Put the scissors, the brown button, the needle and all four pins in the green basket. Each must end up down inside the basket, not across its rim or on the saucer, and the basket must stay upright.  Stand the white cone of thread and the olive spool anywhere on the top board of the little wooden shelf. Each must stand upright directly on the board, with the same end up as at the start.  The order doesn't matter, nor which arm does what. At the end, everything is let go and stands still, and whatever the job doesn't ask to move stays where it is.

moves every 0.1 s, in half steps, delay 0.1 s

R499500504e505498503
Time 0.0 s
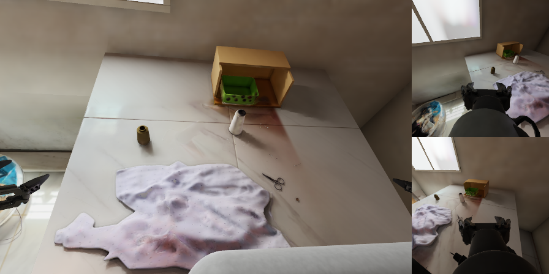C553 R647621323464557574590501543090e650586180 L422620310525557578595500469089e434588170

R497500519501496498500e517490514
R489502538502492494500e538480530
R482506557503488492500e555470548
R469508573503484492500e569462567
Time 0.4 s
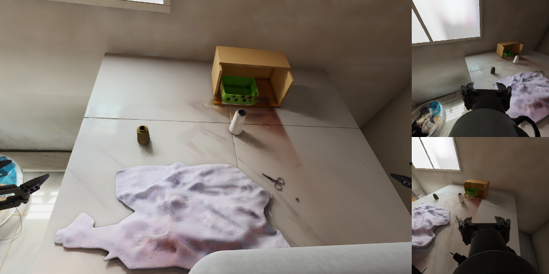C553 R647620328463557574589498546090e655584184 L422620310525557578595500469089e434588170

R459514588503482492500e577458586
R440520599504478493500e580456608
R421530606505476496500e578456625
R402540610504476498500e572460643
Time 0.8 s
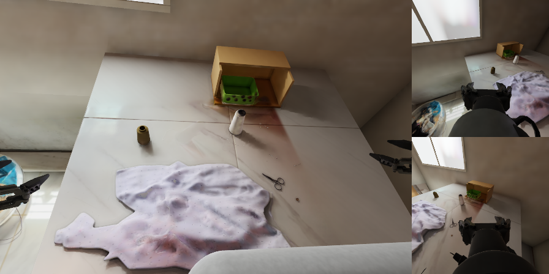C553 R641621344459555572584491554090e667577197 L422620310525557578595500469089e434588170

R384548608502476501500e560468656
R364556602501476503500e546476667
R352566592499478504500e531486671
R340572577500478507500e512498671
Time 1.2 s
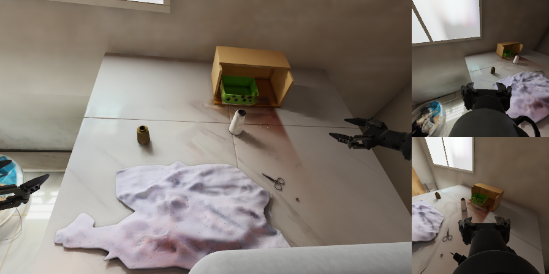C553 R617629369448552568575489566090e679571230 L422620310525557578595500469089e434588170

R335576562499480509500e497508665
R336578546496484509500e485518655
R340574532496486509500e473524640
R352568518496488509500e467528624
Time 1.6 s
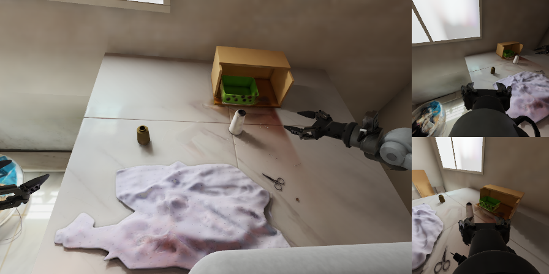C553 R587642383438547563568493573090e679572260 L422620310525557578595500469089e434588170

R367560509496490509500e463530605
R390552500495492508500e465528582
R420542495496494507500e472522561
R450528496e481514536
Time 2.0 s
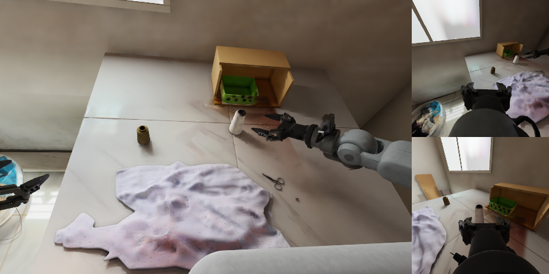C553 R564652385432544558564498577090e673577279 L422620310525557578595500469089e434588170

R479516496e492506516
R494506498
hold
hold
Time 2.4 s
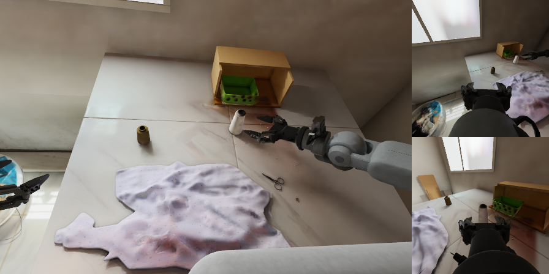C553 R560654385431544557563499577090e670579284 L422620310525557578595500469089e434588170

hold
R481514518500500500490
R463526535500500500490
R454530534498498499492
R460524524
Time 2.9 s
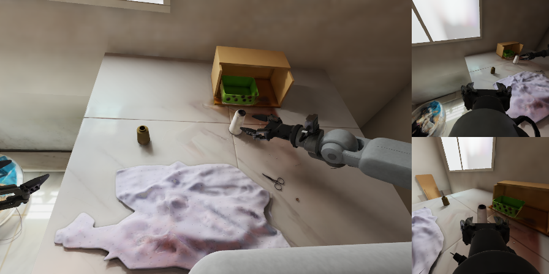C553 R556657389431544558564499577081e668580288 L422620310525557578595500469089e434588170

R474516519500500500477
R480512513499500502478
R488506507499500502460
R494500501502500501466
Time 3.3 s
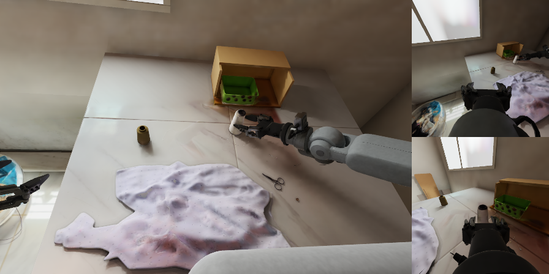C553 R552661392431545557564500577062e664582294 L422620310525557578595500469089e434588170

R500500500500500500477
R498500499500500500489
R498500499500500500489
R498500499500500500489
R498472499
R498444499
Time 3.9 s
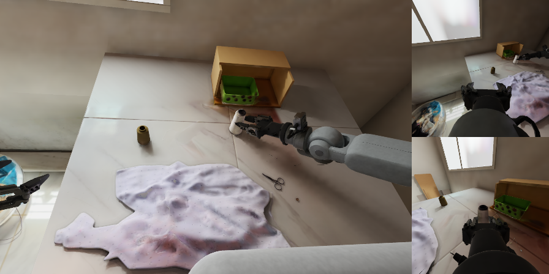C553 R551661393431544557564499577040e663583294 L422620310525557578595500469089e434588170

R501448506
R503470507
R502494501
R502496501
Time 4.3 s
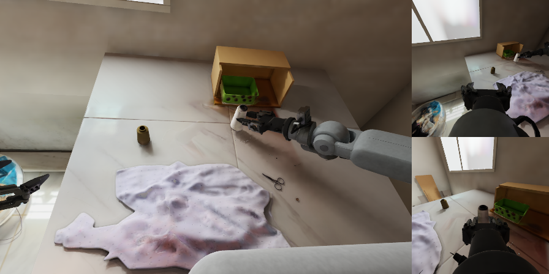C553 R551654392431544557564500577040e665580293 L422620310525557578595500469089e434588170

R501496503
R501496503
R502496501
hold
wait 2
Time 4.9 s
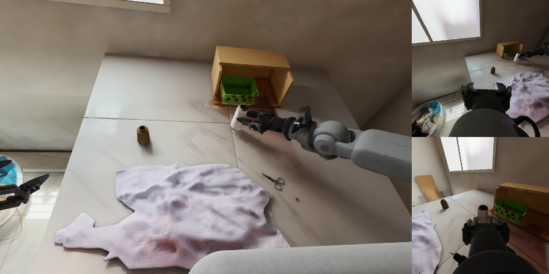C553 R551654393431544557564500577040e665580293 L422620310525557578595500469089e434588170

hold
R517486535501506498490e496492507
R561442619501522496490e487474523
R608376700502538494490e476448540
R631306731506546499490e470430545
R576354643509528501490e480452527
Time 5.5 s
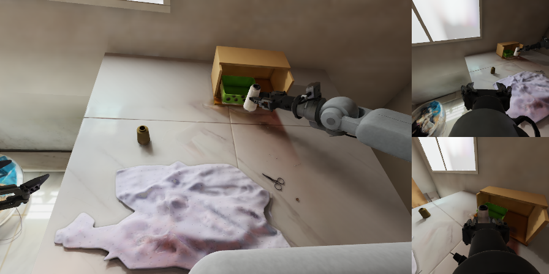C553 R567641418444548568577500564040e662574297 L422620310525557578595500469089e434588170

R560362606508522503490e481456521
R550404573499518504490e484464518
R535418556505512503490e491476511
R505478515
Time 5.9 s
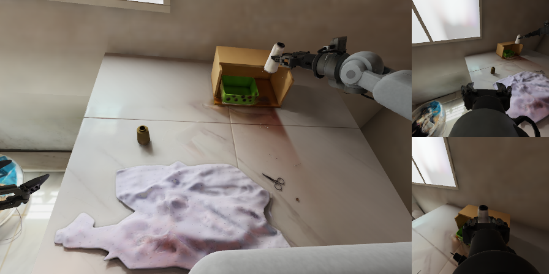C553 R580616439455544577586500551040e659566301 L422620310525557578595500469089e434588170

R497502501
hold
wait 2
R485506526
R470510552
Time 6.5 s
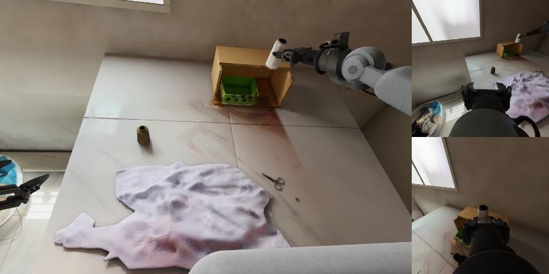C553 R580614440455544578587500550040e658565302 L422620310525557578595500469089e434588170

R468508546
R465508546
R466510556
R468510546
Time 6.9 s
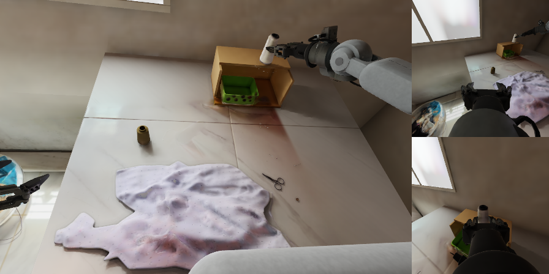C553 R575616450455544578587500550040e650566310 L422620310525557578595500469089e434588170

R466518540
R470526545
R479526529
R487520508
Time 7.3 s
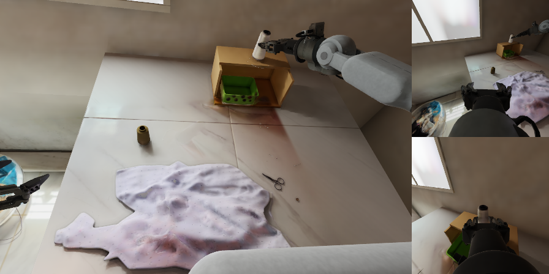C553 R569619459455544578587500550040e641567317 L422620310525557578595500469089e434588170

R497510501500500500532
R503506499501500498532
R501504498501500498525
R501506498500500500508
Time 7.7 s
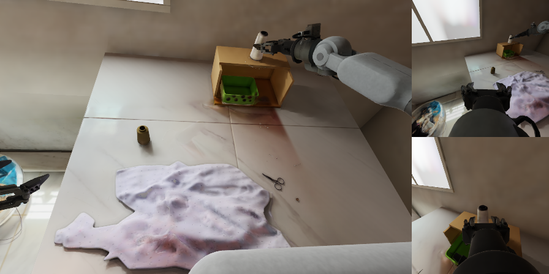C553 R568620460455544578587500550067e639568318 L422620310525557578595500469089e434588170

R501506498
R503506499
R503504499
R503504499
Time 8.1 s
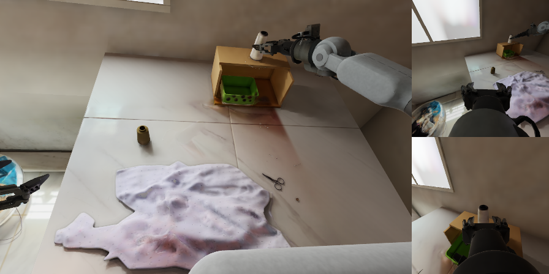C553 R568620460455544578586500550071e639568318 L422620310525557578595500469089e434588170

R521478468
R538452439
R540430447
R529428466
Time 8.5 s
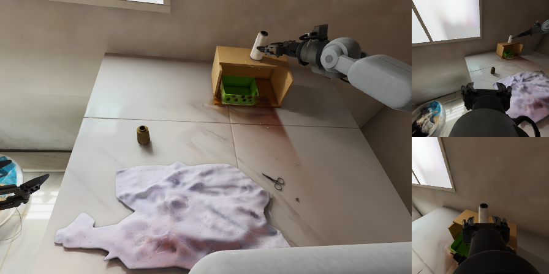C553 R572616452455545577586500550071e647566313 L422620310525557578595500469089e434588170

R515430474
R514430475
R510452488
R504474498
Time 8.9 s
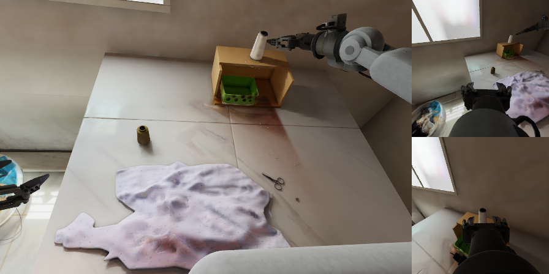C553 R576605447455545578586500550071e653562307 L422620310525557578595500469089e434588170

R498492499
R497494501
R497494501
R497494501
R497494501
R498496499
hold
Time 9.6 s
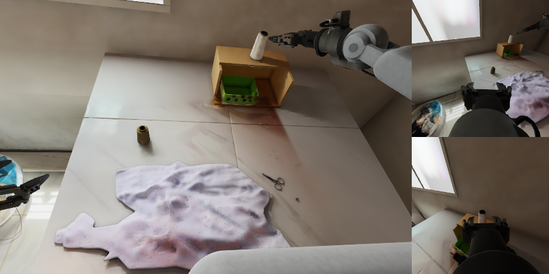C553 R576603447455544578587500550071e653561307 L422620310525557578595500469089e434588170

hold
hold
hold
R453534488501492496500e487508513
R328620442499468487500e455532543
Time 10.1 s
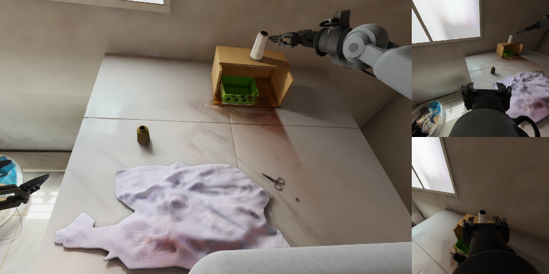C553 R575603447455544578586499551071e652562308 L422620310525557578595500469089e434588170

R342616442495470490500e458530539
R247684368492452490500e431558555
R332618409500468493500e453544536
R220694293490442493500e417576551
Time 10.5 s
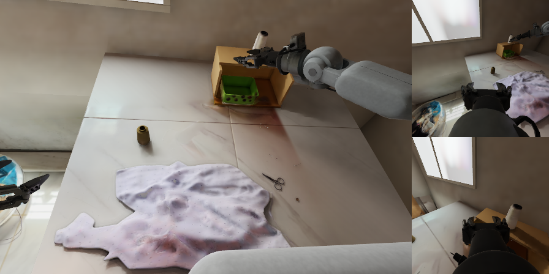C553 R540626433441547566572493569071e644569315 L422620310525557578595500469089e434588170

R322614362498462499500e443554532
R245654247490444505500e415582535
R346586341497466505500e446554520
R313602263489454510500e427570519
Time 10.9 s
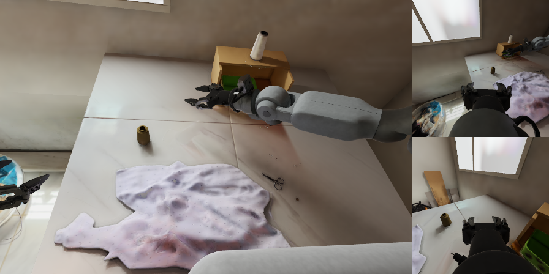C553 R499650399424547545548494588071e632580321 L422620310525557578595500469089e434588170

R361558314495466511500e443558510
R410550360492476505500e461540505
R476516463497494501500
R502506501
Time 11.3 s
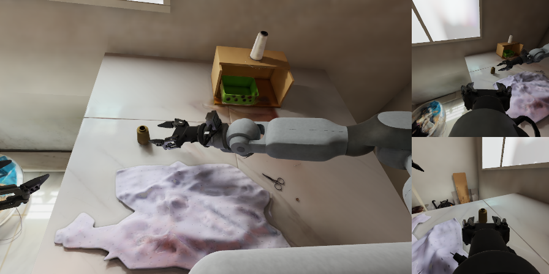C553 R476660369414544527530500595071e622590324 L422620310525557578595500469089e434588170

R500504500
R499504497
R499504497
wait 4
R474516507
R452528514
R442528508
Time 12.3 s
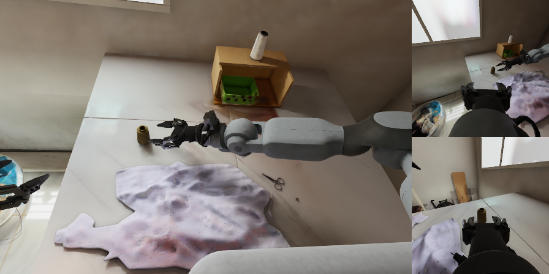C553 R473662371415545528531499595071e619591324 L422620310525557578595500469089e434588170

R453520505
R466510504499498502486
R476506504499500502486
R486500503502500501461
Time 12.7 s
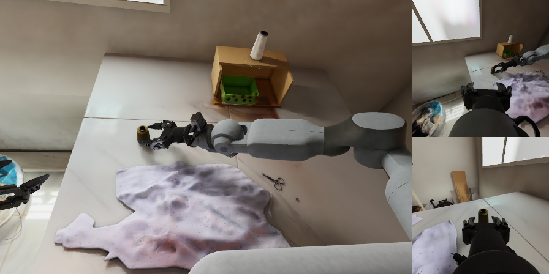C553 R466667372415545527530500595064e611594326 L422620310525557578595500469089e434588170

R493498500502500501468
R499498502500500500479
R499498502500500500490
R499498502500500500490
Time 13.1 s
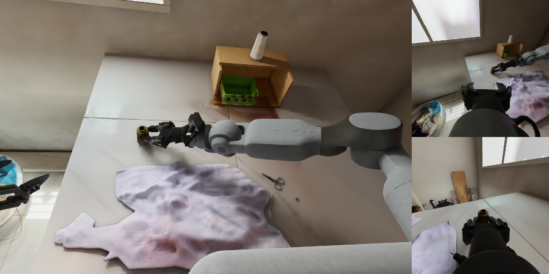C553 R464667372415544527530499595039e609595326 L422620310525557578595500469089e434588170

R500498500500500500490
R502470501
R502442501
R498448506
R500472507
R502496501
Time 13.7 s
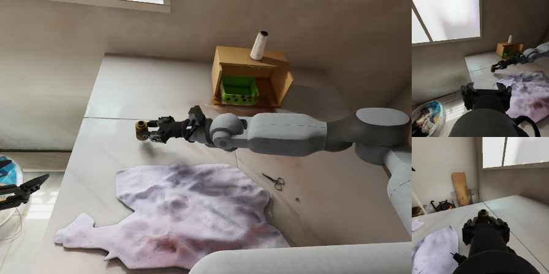C553 R464660372415544527530499595039e611591326 L422620310525557578595500469089e434588170

R502496501
R502496501
R502496501
R501496503
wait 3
R526482548500510500490e513496499
R596436663504536498490e545482494
R701368792505568496490e585464484
R658392716506550499490e564470487
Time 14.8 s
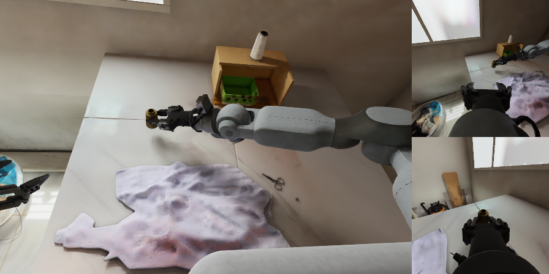C553 R477653391421547540545499589040e616589325 L422620310525557578595500469089e434588170

R711362715505556503490e574466479
R785342718498568503490e588464467
R726358674506552506490e570468474
R699376616504540505490e558474473
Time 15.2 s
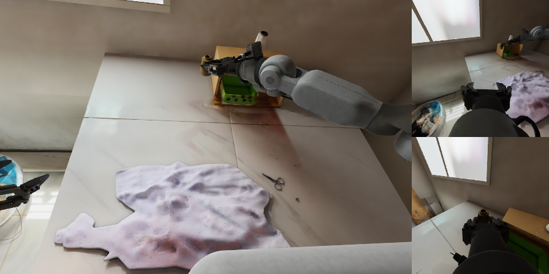C553 R522625435444545570577498563040e631582321 L422620310525557578595500469089e434588170

R649426564496528502490e540484479
R606432553504522505490e529488485
R530482513501506503490
R495506497
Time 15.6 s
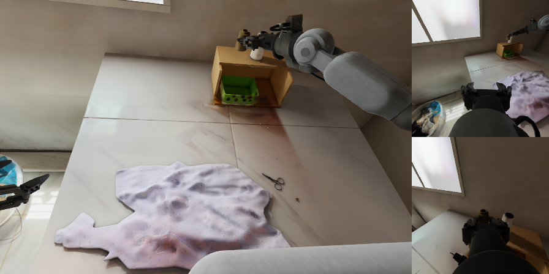C553 R547611448456544579587499549040e639579318 L422620310525557578595500469089e434588170

R497506498
R498506499
R498506499
R498504499
R498504499
R498504499
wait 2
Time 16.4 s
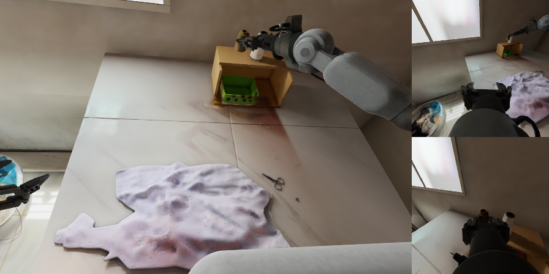C553 R546611448456544578587500549040e638579318 L422620310525557578595500469089e434588170

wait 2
R494522513
R485546526
R482562531
R478562531
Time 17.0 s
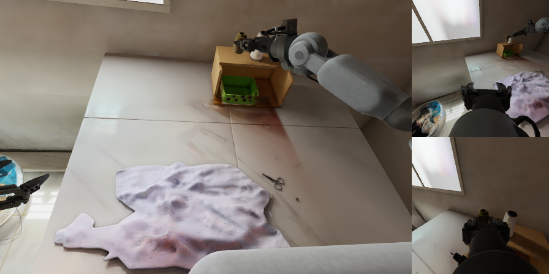C553 R545616451456544578587500549040e635581319 L422620310525557578595500469089e434588170

R482548527
R483538522
R491522513e483496508
R497514505e493494503
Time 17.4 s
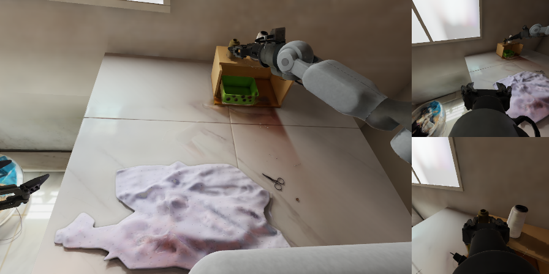C553 R541625456456544578587500549040e629584322 L422620310525557578595500469089e434588170

R502504501501500498533
R503504499501500498533
R502500501501500498525
R502500501500500500508
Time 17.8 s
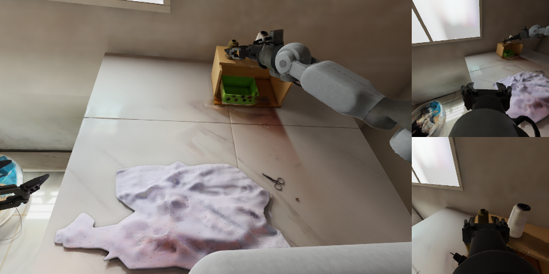C553 R541627456456544578587500549067e628583323 L422620310525557578595500469089e434588170

hold
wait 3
R514480475
R526460453
R533426453
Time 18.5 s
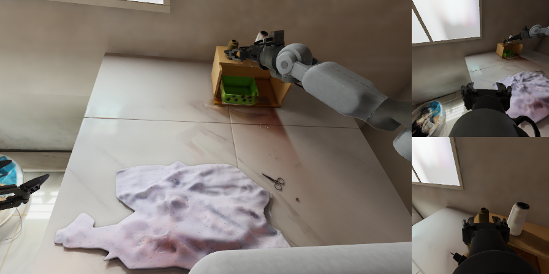C553 R542626453456545578587500549071e631582321 L422620310525557578595500469089e434588170

R532406461
R518430480
R508466495
R503496499
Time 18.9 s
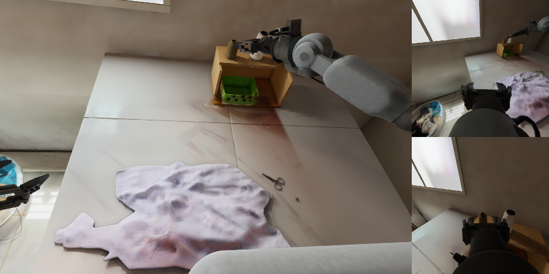C553 R547613447456544578587500549071e640578317 L422620310525557578595500469089e434588170

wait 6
R493498496501498498500e500496500
R478502483501494496500e499488502
R458510463498488492500e498476503
R439518443497480486500e497464505
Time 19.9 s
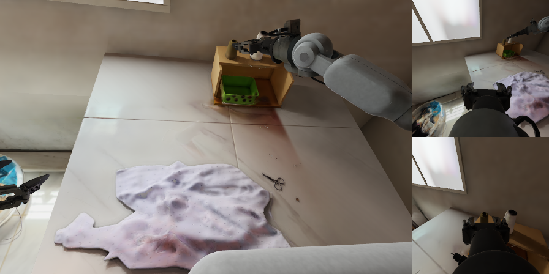C553 R544614444455545577586498552071e640576317 L422620310525557578595500469089e434588170

R430528425496474481500e497454505
R427542407495472478500e495444504
R436558389492470476500e494434501
R455576375488468471500e494426498
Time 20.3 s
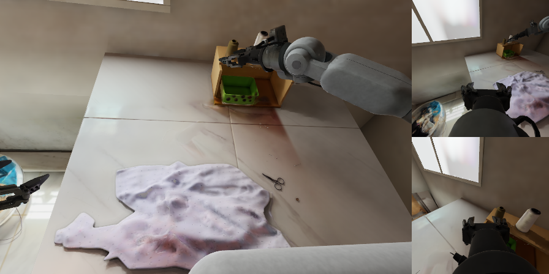C553 R532621428449554566575490566071e639567318 L422620310525557578595500469089e434588170

R483586369486470467500e494422494
R511596363484474466500e495418490
R542602360480476465500e495416485
R572602358475480465500e495416478
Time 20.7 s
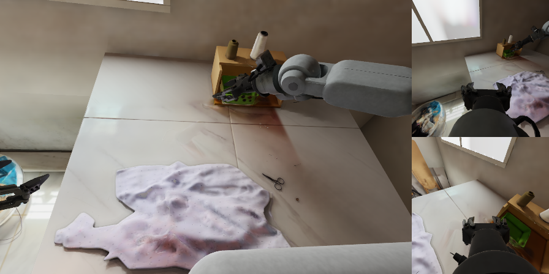C553 R530640400451572549557484581071e639552316 L422620310525557578595500469089e434588170

R597594363475486465500e496418473
R616586363476490467500e496420469
R628574366475496469500e499424466
R634560372474500471500e497430465
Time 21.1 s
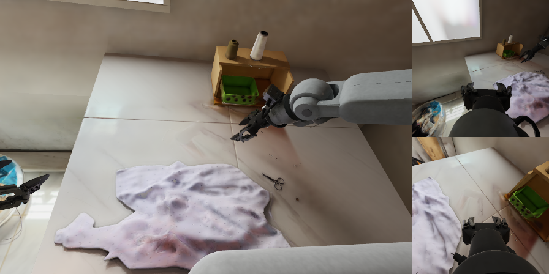C553 R547657375464588532547488588071e639538312 L422620310525557578595500469089e434588170

R626544381476502475500e497438465
R617532390478506479500e499446466
R601522401480506482500e499454468
R580512421484506487500e499464473
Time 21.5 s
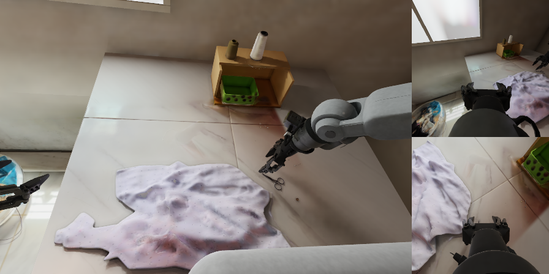C553 R574668348482597514547496588071e639525304 L422620310525557578595500469089e434588170

R559506443488506490500e499474480
R535502465493504493500e498484489
R513502487e498492496
R505500496
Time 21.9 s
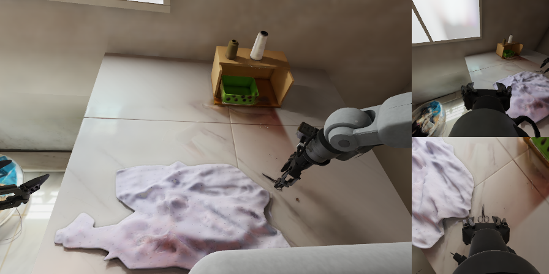C553 R585669338488599507550500586071e639520300 L422620310525557578595500469089e434588170

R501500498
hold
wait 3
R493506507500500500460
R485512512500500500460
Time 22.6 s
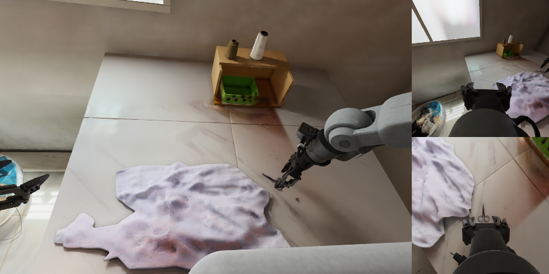C553 R585669337489599507550500586066e638520301 L422620310525557578595500469089e434588170

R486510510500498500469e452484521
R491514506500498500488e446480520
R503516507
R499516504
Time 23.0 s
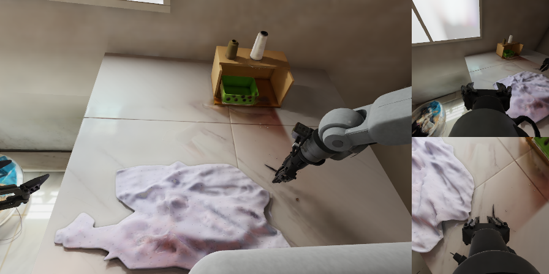C553 R582671339488599507550500587031e631518304 L422620310525557578595500469089e434588170

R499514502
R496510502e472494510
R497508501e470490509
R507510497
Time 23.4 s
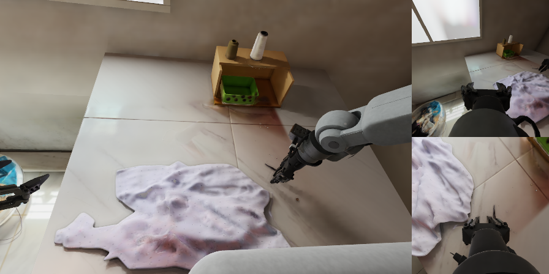C553 R582673339488599507550500587030e628519306 L422620310525557578595500469089e434588170

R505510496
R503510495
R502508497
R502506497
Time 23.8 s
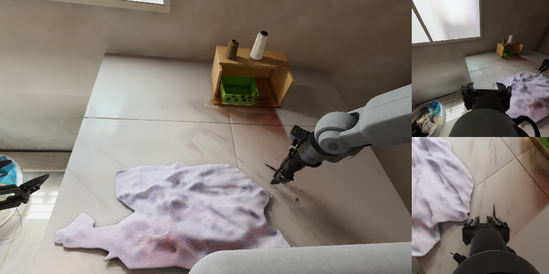C553 R582674339488599507550500587030e626518307 L422620310525557578595500469089e434588170

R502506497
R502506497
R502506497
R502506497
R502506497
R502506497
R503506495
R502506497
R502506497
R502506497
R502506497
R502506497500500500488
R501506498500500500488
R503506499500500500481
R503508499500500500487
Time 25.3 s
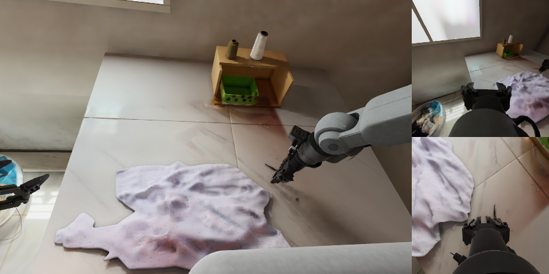C553 R582674339488599507550500587018e626518307 L422620310525557578595500469089e434588170

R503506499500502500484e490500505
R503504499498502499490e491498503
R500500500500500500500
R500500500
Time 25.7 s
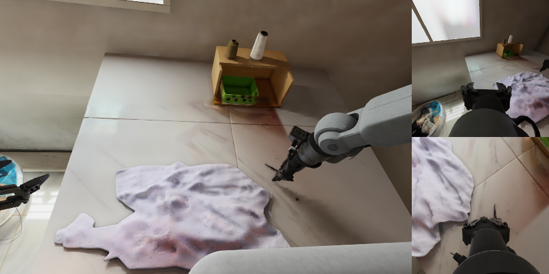C553 R582675339488599507550500587000e626518307 L422620310525557578595500469089e434588170

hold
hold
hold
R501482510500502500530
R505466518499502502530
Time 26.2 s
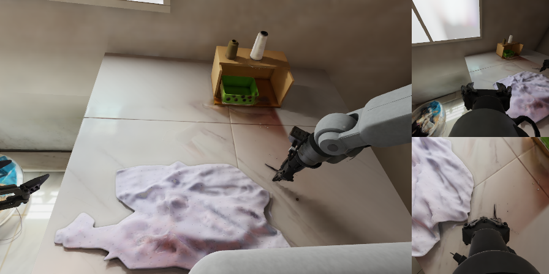C553 R582675339488599507550500587002e625518307 L422620310525557578595500469089e434588170

R513466549502502501524
R522476569503502499507e484490499
R515488553e479492503
R511510534
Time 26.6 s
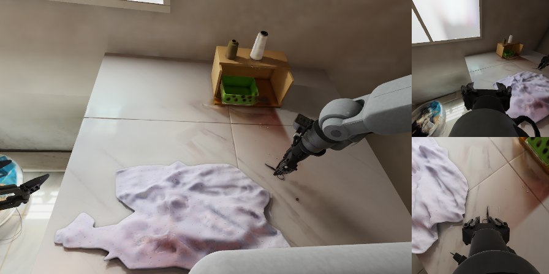C553 R584670346488599506551501586029e625516306 L422620310525557578595500469089e434588170

R506530520
R505532508
R503522499
R501512498500500500489
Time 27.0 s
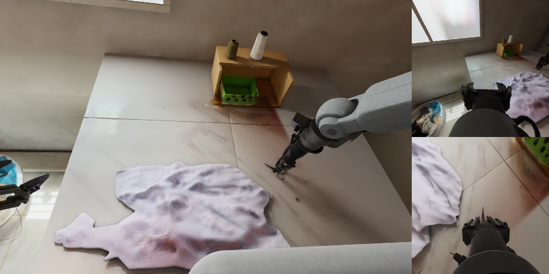C553 R586673350488599507551500586029e623518308 L422620310525557578595500469089e434588170

R501508498500500500489
R502506501500500500482
R502506501500500500488
R502504501500500500484
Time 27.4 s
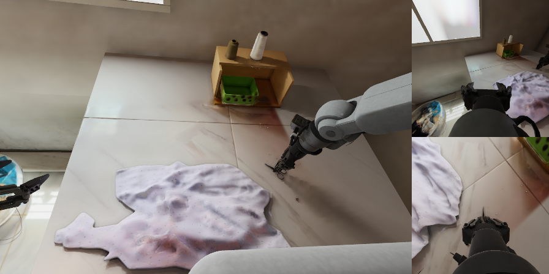C553 R586675350488599507550500586013e622519309 L422620310525557578595500469089e434588170

R502504501500500500490e492498502
R502504501500500500491e492498502
R503504499500500500491
R503504499500502500491
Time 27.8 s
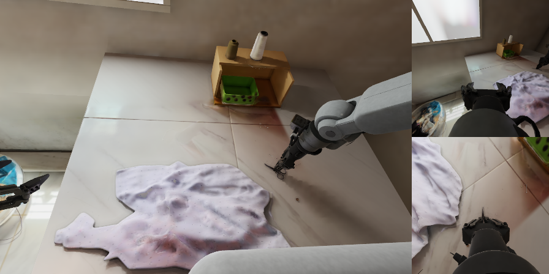C553 R585675350488599507550500587009e622518309 L422620310525557578595500469089e434588170

R502492501
R501480503
R496468509
R492464519
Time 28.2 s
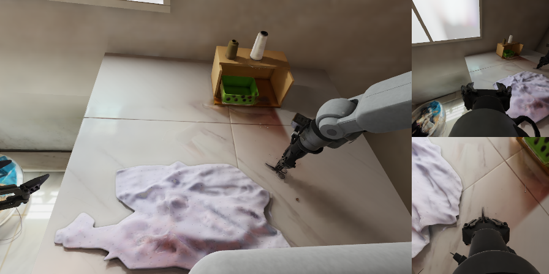C553 R586673350488599507551500586009e622517308 L422620310525557578595500469089e434588170

R495476516
R494488513
R497496505
R498496503
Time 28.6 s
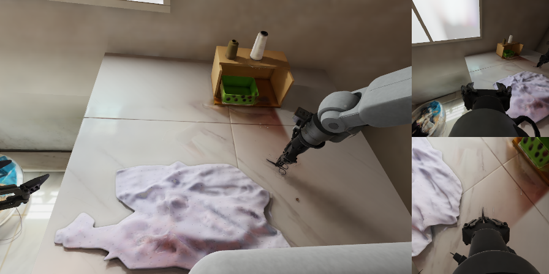C553 R585669352488599507551500586009e621515307 L422620310525557578595500469089e434588170

R498498503
R498498503
R498498503
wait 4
R492498516502502501491e498504503
R473494566512508503491e493514514
R447488628523518508491e487528527
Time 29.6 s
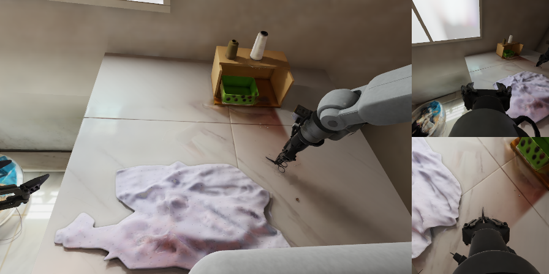C553 R584668356488599509553498585009e621516307 L422620310525557578595500469089e434588170

R423476676532528514491e484542540
R410462707537536517491e479554546
R406450716536544521491e477566550
R413444706530550527491e477572550
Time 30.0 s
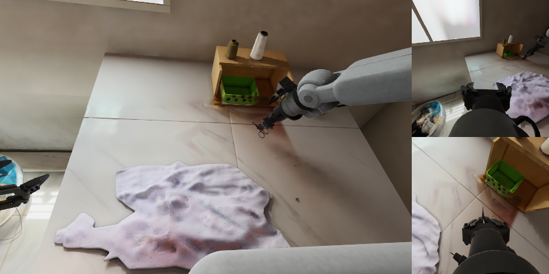C553 R571663387484593532568487572009e619522313 L422620310525557578595500469089e434588170

R432446685524556530491e477578547
R456454655517558528491e477576542
R473470621509554527491e480574535
R488486588502548525491e482566527
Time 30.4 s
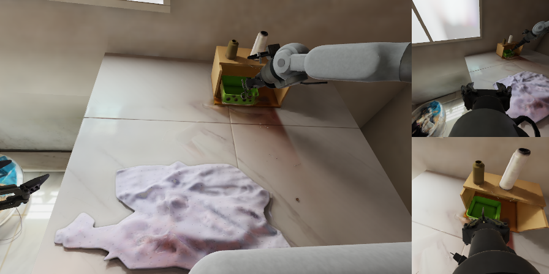C553 R558650426485582555593493536009e614536322 L422620310525557578595500469089e434588170

R499498557499538521491e487552520
R500506529497522512491e492532512
R499506509499508504491e495514504
R500506500
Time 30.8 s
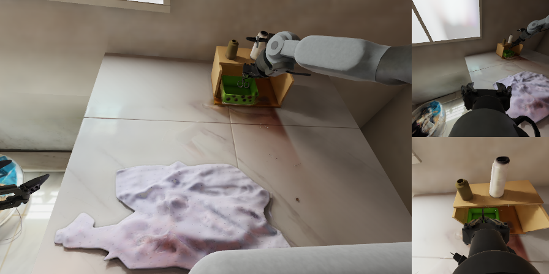C553 R557647439489580559599507509009e612546326 L422620310525557578595500469089e434588170

R499508497
R501506498
R501506498
R501506498
R501506498
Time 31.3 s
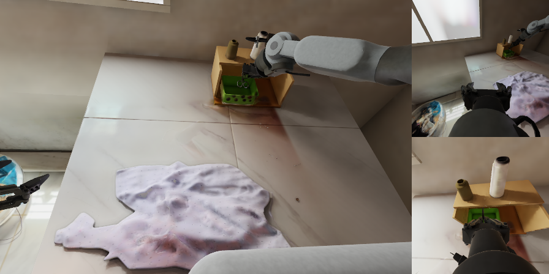C553 R557647439489580559599507509009e611547326 L422620310525557578595500469089e434588170

R501504498
hold
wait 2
R501530498
R502558497
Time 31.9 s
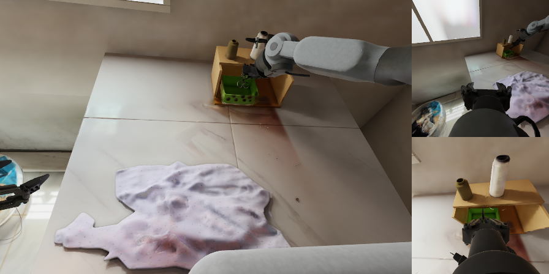C553 R557648440489580560599507509009e611548327 L422620310525557578595500469089e434588170

R503578492
R503578492e511564509
R501548496498500499515e516554505
R501524496498502503515
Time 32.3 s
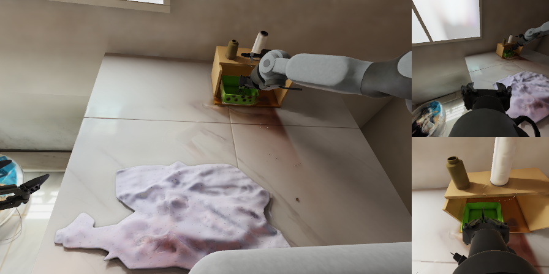C553 R557662438490580559599505510010e611555328 L422620310525557578595500469089e434588170

R502498504501502503512
R502494504
R503468488
R506440473
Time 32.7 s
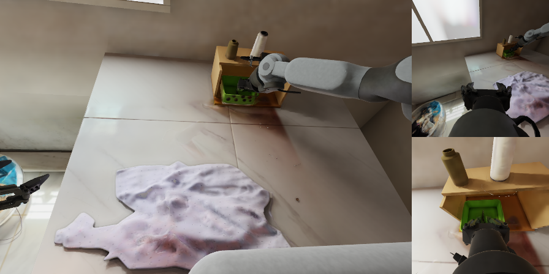C553 R558663438490580559599506509022e613557328 L422620310525557578595500469089e434588170

R505416470e553458477
R507412471e555462474
R502446482
R501476496
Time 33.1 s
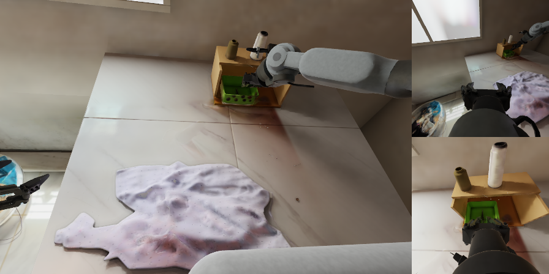C553 R559650432490580559599506509022e621551325 L422620310525557578595500469089e434588170

R500494500
R502496501
R502494501
R500494500
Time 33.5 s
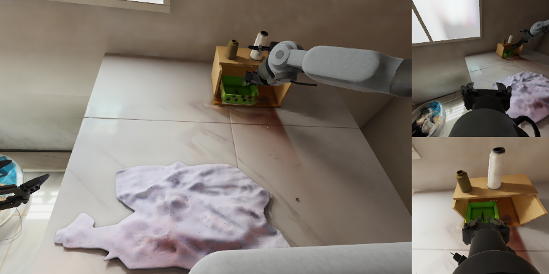C553 R559649431490580559599506509022e622550324 L422620310525557578595500469089e434588170

R497496501
hold
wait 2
R504502493498498499500e504496498
R520508473496496495500e513484492
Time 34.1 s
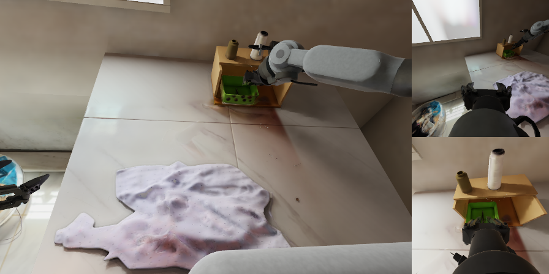C553 R559648431489580559599506509022e623549324 L422620310525557578595500469089e434588170

R546516441490494489500e528468480
R569528409485492483500e541456470
R591534380482490481500e551446459
R604542348476490482500e558440447
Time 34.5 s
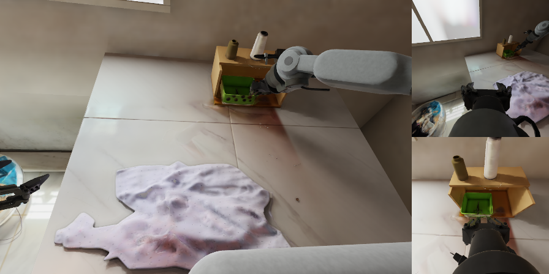C553 R568653417493585552599499514022e628543319 L422620310525557578595500469089e434588170

R614548319470492483500e564440439
R613548294467492485500e564444432
R602546275463494488500e564452427
R583540267462496492500e563462426
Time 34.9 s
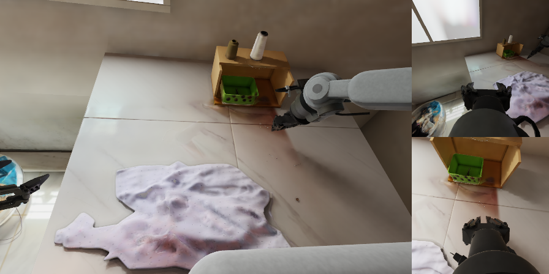C553 R589662379501595532597492522022e640532308 L422620310525557578595500469089e434588170

R558532273465496499500e556470429
R539522287467498502500e551478433
R521514315472498503500e542486444
R507506361479498503500e530492458
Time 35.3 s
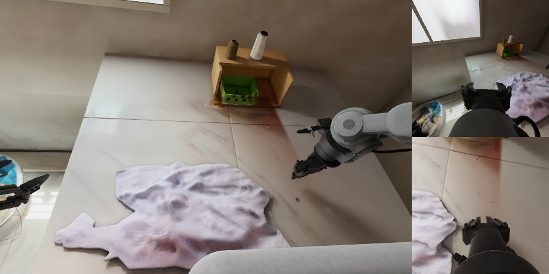C553 R599668335502600508596496527022e650526295 L422620310525557578595500469089e434588170

R501502415486498503500e519496474
R501500465e508498488
R501502491
hold
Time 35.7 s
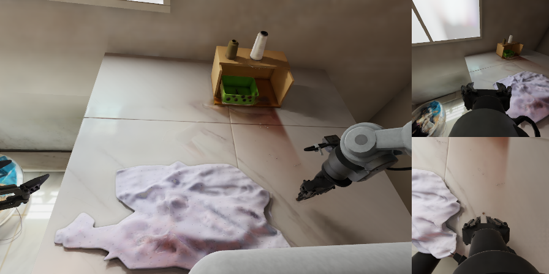C553 R600669320500600500596500528022e653526290 L422620310525557578595500469089e434588170

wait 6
R502518508
R502534518
R502526518
R500514507e478494519
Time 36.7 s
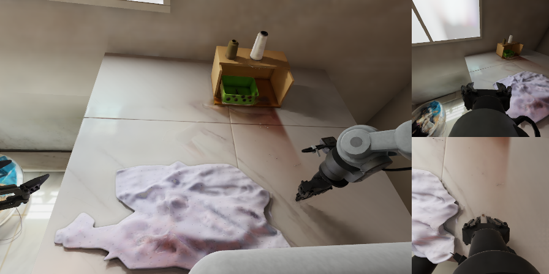C553 R600673322500600499596500528022e652527293 L422620310525557578595500469089e434588170

R499510504e478486515
R507508500501500498495
R506506499501500498495
R504504498500500500489
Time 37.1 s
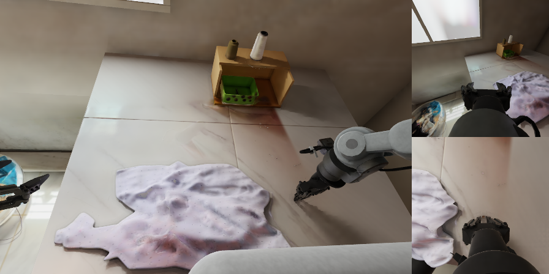C553 R600674322500600500596500528020e650527295 L422620310525557578595500469089e434588170

R506504499498500499492e486490507
R506504499498502499483e485490509
R507504500499502497487
R509502501499500497491
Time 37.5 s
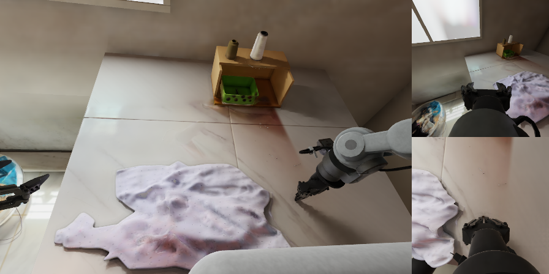C553 R599675322499600500596501528009e648526296 L422620310525557578595500469089e434588170

R509502501499500497491
R507502500501500498491
R506492502
R505480503
R497468512
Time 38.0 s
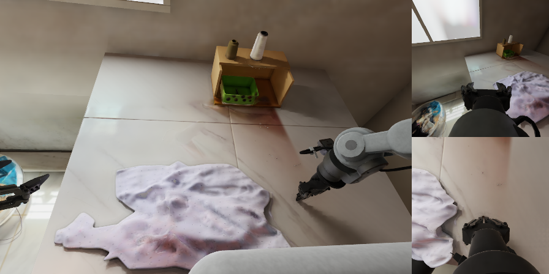C553 R600674322500600500596500528009e648525296 L422620310525557578595500469089e434588170

R491462521
R494474520e480472494
R496486517e483480501
R503494507
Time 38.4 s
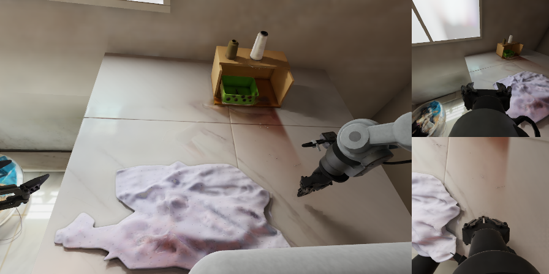C553 R599669324500600500596500528009e646521294 L422620310525557578595500469089e434588170

R499496504
R498496503
R497496505
R498498503
hold
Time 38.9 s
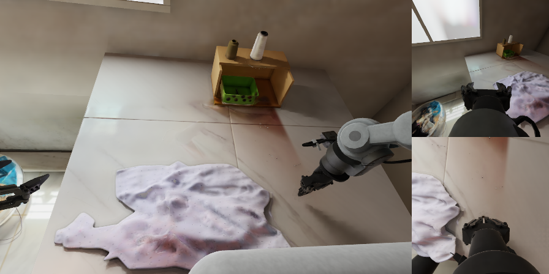C553 R600669324500600500596500528009e645520294 L422620310525557578595500469089e434588170

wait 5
R500498512e497500505
R500498540504502498491e490502512
R500498581510502495491e482506524
R495496617515500495491e474512536
R487490647519502496491e467516543
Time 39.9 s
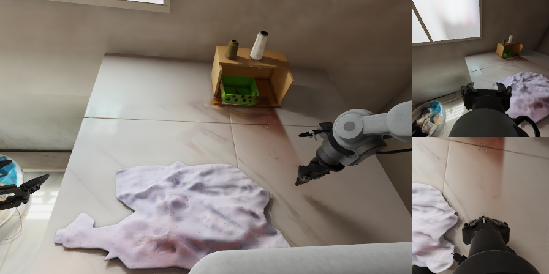C553 R599668336502600505596497527009e643521297 L422620310525557578595500469089e434588170

R476484671524502496491e459522552
R460478684525502498491e453530558
R444474691526504500491e448538561
R428470687524504504491e445546562
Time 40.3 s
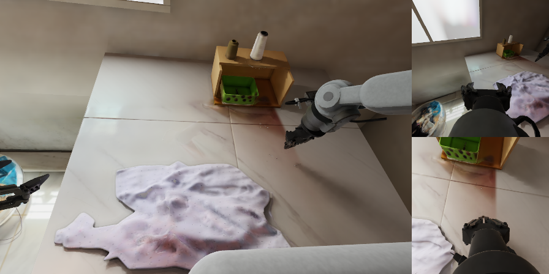C553 R593663372503597523597491524009e635526307 L422620310525557578595500469089e434588170

R415468677522504507491e443552561
R409468665521506511491e441556557
R409472646520508513491e443558551
R412476627516510515491e446560546
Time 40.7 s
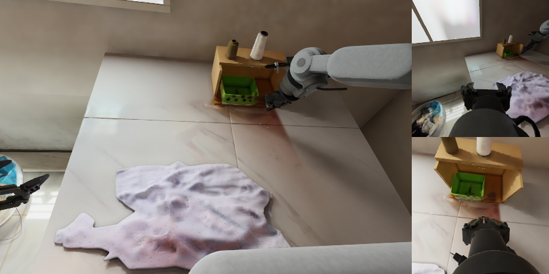C553 R577655408499592539598493518009e625535318 L422620310525557578595500469089e434588170

R419482605512510515491e450558539
R434488583508510513491e456554531
R447496563507510512491e463546524
R463502542503508509491e472536517
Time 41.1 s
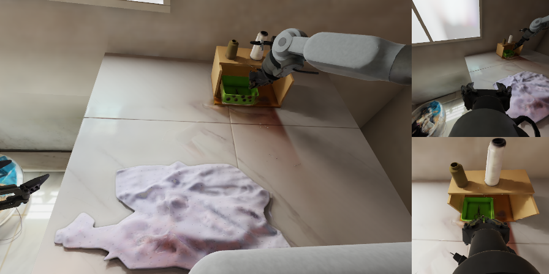C553 R562649429493588548599502511009e616545325 L422620310525557578595500469089e434588170

R479506522501504506491e483522511
R491506506e492512505
R497508498
R499508497
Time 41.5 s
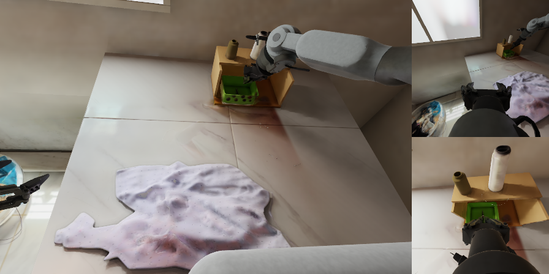C553 R558649434491586549600506508009e613548326 L422620310525557578595500469089e434588170

R502508497
R501506498
R499506497
R499504497
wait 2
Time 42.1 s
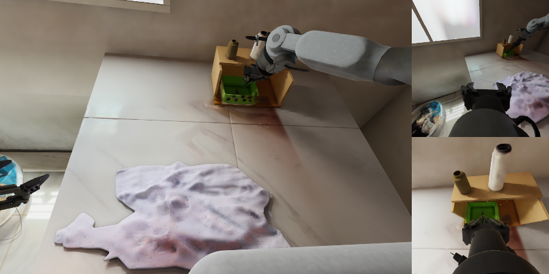C553 R558649434491587549600506508009e612549327 L422620310525557578595500469089e434588170

hold
R498528503
R497552508
R498568511
R501568513e490560512
R503544507500500500515e500546507
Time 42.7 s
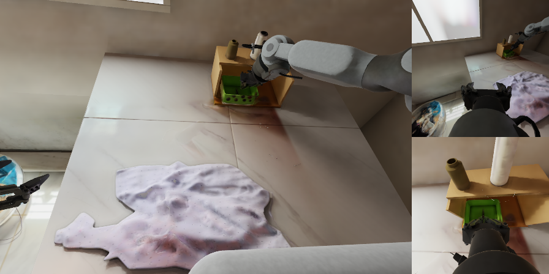C553 R558659435491587549599505509009e610554328 L422620310525557578595500469089e434588170

R498524499499502502515
R505502503500502500512
R504496505
R502470494
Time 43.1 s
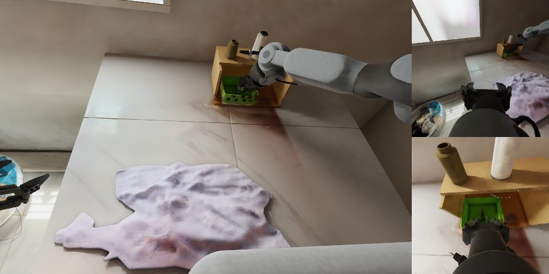C553 R558663436491587549600505508022e610559329 L422620310525557578595500469089e434588170

R504446483e534474489
R505426484502500501493e541466484
R507424486501500503493
R505450492501500503495
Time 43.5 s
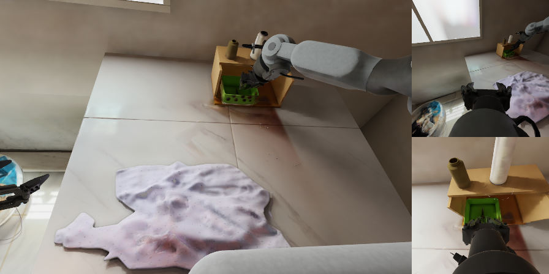C553 R558654432492587548600505509019e615555327 L422620310525557578595500469089e434588170

R504476501
R506496502
R503496502
R503496502
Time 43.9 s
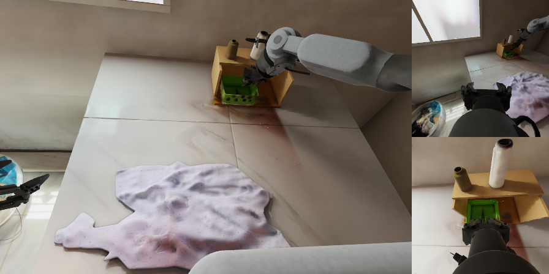C553 R558650431491587548599506509016e617553326 L422620310525557578595500469089e434588170

R505496503
R503496502
R503498502
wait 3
R501500496502496497500e501494498
R503500485503486492500e507478493
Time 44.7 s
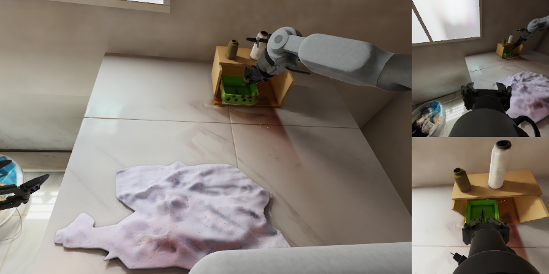C553 R559650431491587549599505509016e617552326 L422620310525557578595500469089e434588170

R510506463504472486500e514456485
R527516437501460479500e524438475
R550532401495452475500e529424466
R575548367486452474500e533418457
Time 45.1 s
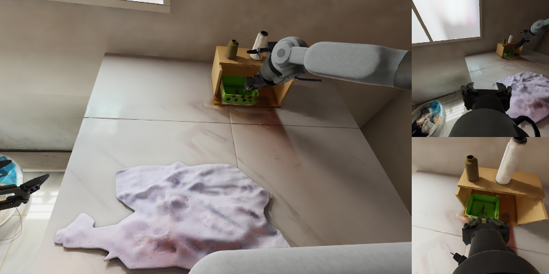C553 R561652422488587548595495532016e620543322 L422620310525557578595500469089e434588170

R597558334478454476500e535418451
R609560308470460480500e533424445
R613554299465468484500e531432446
R601542310466476490500e527444451
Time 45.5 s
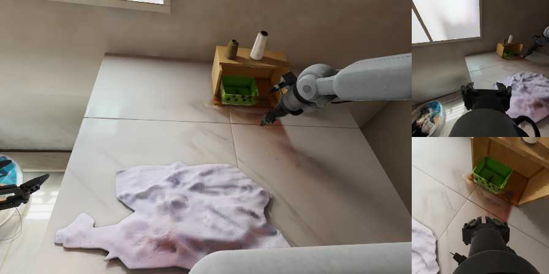C553 R579664387489595528578491562016e626528314 L422620310525557578595500469089e434588170

R577526342471484493500e522458459
R546512401482492498500e515474474
R519502460493496500500e506488487
R505500492
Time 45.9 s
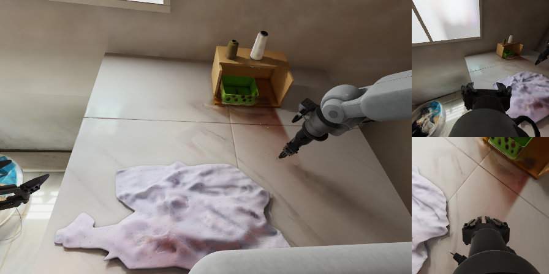C553 R592669360490599510571500570016e630521307 L422620310525557578595500469089e434588170

hold
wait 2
R491518506
R483534511
R484530506e455506528
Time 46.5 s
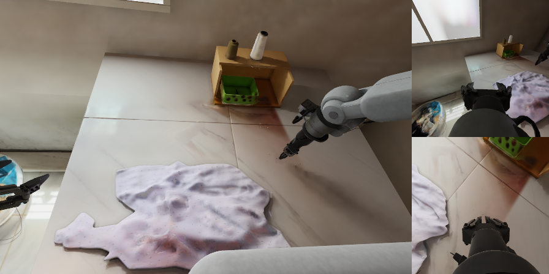C553 R591671361490599510571500571016e629521307 L422620310525557578595500469089e434588170

R493518500e455494518
R506514499
R506512499499500497493
R502510497498500499493
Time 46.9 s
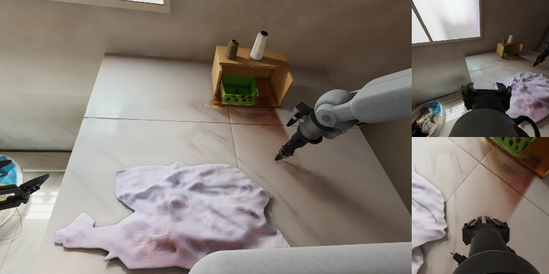C553 R590674361490599510571500571016e623522311 L422620310525557578595500469089e434588170

R502508497500500500491e474494507
R502508497501500498495e471492507
R508506495499500497492
R508506495
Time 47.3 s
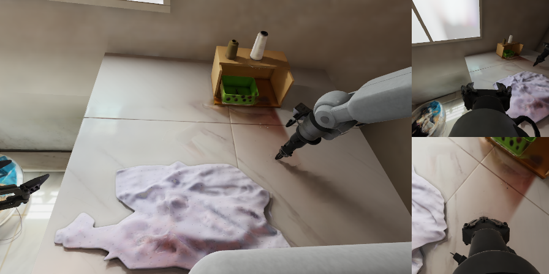C553 R589675362489599511571500571003e620521312 L422620310525557578595500469089e434588170

R508506495
R508506495
R507504497
R506494499
R504482501
R498468511
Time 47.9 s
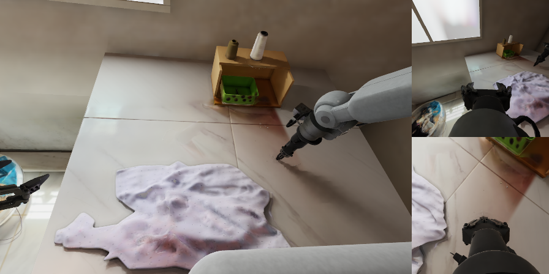C553 R590674361490599510571500570002e620520311 L422620310525557578595500469089e434588170

R491462518e473472490
R492474516e473480494
R498488513
R499498504
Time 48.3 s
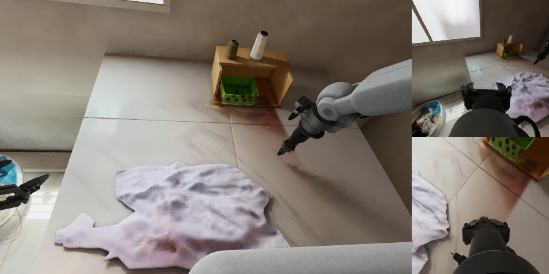C553 R589669363490599510571500570002e617517310 L422620310525557578595500469089e434588170

R498498503
R498498503
R498498503
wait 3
R491496521503502499498e495504504
R473490573513506499498e490514515
R449478636525514502498e484530528
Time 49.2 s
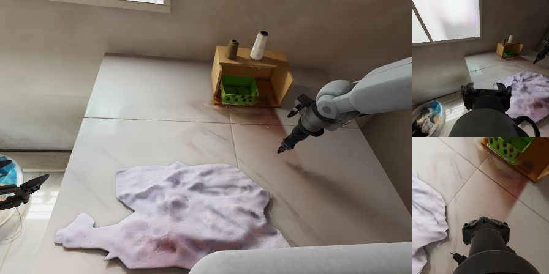C553 R588668367491599512572498569002e616518311 L422620310525557578595500469089e434588170

R426466679532522506498e480544537
R415452695532528509498e479556543
R412444689530532513498e477562542
R419444667527534518498e476562540
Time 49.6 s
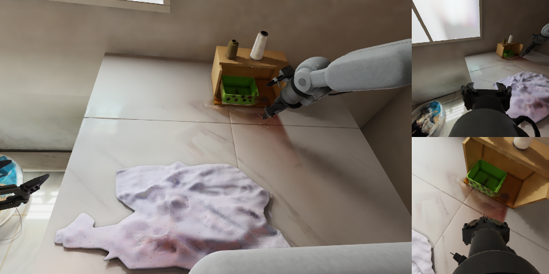C553 R575660403491593535584488553002e613526317 L422620310525557578595500469089e434588170

R435452632520534518498e480558535
R456466593510528514498e485550526
R470482552505516510498e489534517
R487496520502506504498e496516507
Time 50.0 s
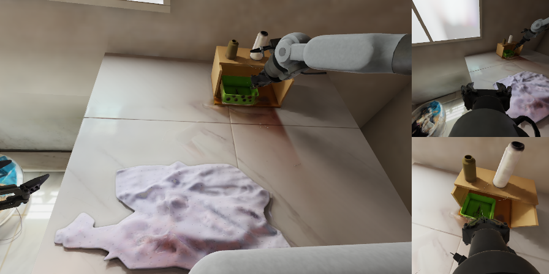C553 R564650428491587549594491532002e609535323 L422620310525557578595500469089e434588170

R497504501
R497504498
R499504497
R499504497
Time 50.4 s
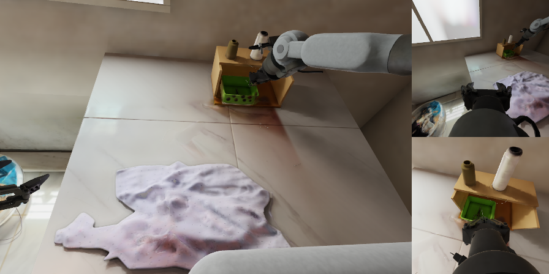C553 R563649430491587549595492531002e609537324 L422620310525557578595500469089e434588170

R499504497
R499504497
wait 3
R496526517
R493550533
R494550527
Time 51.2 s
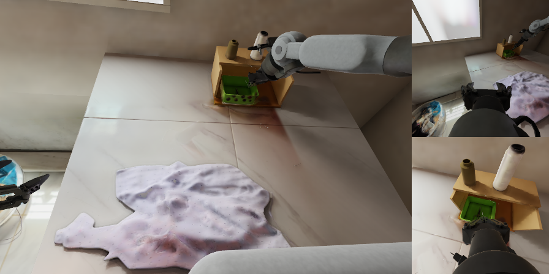C553 R563652432491587549595492531002e607540325 L422620310525557578595500469089e434588170

R493552529
R494554539
R495550530e479560517
R497528512500500500514e493534507
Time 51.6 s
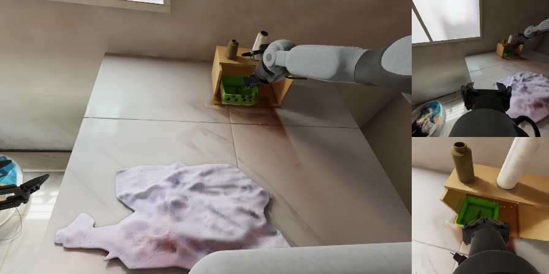C553 R562662438491587549595492531002e602550329 L422620310525557578595500469089e434588170

R495508504501502503514
R502476494502502501511
R505454482
R505434477
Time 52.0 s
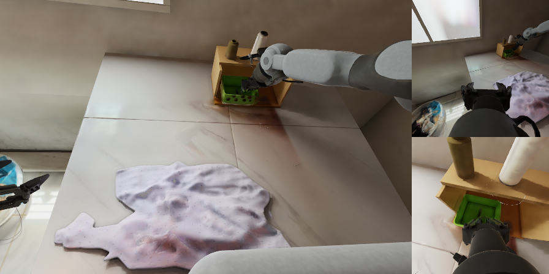C553 R561664437492587549595492530014e603551329 L422620310525557578595500469089e434588170

R506430480
R505434477
R505436477
R506434476
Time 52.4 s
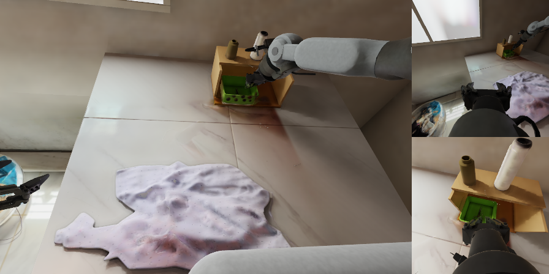C553 R562652432492587549595492530015e608541325 L422620310525557578595500469089e434588170

R506434476
R503456488
R501480498
R502496501
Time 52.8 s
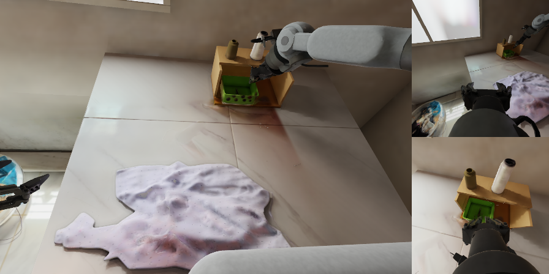C553 R563643428491587549595492530015e612534322 L422620310525557578595500469089e434588170

R502496501
R502496501
R502496501
hold
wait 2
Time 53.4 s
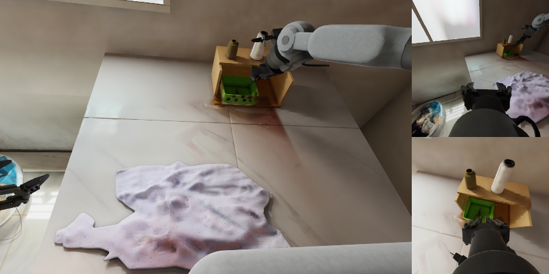C553 R563642428491587549595492530015e613533321 L422620310525557578595500469089e434588170

hold
R534536467491498499500e515498495
R605614387472496496500e550494482
R665670307457498496500e578494472
R619614363471502497500e555496478
R574566402478504500500e536498485
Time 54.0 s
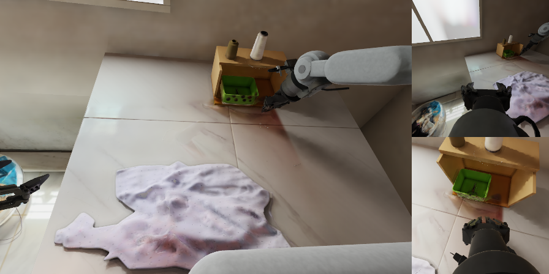C553 R582664404492594532594497533015e620533318 L422620310525557578595500469089e434588170

R524522456492500502500e514496493
R521516475
hold
hold
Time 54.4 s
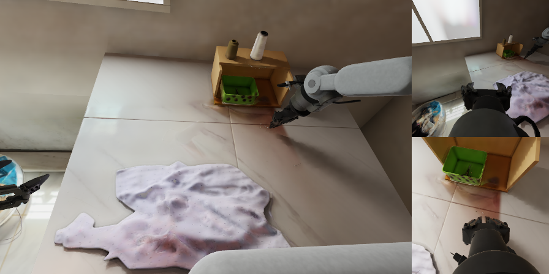C553 R588669395491596526595500532015e624533317 L422620310525557578595500469089e434588170

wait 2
R496518514
R492536526
R492536516
R494526501e475510512
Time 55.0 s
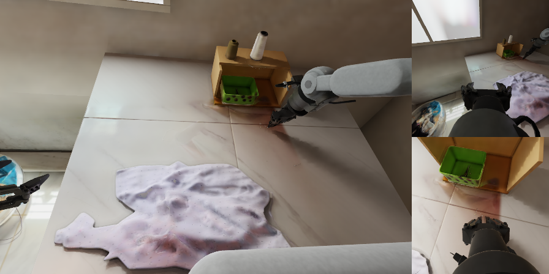C553 R588673398492596527595499532015e622535319 L422620310525557578595500469089e434588170

R497514498499500502494e478498507
R502510497498500499494
R504510498498500499492
R504510498
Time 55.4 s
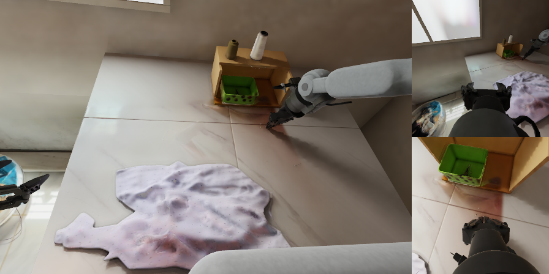C553 R587675399491596526595500532008e619536320 L422620310525557578595500469089e434588170

R503508495498500499493
R503508495
R503508495
R503508495
R503506495
R502494497
R501482498
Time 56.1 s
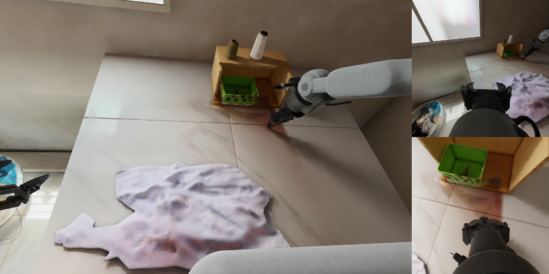C553 R587675399491596526595500532002e619535320 L422620310525557578595500469089e434588170

R498446503e488460485
R491410513e485442476
R489392521
R490392519
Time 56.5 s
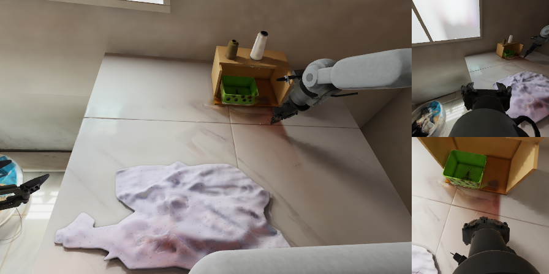C553 R587665398492597524595500532002e618529318 L422620310525557578595500469089e434588170

R491432513
R492470512
R493492503
R493494503
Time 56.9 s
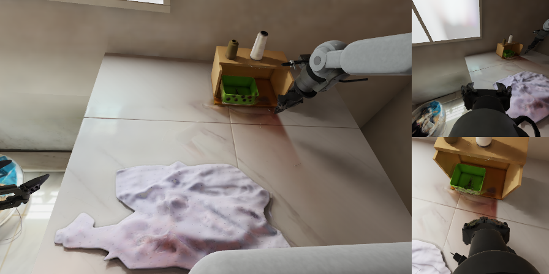C553 R587655400492596525595500532002e617523314 L422620310525557578595500469089e434588170

R493494503
R493494503
R496494502
R496494502
R497498501
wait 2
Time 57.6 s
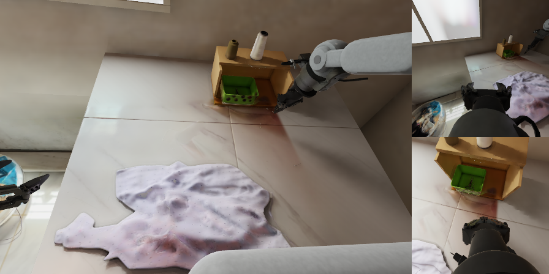C553 R586654400491596526595500532002e617524315 L422620310525557578595500469089e434588170

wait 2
R486498525504502501498e495510508
R449492581516506501498e484538528
R407490638526512505498e470574550
R384494656527520513498e461602560
R395504642522528517498e458614556
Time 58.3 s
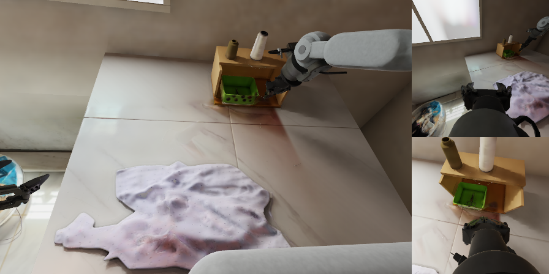C553 R575651420492592539597498525002e614532320 L422620310525557578595500469089e434588170

R428518603513530516498e463606542
R458522556506522513498e475574527
R484518521501508506498e488534511
R497508505
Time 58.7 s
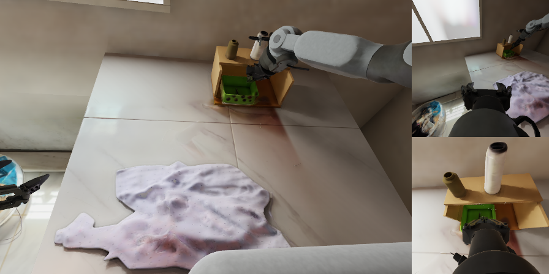C553 R562652438491587549599505509002e608549327 L422620310525557578595500469089e434588170

R500504500
R501504498
R503504499
R503504499
R503504499
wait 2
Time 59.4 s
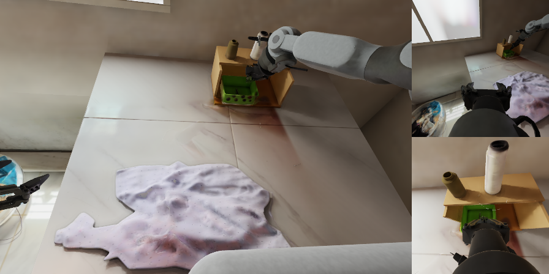C553 R562653439491587549599506509002e607550328 L422620310525557578595500469089e434588170

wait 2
R501532498
R499560497
R501580491
R502552494498500499514e514550504
R502522497500502500514e521538501
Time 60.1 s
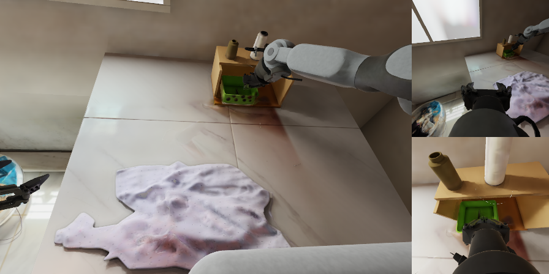C553 R562663438492587549599504509003e607554329 L422620310525557578595500469089e434588170

R500470478499504504511
R510436456
R507410452
R512406453
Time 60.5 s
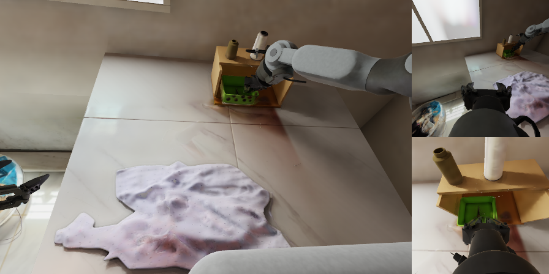C553 R563661433492587548600504508014e613554328 L422620310525557578595500469089e434588170

R507442471e548472479
R502474494e525498490
R498496499
hold
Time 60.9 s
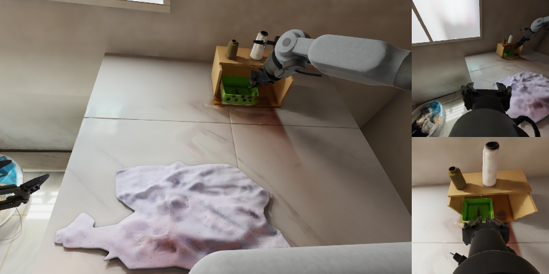C553 R564649428492587549600505508014e621547324 L422620310525557578595500469089e434588170

hold
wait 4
R497500501502496501500e503500499
R485498505504490501500e498498499
R471496507507482497500e490494501
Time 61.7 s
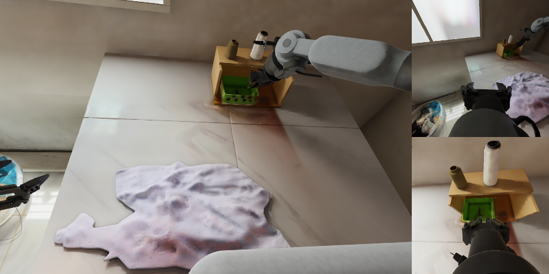C553 R563649427490586549599505510014e621547324 L422620310525557578595500469089e434588170

R451494509510472495500e482488502
R432494501513462494500e476484504
R426500490512454493500e475482502
R421508475509446489500e472480503
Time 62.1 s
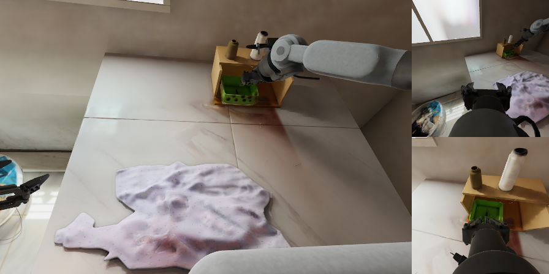C553 R553648428481583553595501532014e618546324 L422620310525557578595500469089e434588170

R422516458504442486500e467480502
R427526440501440484500e465478503
R441534423498438482500e464476500
R460544407491438477500e465476499
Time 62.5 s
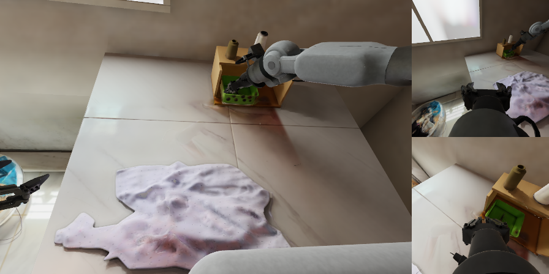C553 R538653419468584544573493568014e613542325 L422620310525557578595500469089e434588170

R482548400488440475500e465478499
R505548398484444473500e465478499
R527546400483450472500e468480498
R540540409483456472500e471482497
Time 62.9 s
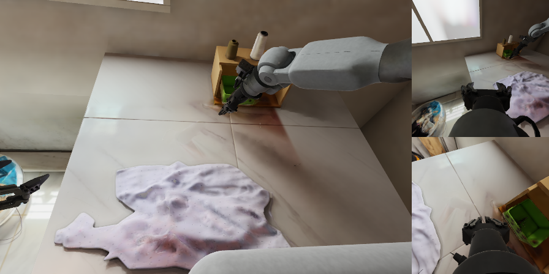C553 R536663398469593521537492593014e606538324 L422620310525557578595500469089e434588170

R548532419484464473500e473484497
R546522437486472477500e478486497
R540512454489480481500e483490496
R528506475493488488500e489492498
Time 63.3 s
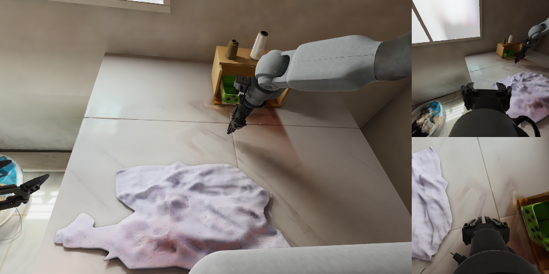C553 R545669383483598504513498599014e602536324 L422620310525557578595500469089e434588170

R511502490498494496500e494494498
R507500497
hold
hold
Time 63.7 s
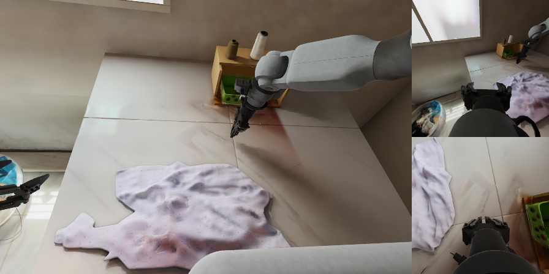C553 R547669380486599501509500600014e601535324 L422620310525557578595500469089e434588170

hold
hold
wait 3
R479518503
R462532506
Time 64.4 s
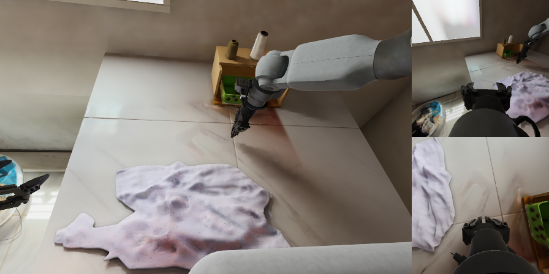C553 R547669381486599502509500600014e600535324 L422620310525557578595500469089e434588170

R466530501
R485520497
R497516498
R499514497500502500495
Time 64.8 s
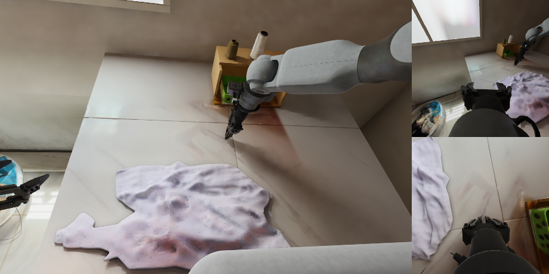C553 R543674381487599502508499600014e597539326 L422620310525557578595500469089e434588170

R498512496500500500495e514516504
R498510496500500500493e514516504
R497510493
R502510494497502501491
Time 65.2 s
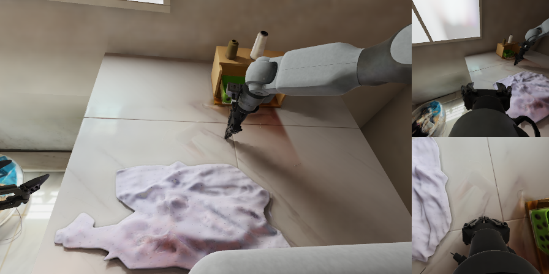C553 R542675381487599503508499600007e598540326 L422620310525557578595500469089e434588170

R502510494497502501495
R502508497
R502508497
R501494498
R499480502
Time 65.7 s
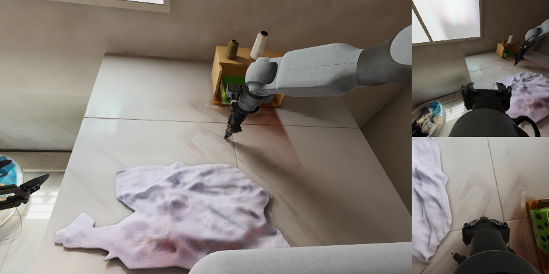C553 R542675381487599502509499600001e598540326 L422620310525557578595500469089e434588170

R500468512
R499458523
R499472521
R500488512
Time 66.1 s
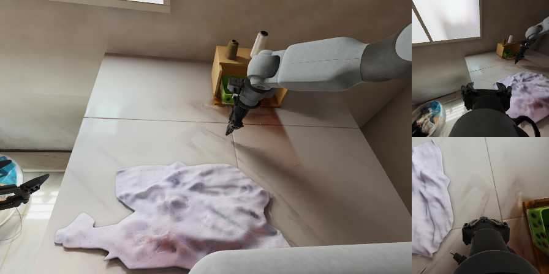C553 R543670382486599501509501600001e599539326 L422620310525557578595500469089e434588170

R499496502
R499496502
R499496502
R499496502
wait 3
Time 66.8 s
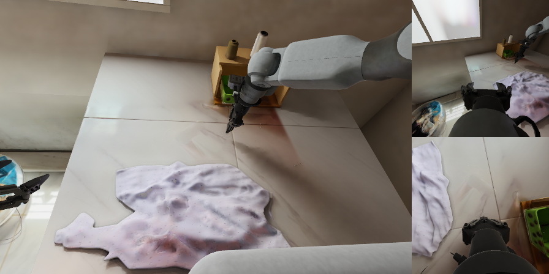C553 R543669383486599501509500600001e598538325 L422620310525557578595500469089e434588170

hold
R505494522506498499499e504502501
R521474578520492499499e514504500
R541448642535488497499e528508501
R567426683545488494499e538512501
R577414682546490492499e539514499
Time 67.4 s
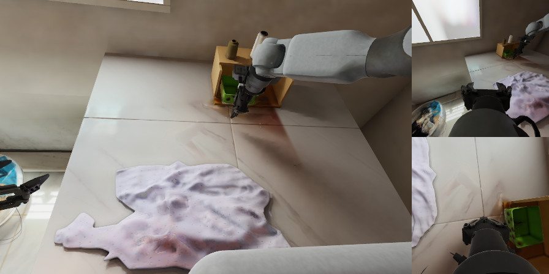C553 R548662403489598518500482598001e601539325 L422620310525557578595500469089e434588170

R577420653539494492499e536512500
R556446597524498496499e524510499
R525480538510502499499e512506500
R507500507
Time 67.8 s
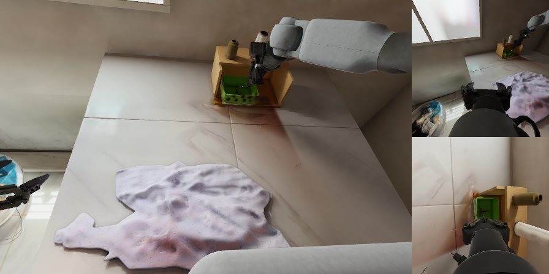C553 R561648429493591540495459591001e607540325 L422620310525557578595500469089e434588170

R499506497
R501506498
R503506499
R502504501
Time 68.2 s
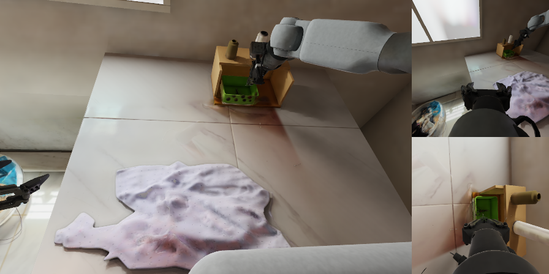C553 R561648429493591541495459591001e607540325 L422620310525557578595500469089e434588170

hold
hold
hold
R498524518
R493548536
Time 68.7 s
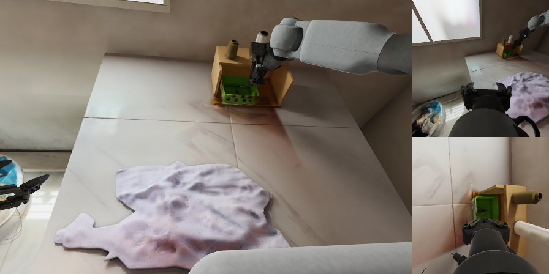C553 R561649430493591541495459591001e606542326 L422620310525557578595500469089e434588170

R493552529
R489554528
R489556538
R492552531
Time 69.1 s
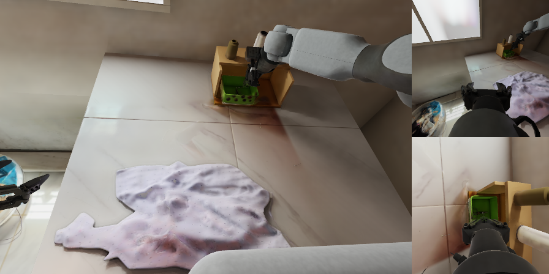C553 R560658437492591541495459591001e601551329 L422620310525557578595500469089e434588170

R495534511498500499515e487546508
R499514502498498499515e503524502
R501472477499500502512
R510438456
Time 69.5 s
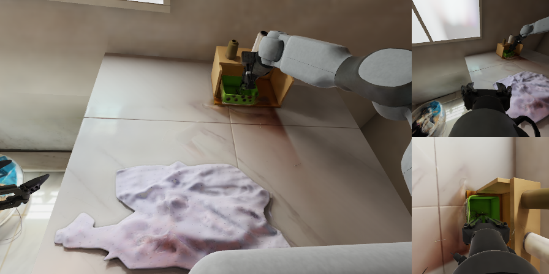C553 R559663439493591540494460591013e599558330 L422620310525557578595500469089e434588170

R508412448
R510408449
R506444468
R503476492
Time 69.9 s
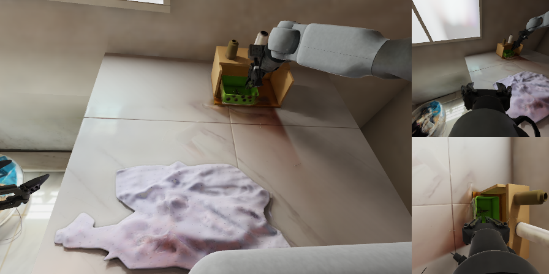C553 R561649430493591540494459591014e608545326 L422620310525557578595500469089e434588170

hold
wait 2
R511504490498498499500e509498497
R541516467493492496500e534496491
R582532434487484491500e566492479
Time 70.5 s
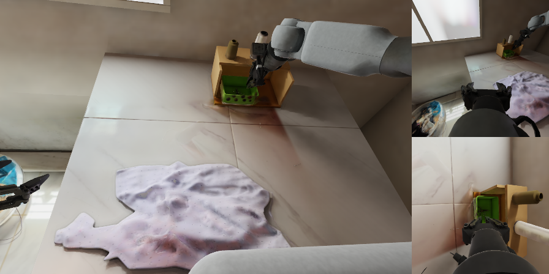C553 R562649427493592539492460591014e612543325 L422620310525557578595500469089e434588170

R616548399480476487500e596492467
R635556364474472485500e616496454
R636556336471468486500e629500438
R626552319472464489500e629506427
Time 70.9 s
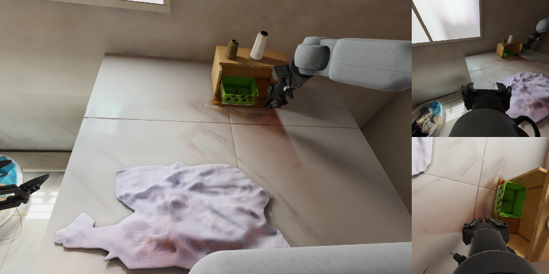C553 R584659405496597524470476592014e630542318 L422620310525557578595500469089e434588170

R608546313472464491500e623510418
R587536323476464494500e609516418
R565524349481468497500e589520422
R545516384487476498500e568518437
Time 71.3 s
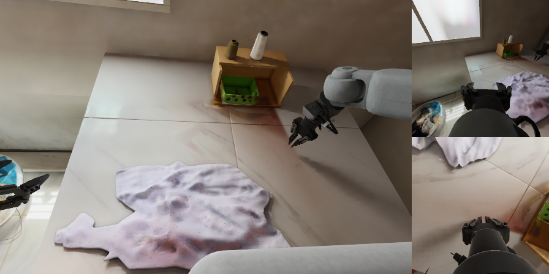C553 R604667370500600505444496583014e651544304 L422620310525557578595500469089e434588170

R524508430493486500500e539512459
R510502471e516504482
R503498495
hold
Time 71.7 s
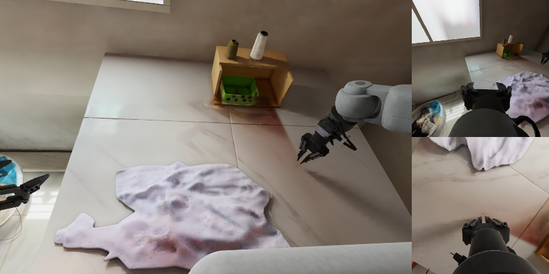C553 R609669358500600500437500578014e659546297 L422620310525557578595500469089e434588170

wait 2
R493518496
R485536490
R489532488
R498520489
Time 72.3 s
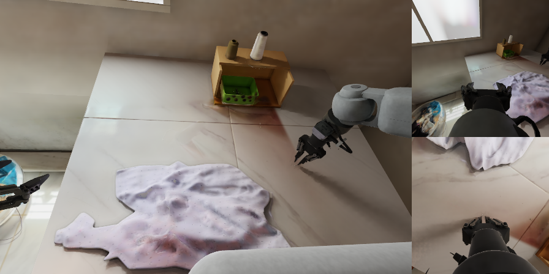C553 R607672357500600501437499578014e658547298 L422620310525557578595500469089e434588170

R501514496
R501512496500500500494
R502510494498500499494
R502508497498500499493
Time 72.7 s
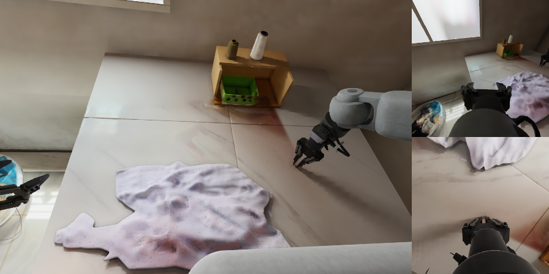C553 R607674356500600501437499578011e658548298 L422620310525557578595500469089e434588170

R502508497
R501508498500500500493
R499506497
R502506497
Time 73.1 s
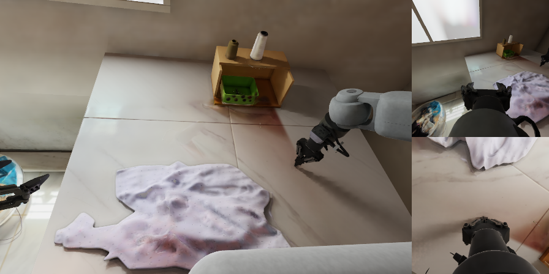C553 R607675356500600501437499578002e658548299 L422620310525557578595500469089e434588170

R502506497
R502506497
R501494498
R500480500
R495468508
R489464517
R492476516
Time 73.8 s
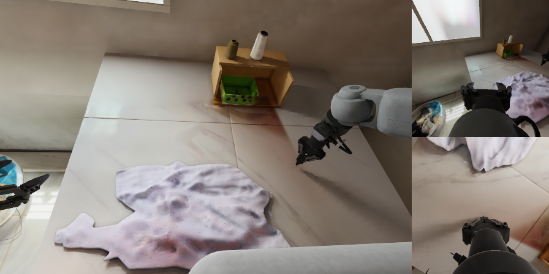C553 R607671356500600500437500578002e658547298 L422620310525557578595500469089e434588170

R495490511
R498498503
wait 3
R497496519503502499498e493500507
R486488565510508499498e480502523
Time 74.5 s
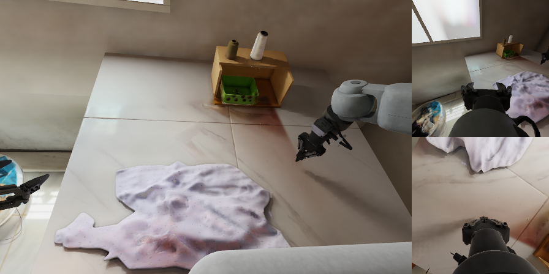C553 R606669359500600501437499578002e657546299 L422620310525557578595500469089e434588170

R467476624522514500498e462506544
R441464674531518501498e442514563
R413452702536522504498e424524577
R385446709537526512498e409536581
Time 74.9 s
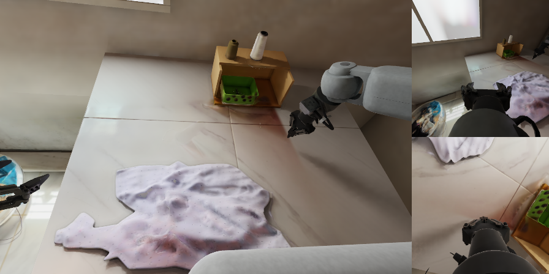C553 R599662386501598518447485584002e649548307 L422620310525557578595500469089e434588170

R365448699536528519498e400548580
R358456677531532522498e392560573
R360470645522532524498e392568563
R373486610515532524498e398568550
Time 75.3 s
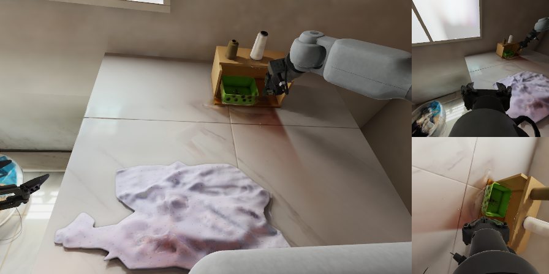C553 R574651425496591542471459586002e630557322 L422620310525557578595500469089e434588170

R395502577511528524498e412562536
R422514547504522519498e434550521
R456516524500514512498e458534513
R480510508499506504498e481516504
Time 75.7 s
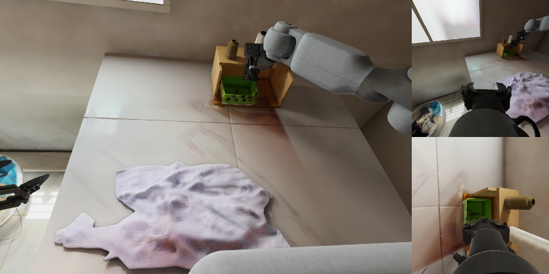C553 R557650440491587549494450587002e615567328 L422620310525557578595500469089e434588170

R494506501
hold
hold
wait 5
R501530498
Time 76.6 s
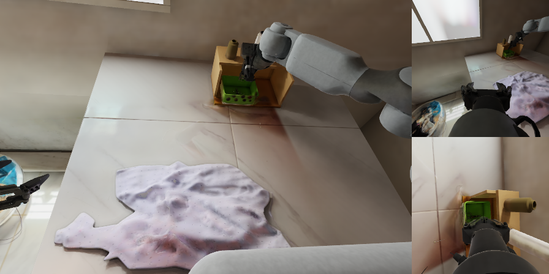C553 R555651441491587549496450587002e613569329 L422620310525557578595500469089e434588170

R501560496
R502580489
R501550491498498499514
R501522496500500500514
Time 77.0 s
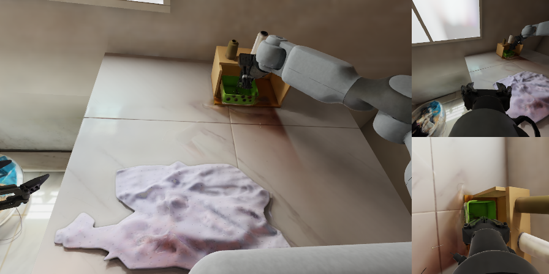C553 R555661440491586549496450587003e613574329 L422620310525557578595500469089e434588170

R502480489500500500511
R505458474
R506436476
R508434477
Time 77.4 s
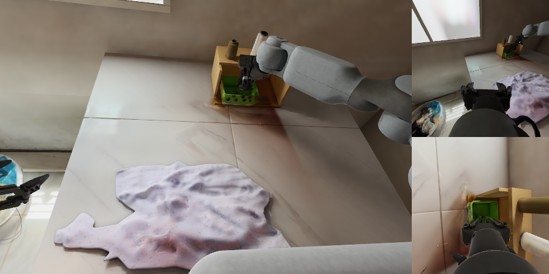C553 R555658437492587549495451587015e615572328 L422620310525557578595500469089e434588170

R508436474
R508436474e532450488
R508436474e530446486
R513436477
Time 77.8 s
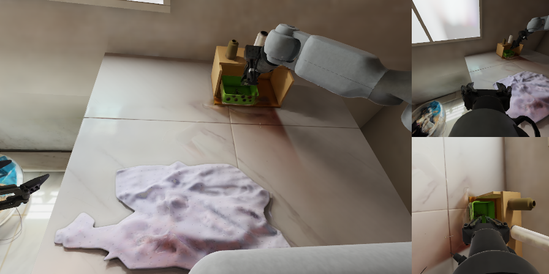C553 R556646431491587549496451587015e622565326 L422620310525557578595500469089e434588170

R509462487
R507484497
R504500498
R504500498
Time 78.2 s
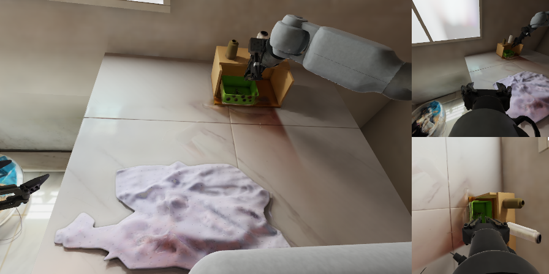C553 R557640429491586549496450587015e624560325 L422620310525557578595500469089e434588170

R504500498
R504500498
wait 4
R500500500500498500500e503500499
R497504498501492498500e503500499
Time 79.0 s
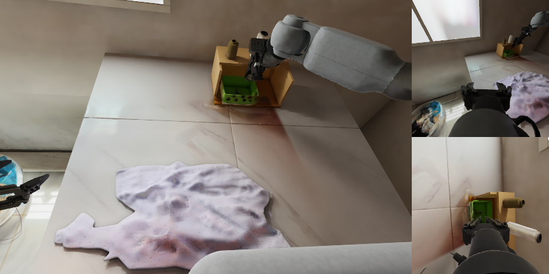C553 R557640429491587549495450587015e625559325 L422620310525557578595500469089e434588170

R494510498501484496500e504502498
R493518496500474493500e504502498
R495524492499468490500e507502497
R503534485499464487500e507504497
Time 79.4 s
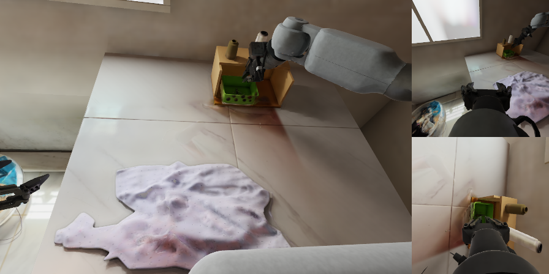C553 R555642428487587548480450585015e625559325 L422620310525557578595500469089e434588170

R507540478497460483500e509504497
R515548467494454480500e509504497
R519554460493452478500e509504497
R532558454489452476500e509504497
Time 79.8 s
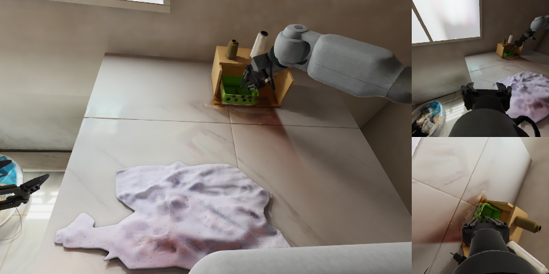C553 R556649423483590541449457574015e627560324 L422620310525557578595500469089e434588170

R543558449488452475500e509506497
R552556450489454473500e509506497
R562554450487456472500e509504497
R563550448484458473500e507504497
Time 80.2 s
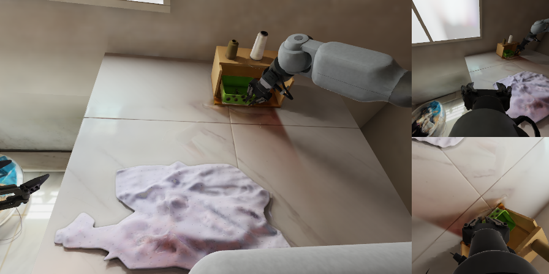C553 R564659413488595528419474552015e628560323 L422620310525557578595500469089e434588170

R564542453486464474500e506504499
R563534462488470478500e507504497
R552528467488474482500e506504499
R543522475490482486500e503504499
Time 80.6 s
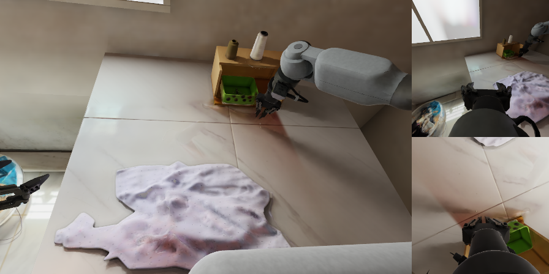C553 R576666404499599517405494531015e630561323 L422620310525557578595500469089e434588170

R526514486495490492500e503504499
R510508495e503502499
R502506497
R501504498
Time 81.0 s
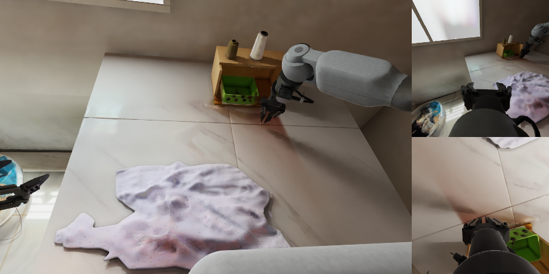C553 R580668402503599514403499525015e630561323 L422620310525557578595500469089e434588170

hold
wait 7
R498518492
R498536482
R499536480
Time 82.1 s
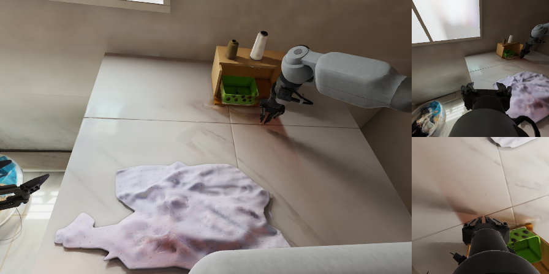C553 R580669402503599514403499524015e630561323 L422620310525557578595500469089e434588170

R500522488
R499510497500500500494
R499508497500500500494
R499508497500500500492
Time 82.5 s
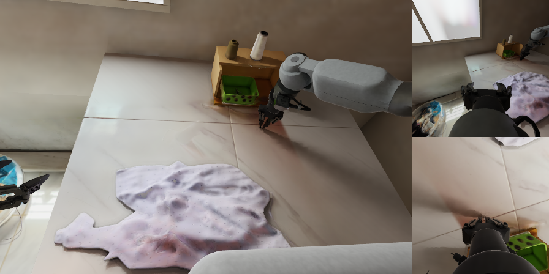C553 R580674400503599514403499524012e631563322 L422620310525557578595500469089e434588170

R498508496
R499508494498500499493
R499506494
R499506494
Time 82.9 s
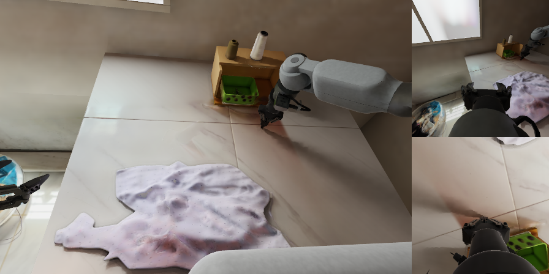C553 R581675400503599514403500524002e631563322 L422620310525557578595500469089e434588170

R499506494
R499506494
R498494496
R497480498
R495456504
R493434514
R490422522
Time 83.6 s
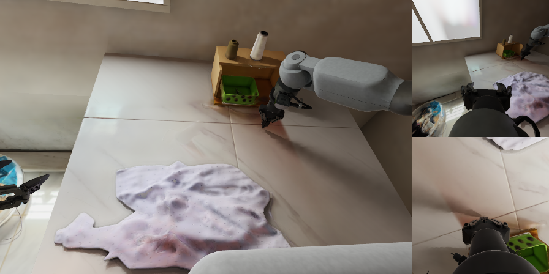C553 R581671398504599512403501524002e631562322 L422620310525557578595500469089e434588170

R489420521
R491446518
R493470514
R496486507
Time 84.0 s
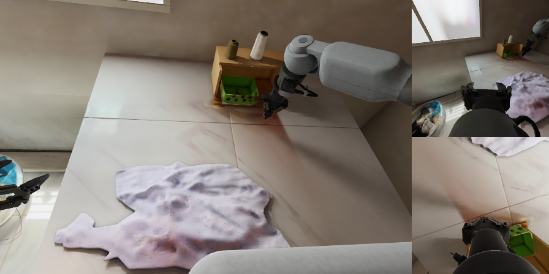C553 R580662400504599513403501524002e631557322 L422620310525557578595500469089e434588170

R496488507
R496488507
R496488507
R496490507
R497492505
R499496502
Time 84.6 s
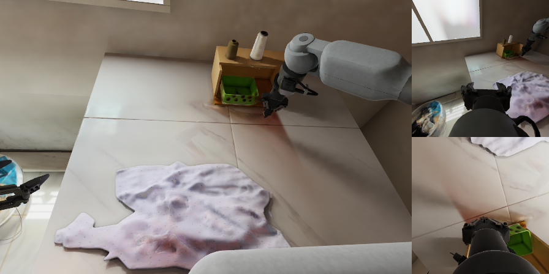C553 R579660401504599513403500524002e630557322 L422620310525557578595500469089e434588170

hold
hold
hold
R478484545511498505498e486500507
R428446635533494512498e447502523
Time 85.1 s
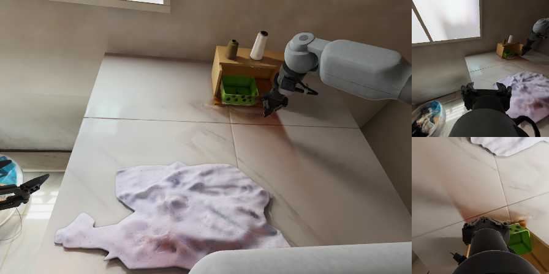C553 R579659403503599515403499524002e629557323 L422620310525557578595500469089e434588170

R385412690547490516498e415504535
R390422650539490514498e421506529
R442466563517494507498e458504513
R486502510
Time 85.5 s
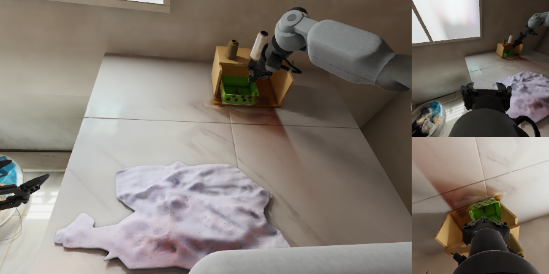C553 R561644432492591540403485516002e618557327 L422620310525557578595500469089e434588170

R503508499
R504508501
R504508501
R502508497
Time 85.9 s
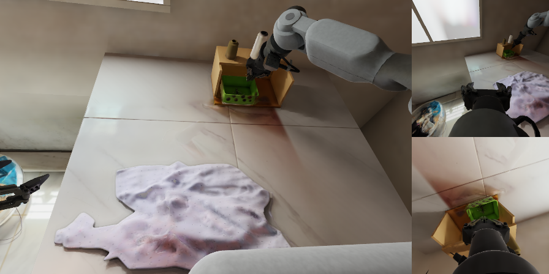C553 R560644433492591541403484516002e617557327 L422620310525557578595500469089e434588170

R501506498
hold
hold
hold
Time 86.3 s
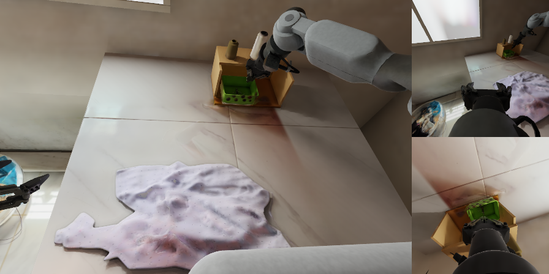C553 R560645433492591540403484516002e617557327 L422620310525557578595500469089e434588170

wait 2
R498528511
R496556524
R499566521
R497566522
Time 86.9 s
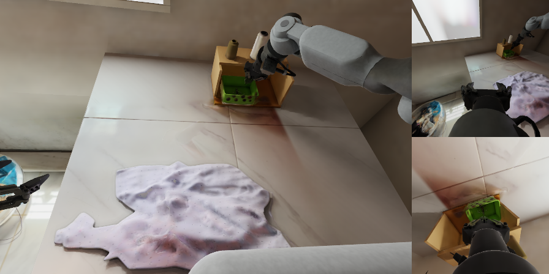C553 R560651436492591541403484516002e613561328 L422620310525557578595500469089e434588170

R495564526
R496562524
R495540511498500499514
R498516503498500499514
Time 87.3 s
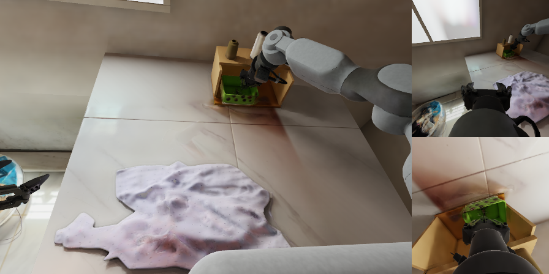C553 R560663440492591540402484516003e606568330 L422620310525557578595500469089e434588170

R499478497500500500511
R502454494
R502434494502502501535
R502430497502502501535
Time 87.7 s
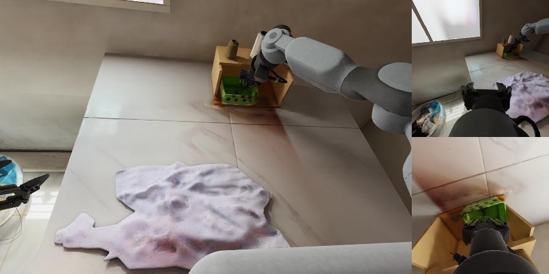C553 R560660439493592539402486516019e606567330 L422620310525557578595500469089e434588170

R501454498502500501525
R501478503502500501508
R502494501
R502496501
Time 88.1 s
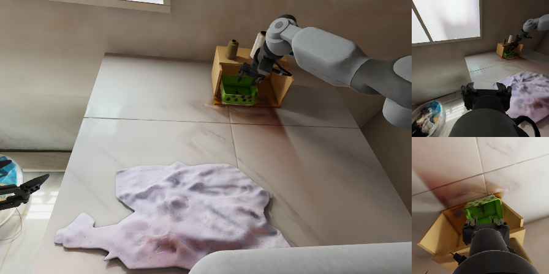C553 R560653439493591540402485516049e609563330 L422620310525557578595500469089e434588170

R501496503
R501496503
R500496500
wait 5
R509492504502502501500e509494497
R538470508504506501500e530478491
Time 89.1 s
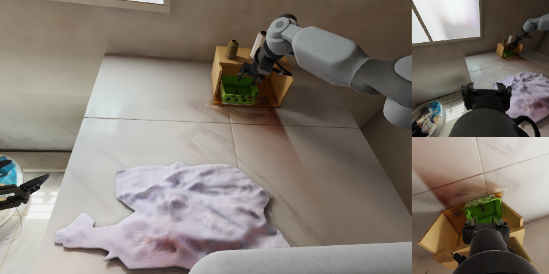C553 R560652439493591540403485516049e610562329 L422620310525557578595500469089e434588170

R582444510509514501500e560458482
R622420508512524500500e587440466
R654406495512530503500e607430450
R667402475513534506500e621428431
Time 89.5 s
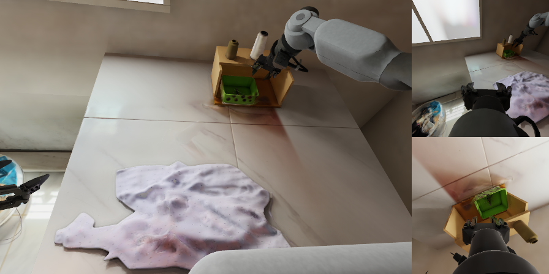C553 R576641440496588547405482527049e622554324 L422620310525557578595500469089e434588170

R677410449511538509500e632432412
R666426422507540514500e631444395
R648446401504540519500e626462384
R621466385502538523500e615480379
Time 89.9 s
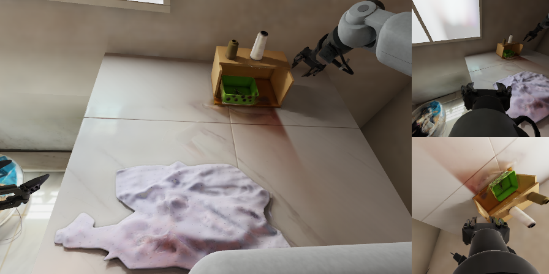C553 R607624429503585553418472550049e646542308 L422620310525557578595500469089e434588170

R589486379498534525500e601498382
R557500384497528527500e583512392
R530506400496522524500e565520409
R514510421495516518500e547522433
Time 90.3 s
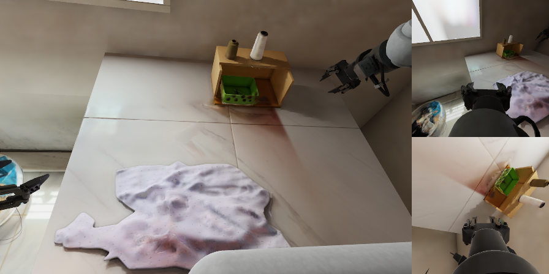C553 R623621406500586551438460567049e664541287 L422620310525557578595500469089e434588170

R503506452498508511500e526516460
R501504479e512508482
R502502494
R503504499
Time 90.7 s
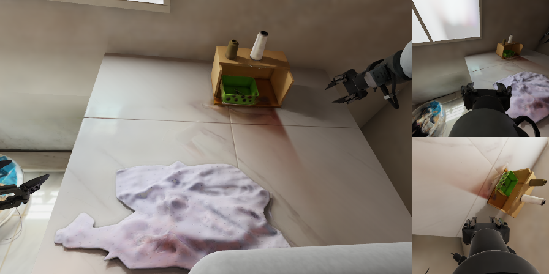C553 R624622398497586550445457571049e669544279 L422620310525557578595500469089e434588170

hold
hold
hold
hold
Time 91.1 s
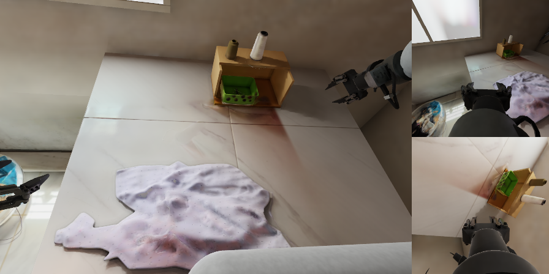C553 R624622398497586550445457571049e669544279 L422620310525557578595500469089e434588170

hold
hold
hold
hold
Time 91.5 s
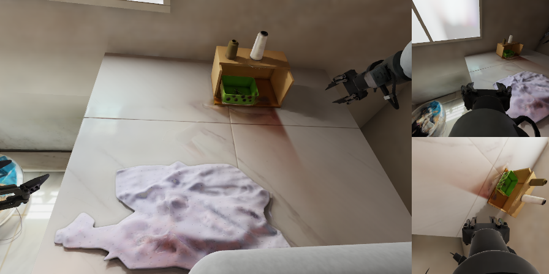C553 R624622398497586550445457571049e669544279 L422620310525557578595500469089e434588170

hold
hold
hold
hold
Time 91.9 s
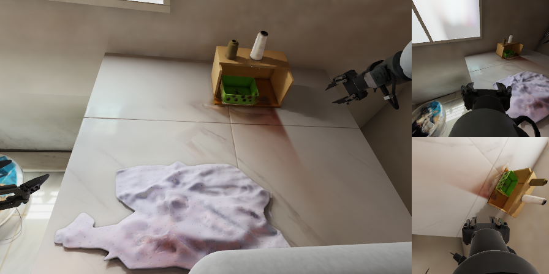C553 R624623398497586550445457571049e669544279 L422620310525557578595500469089e434588170

done
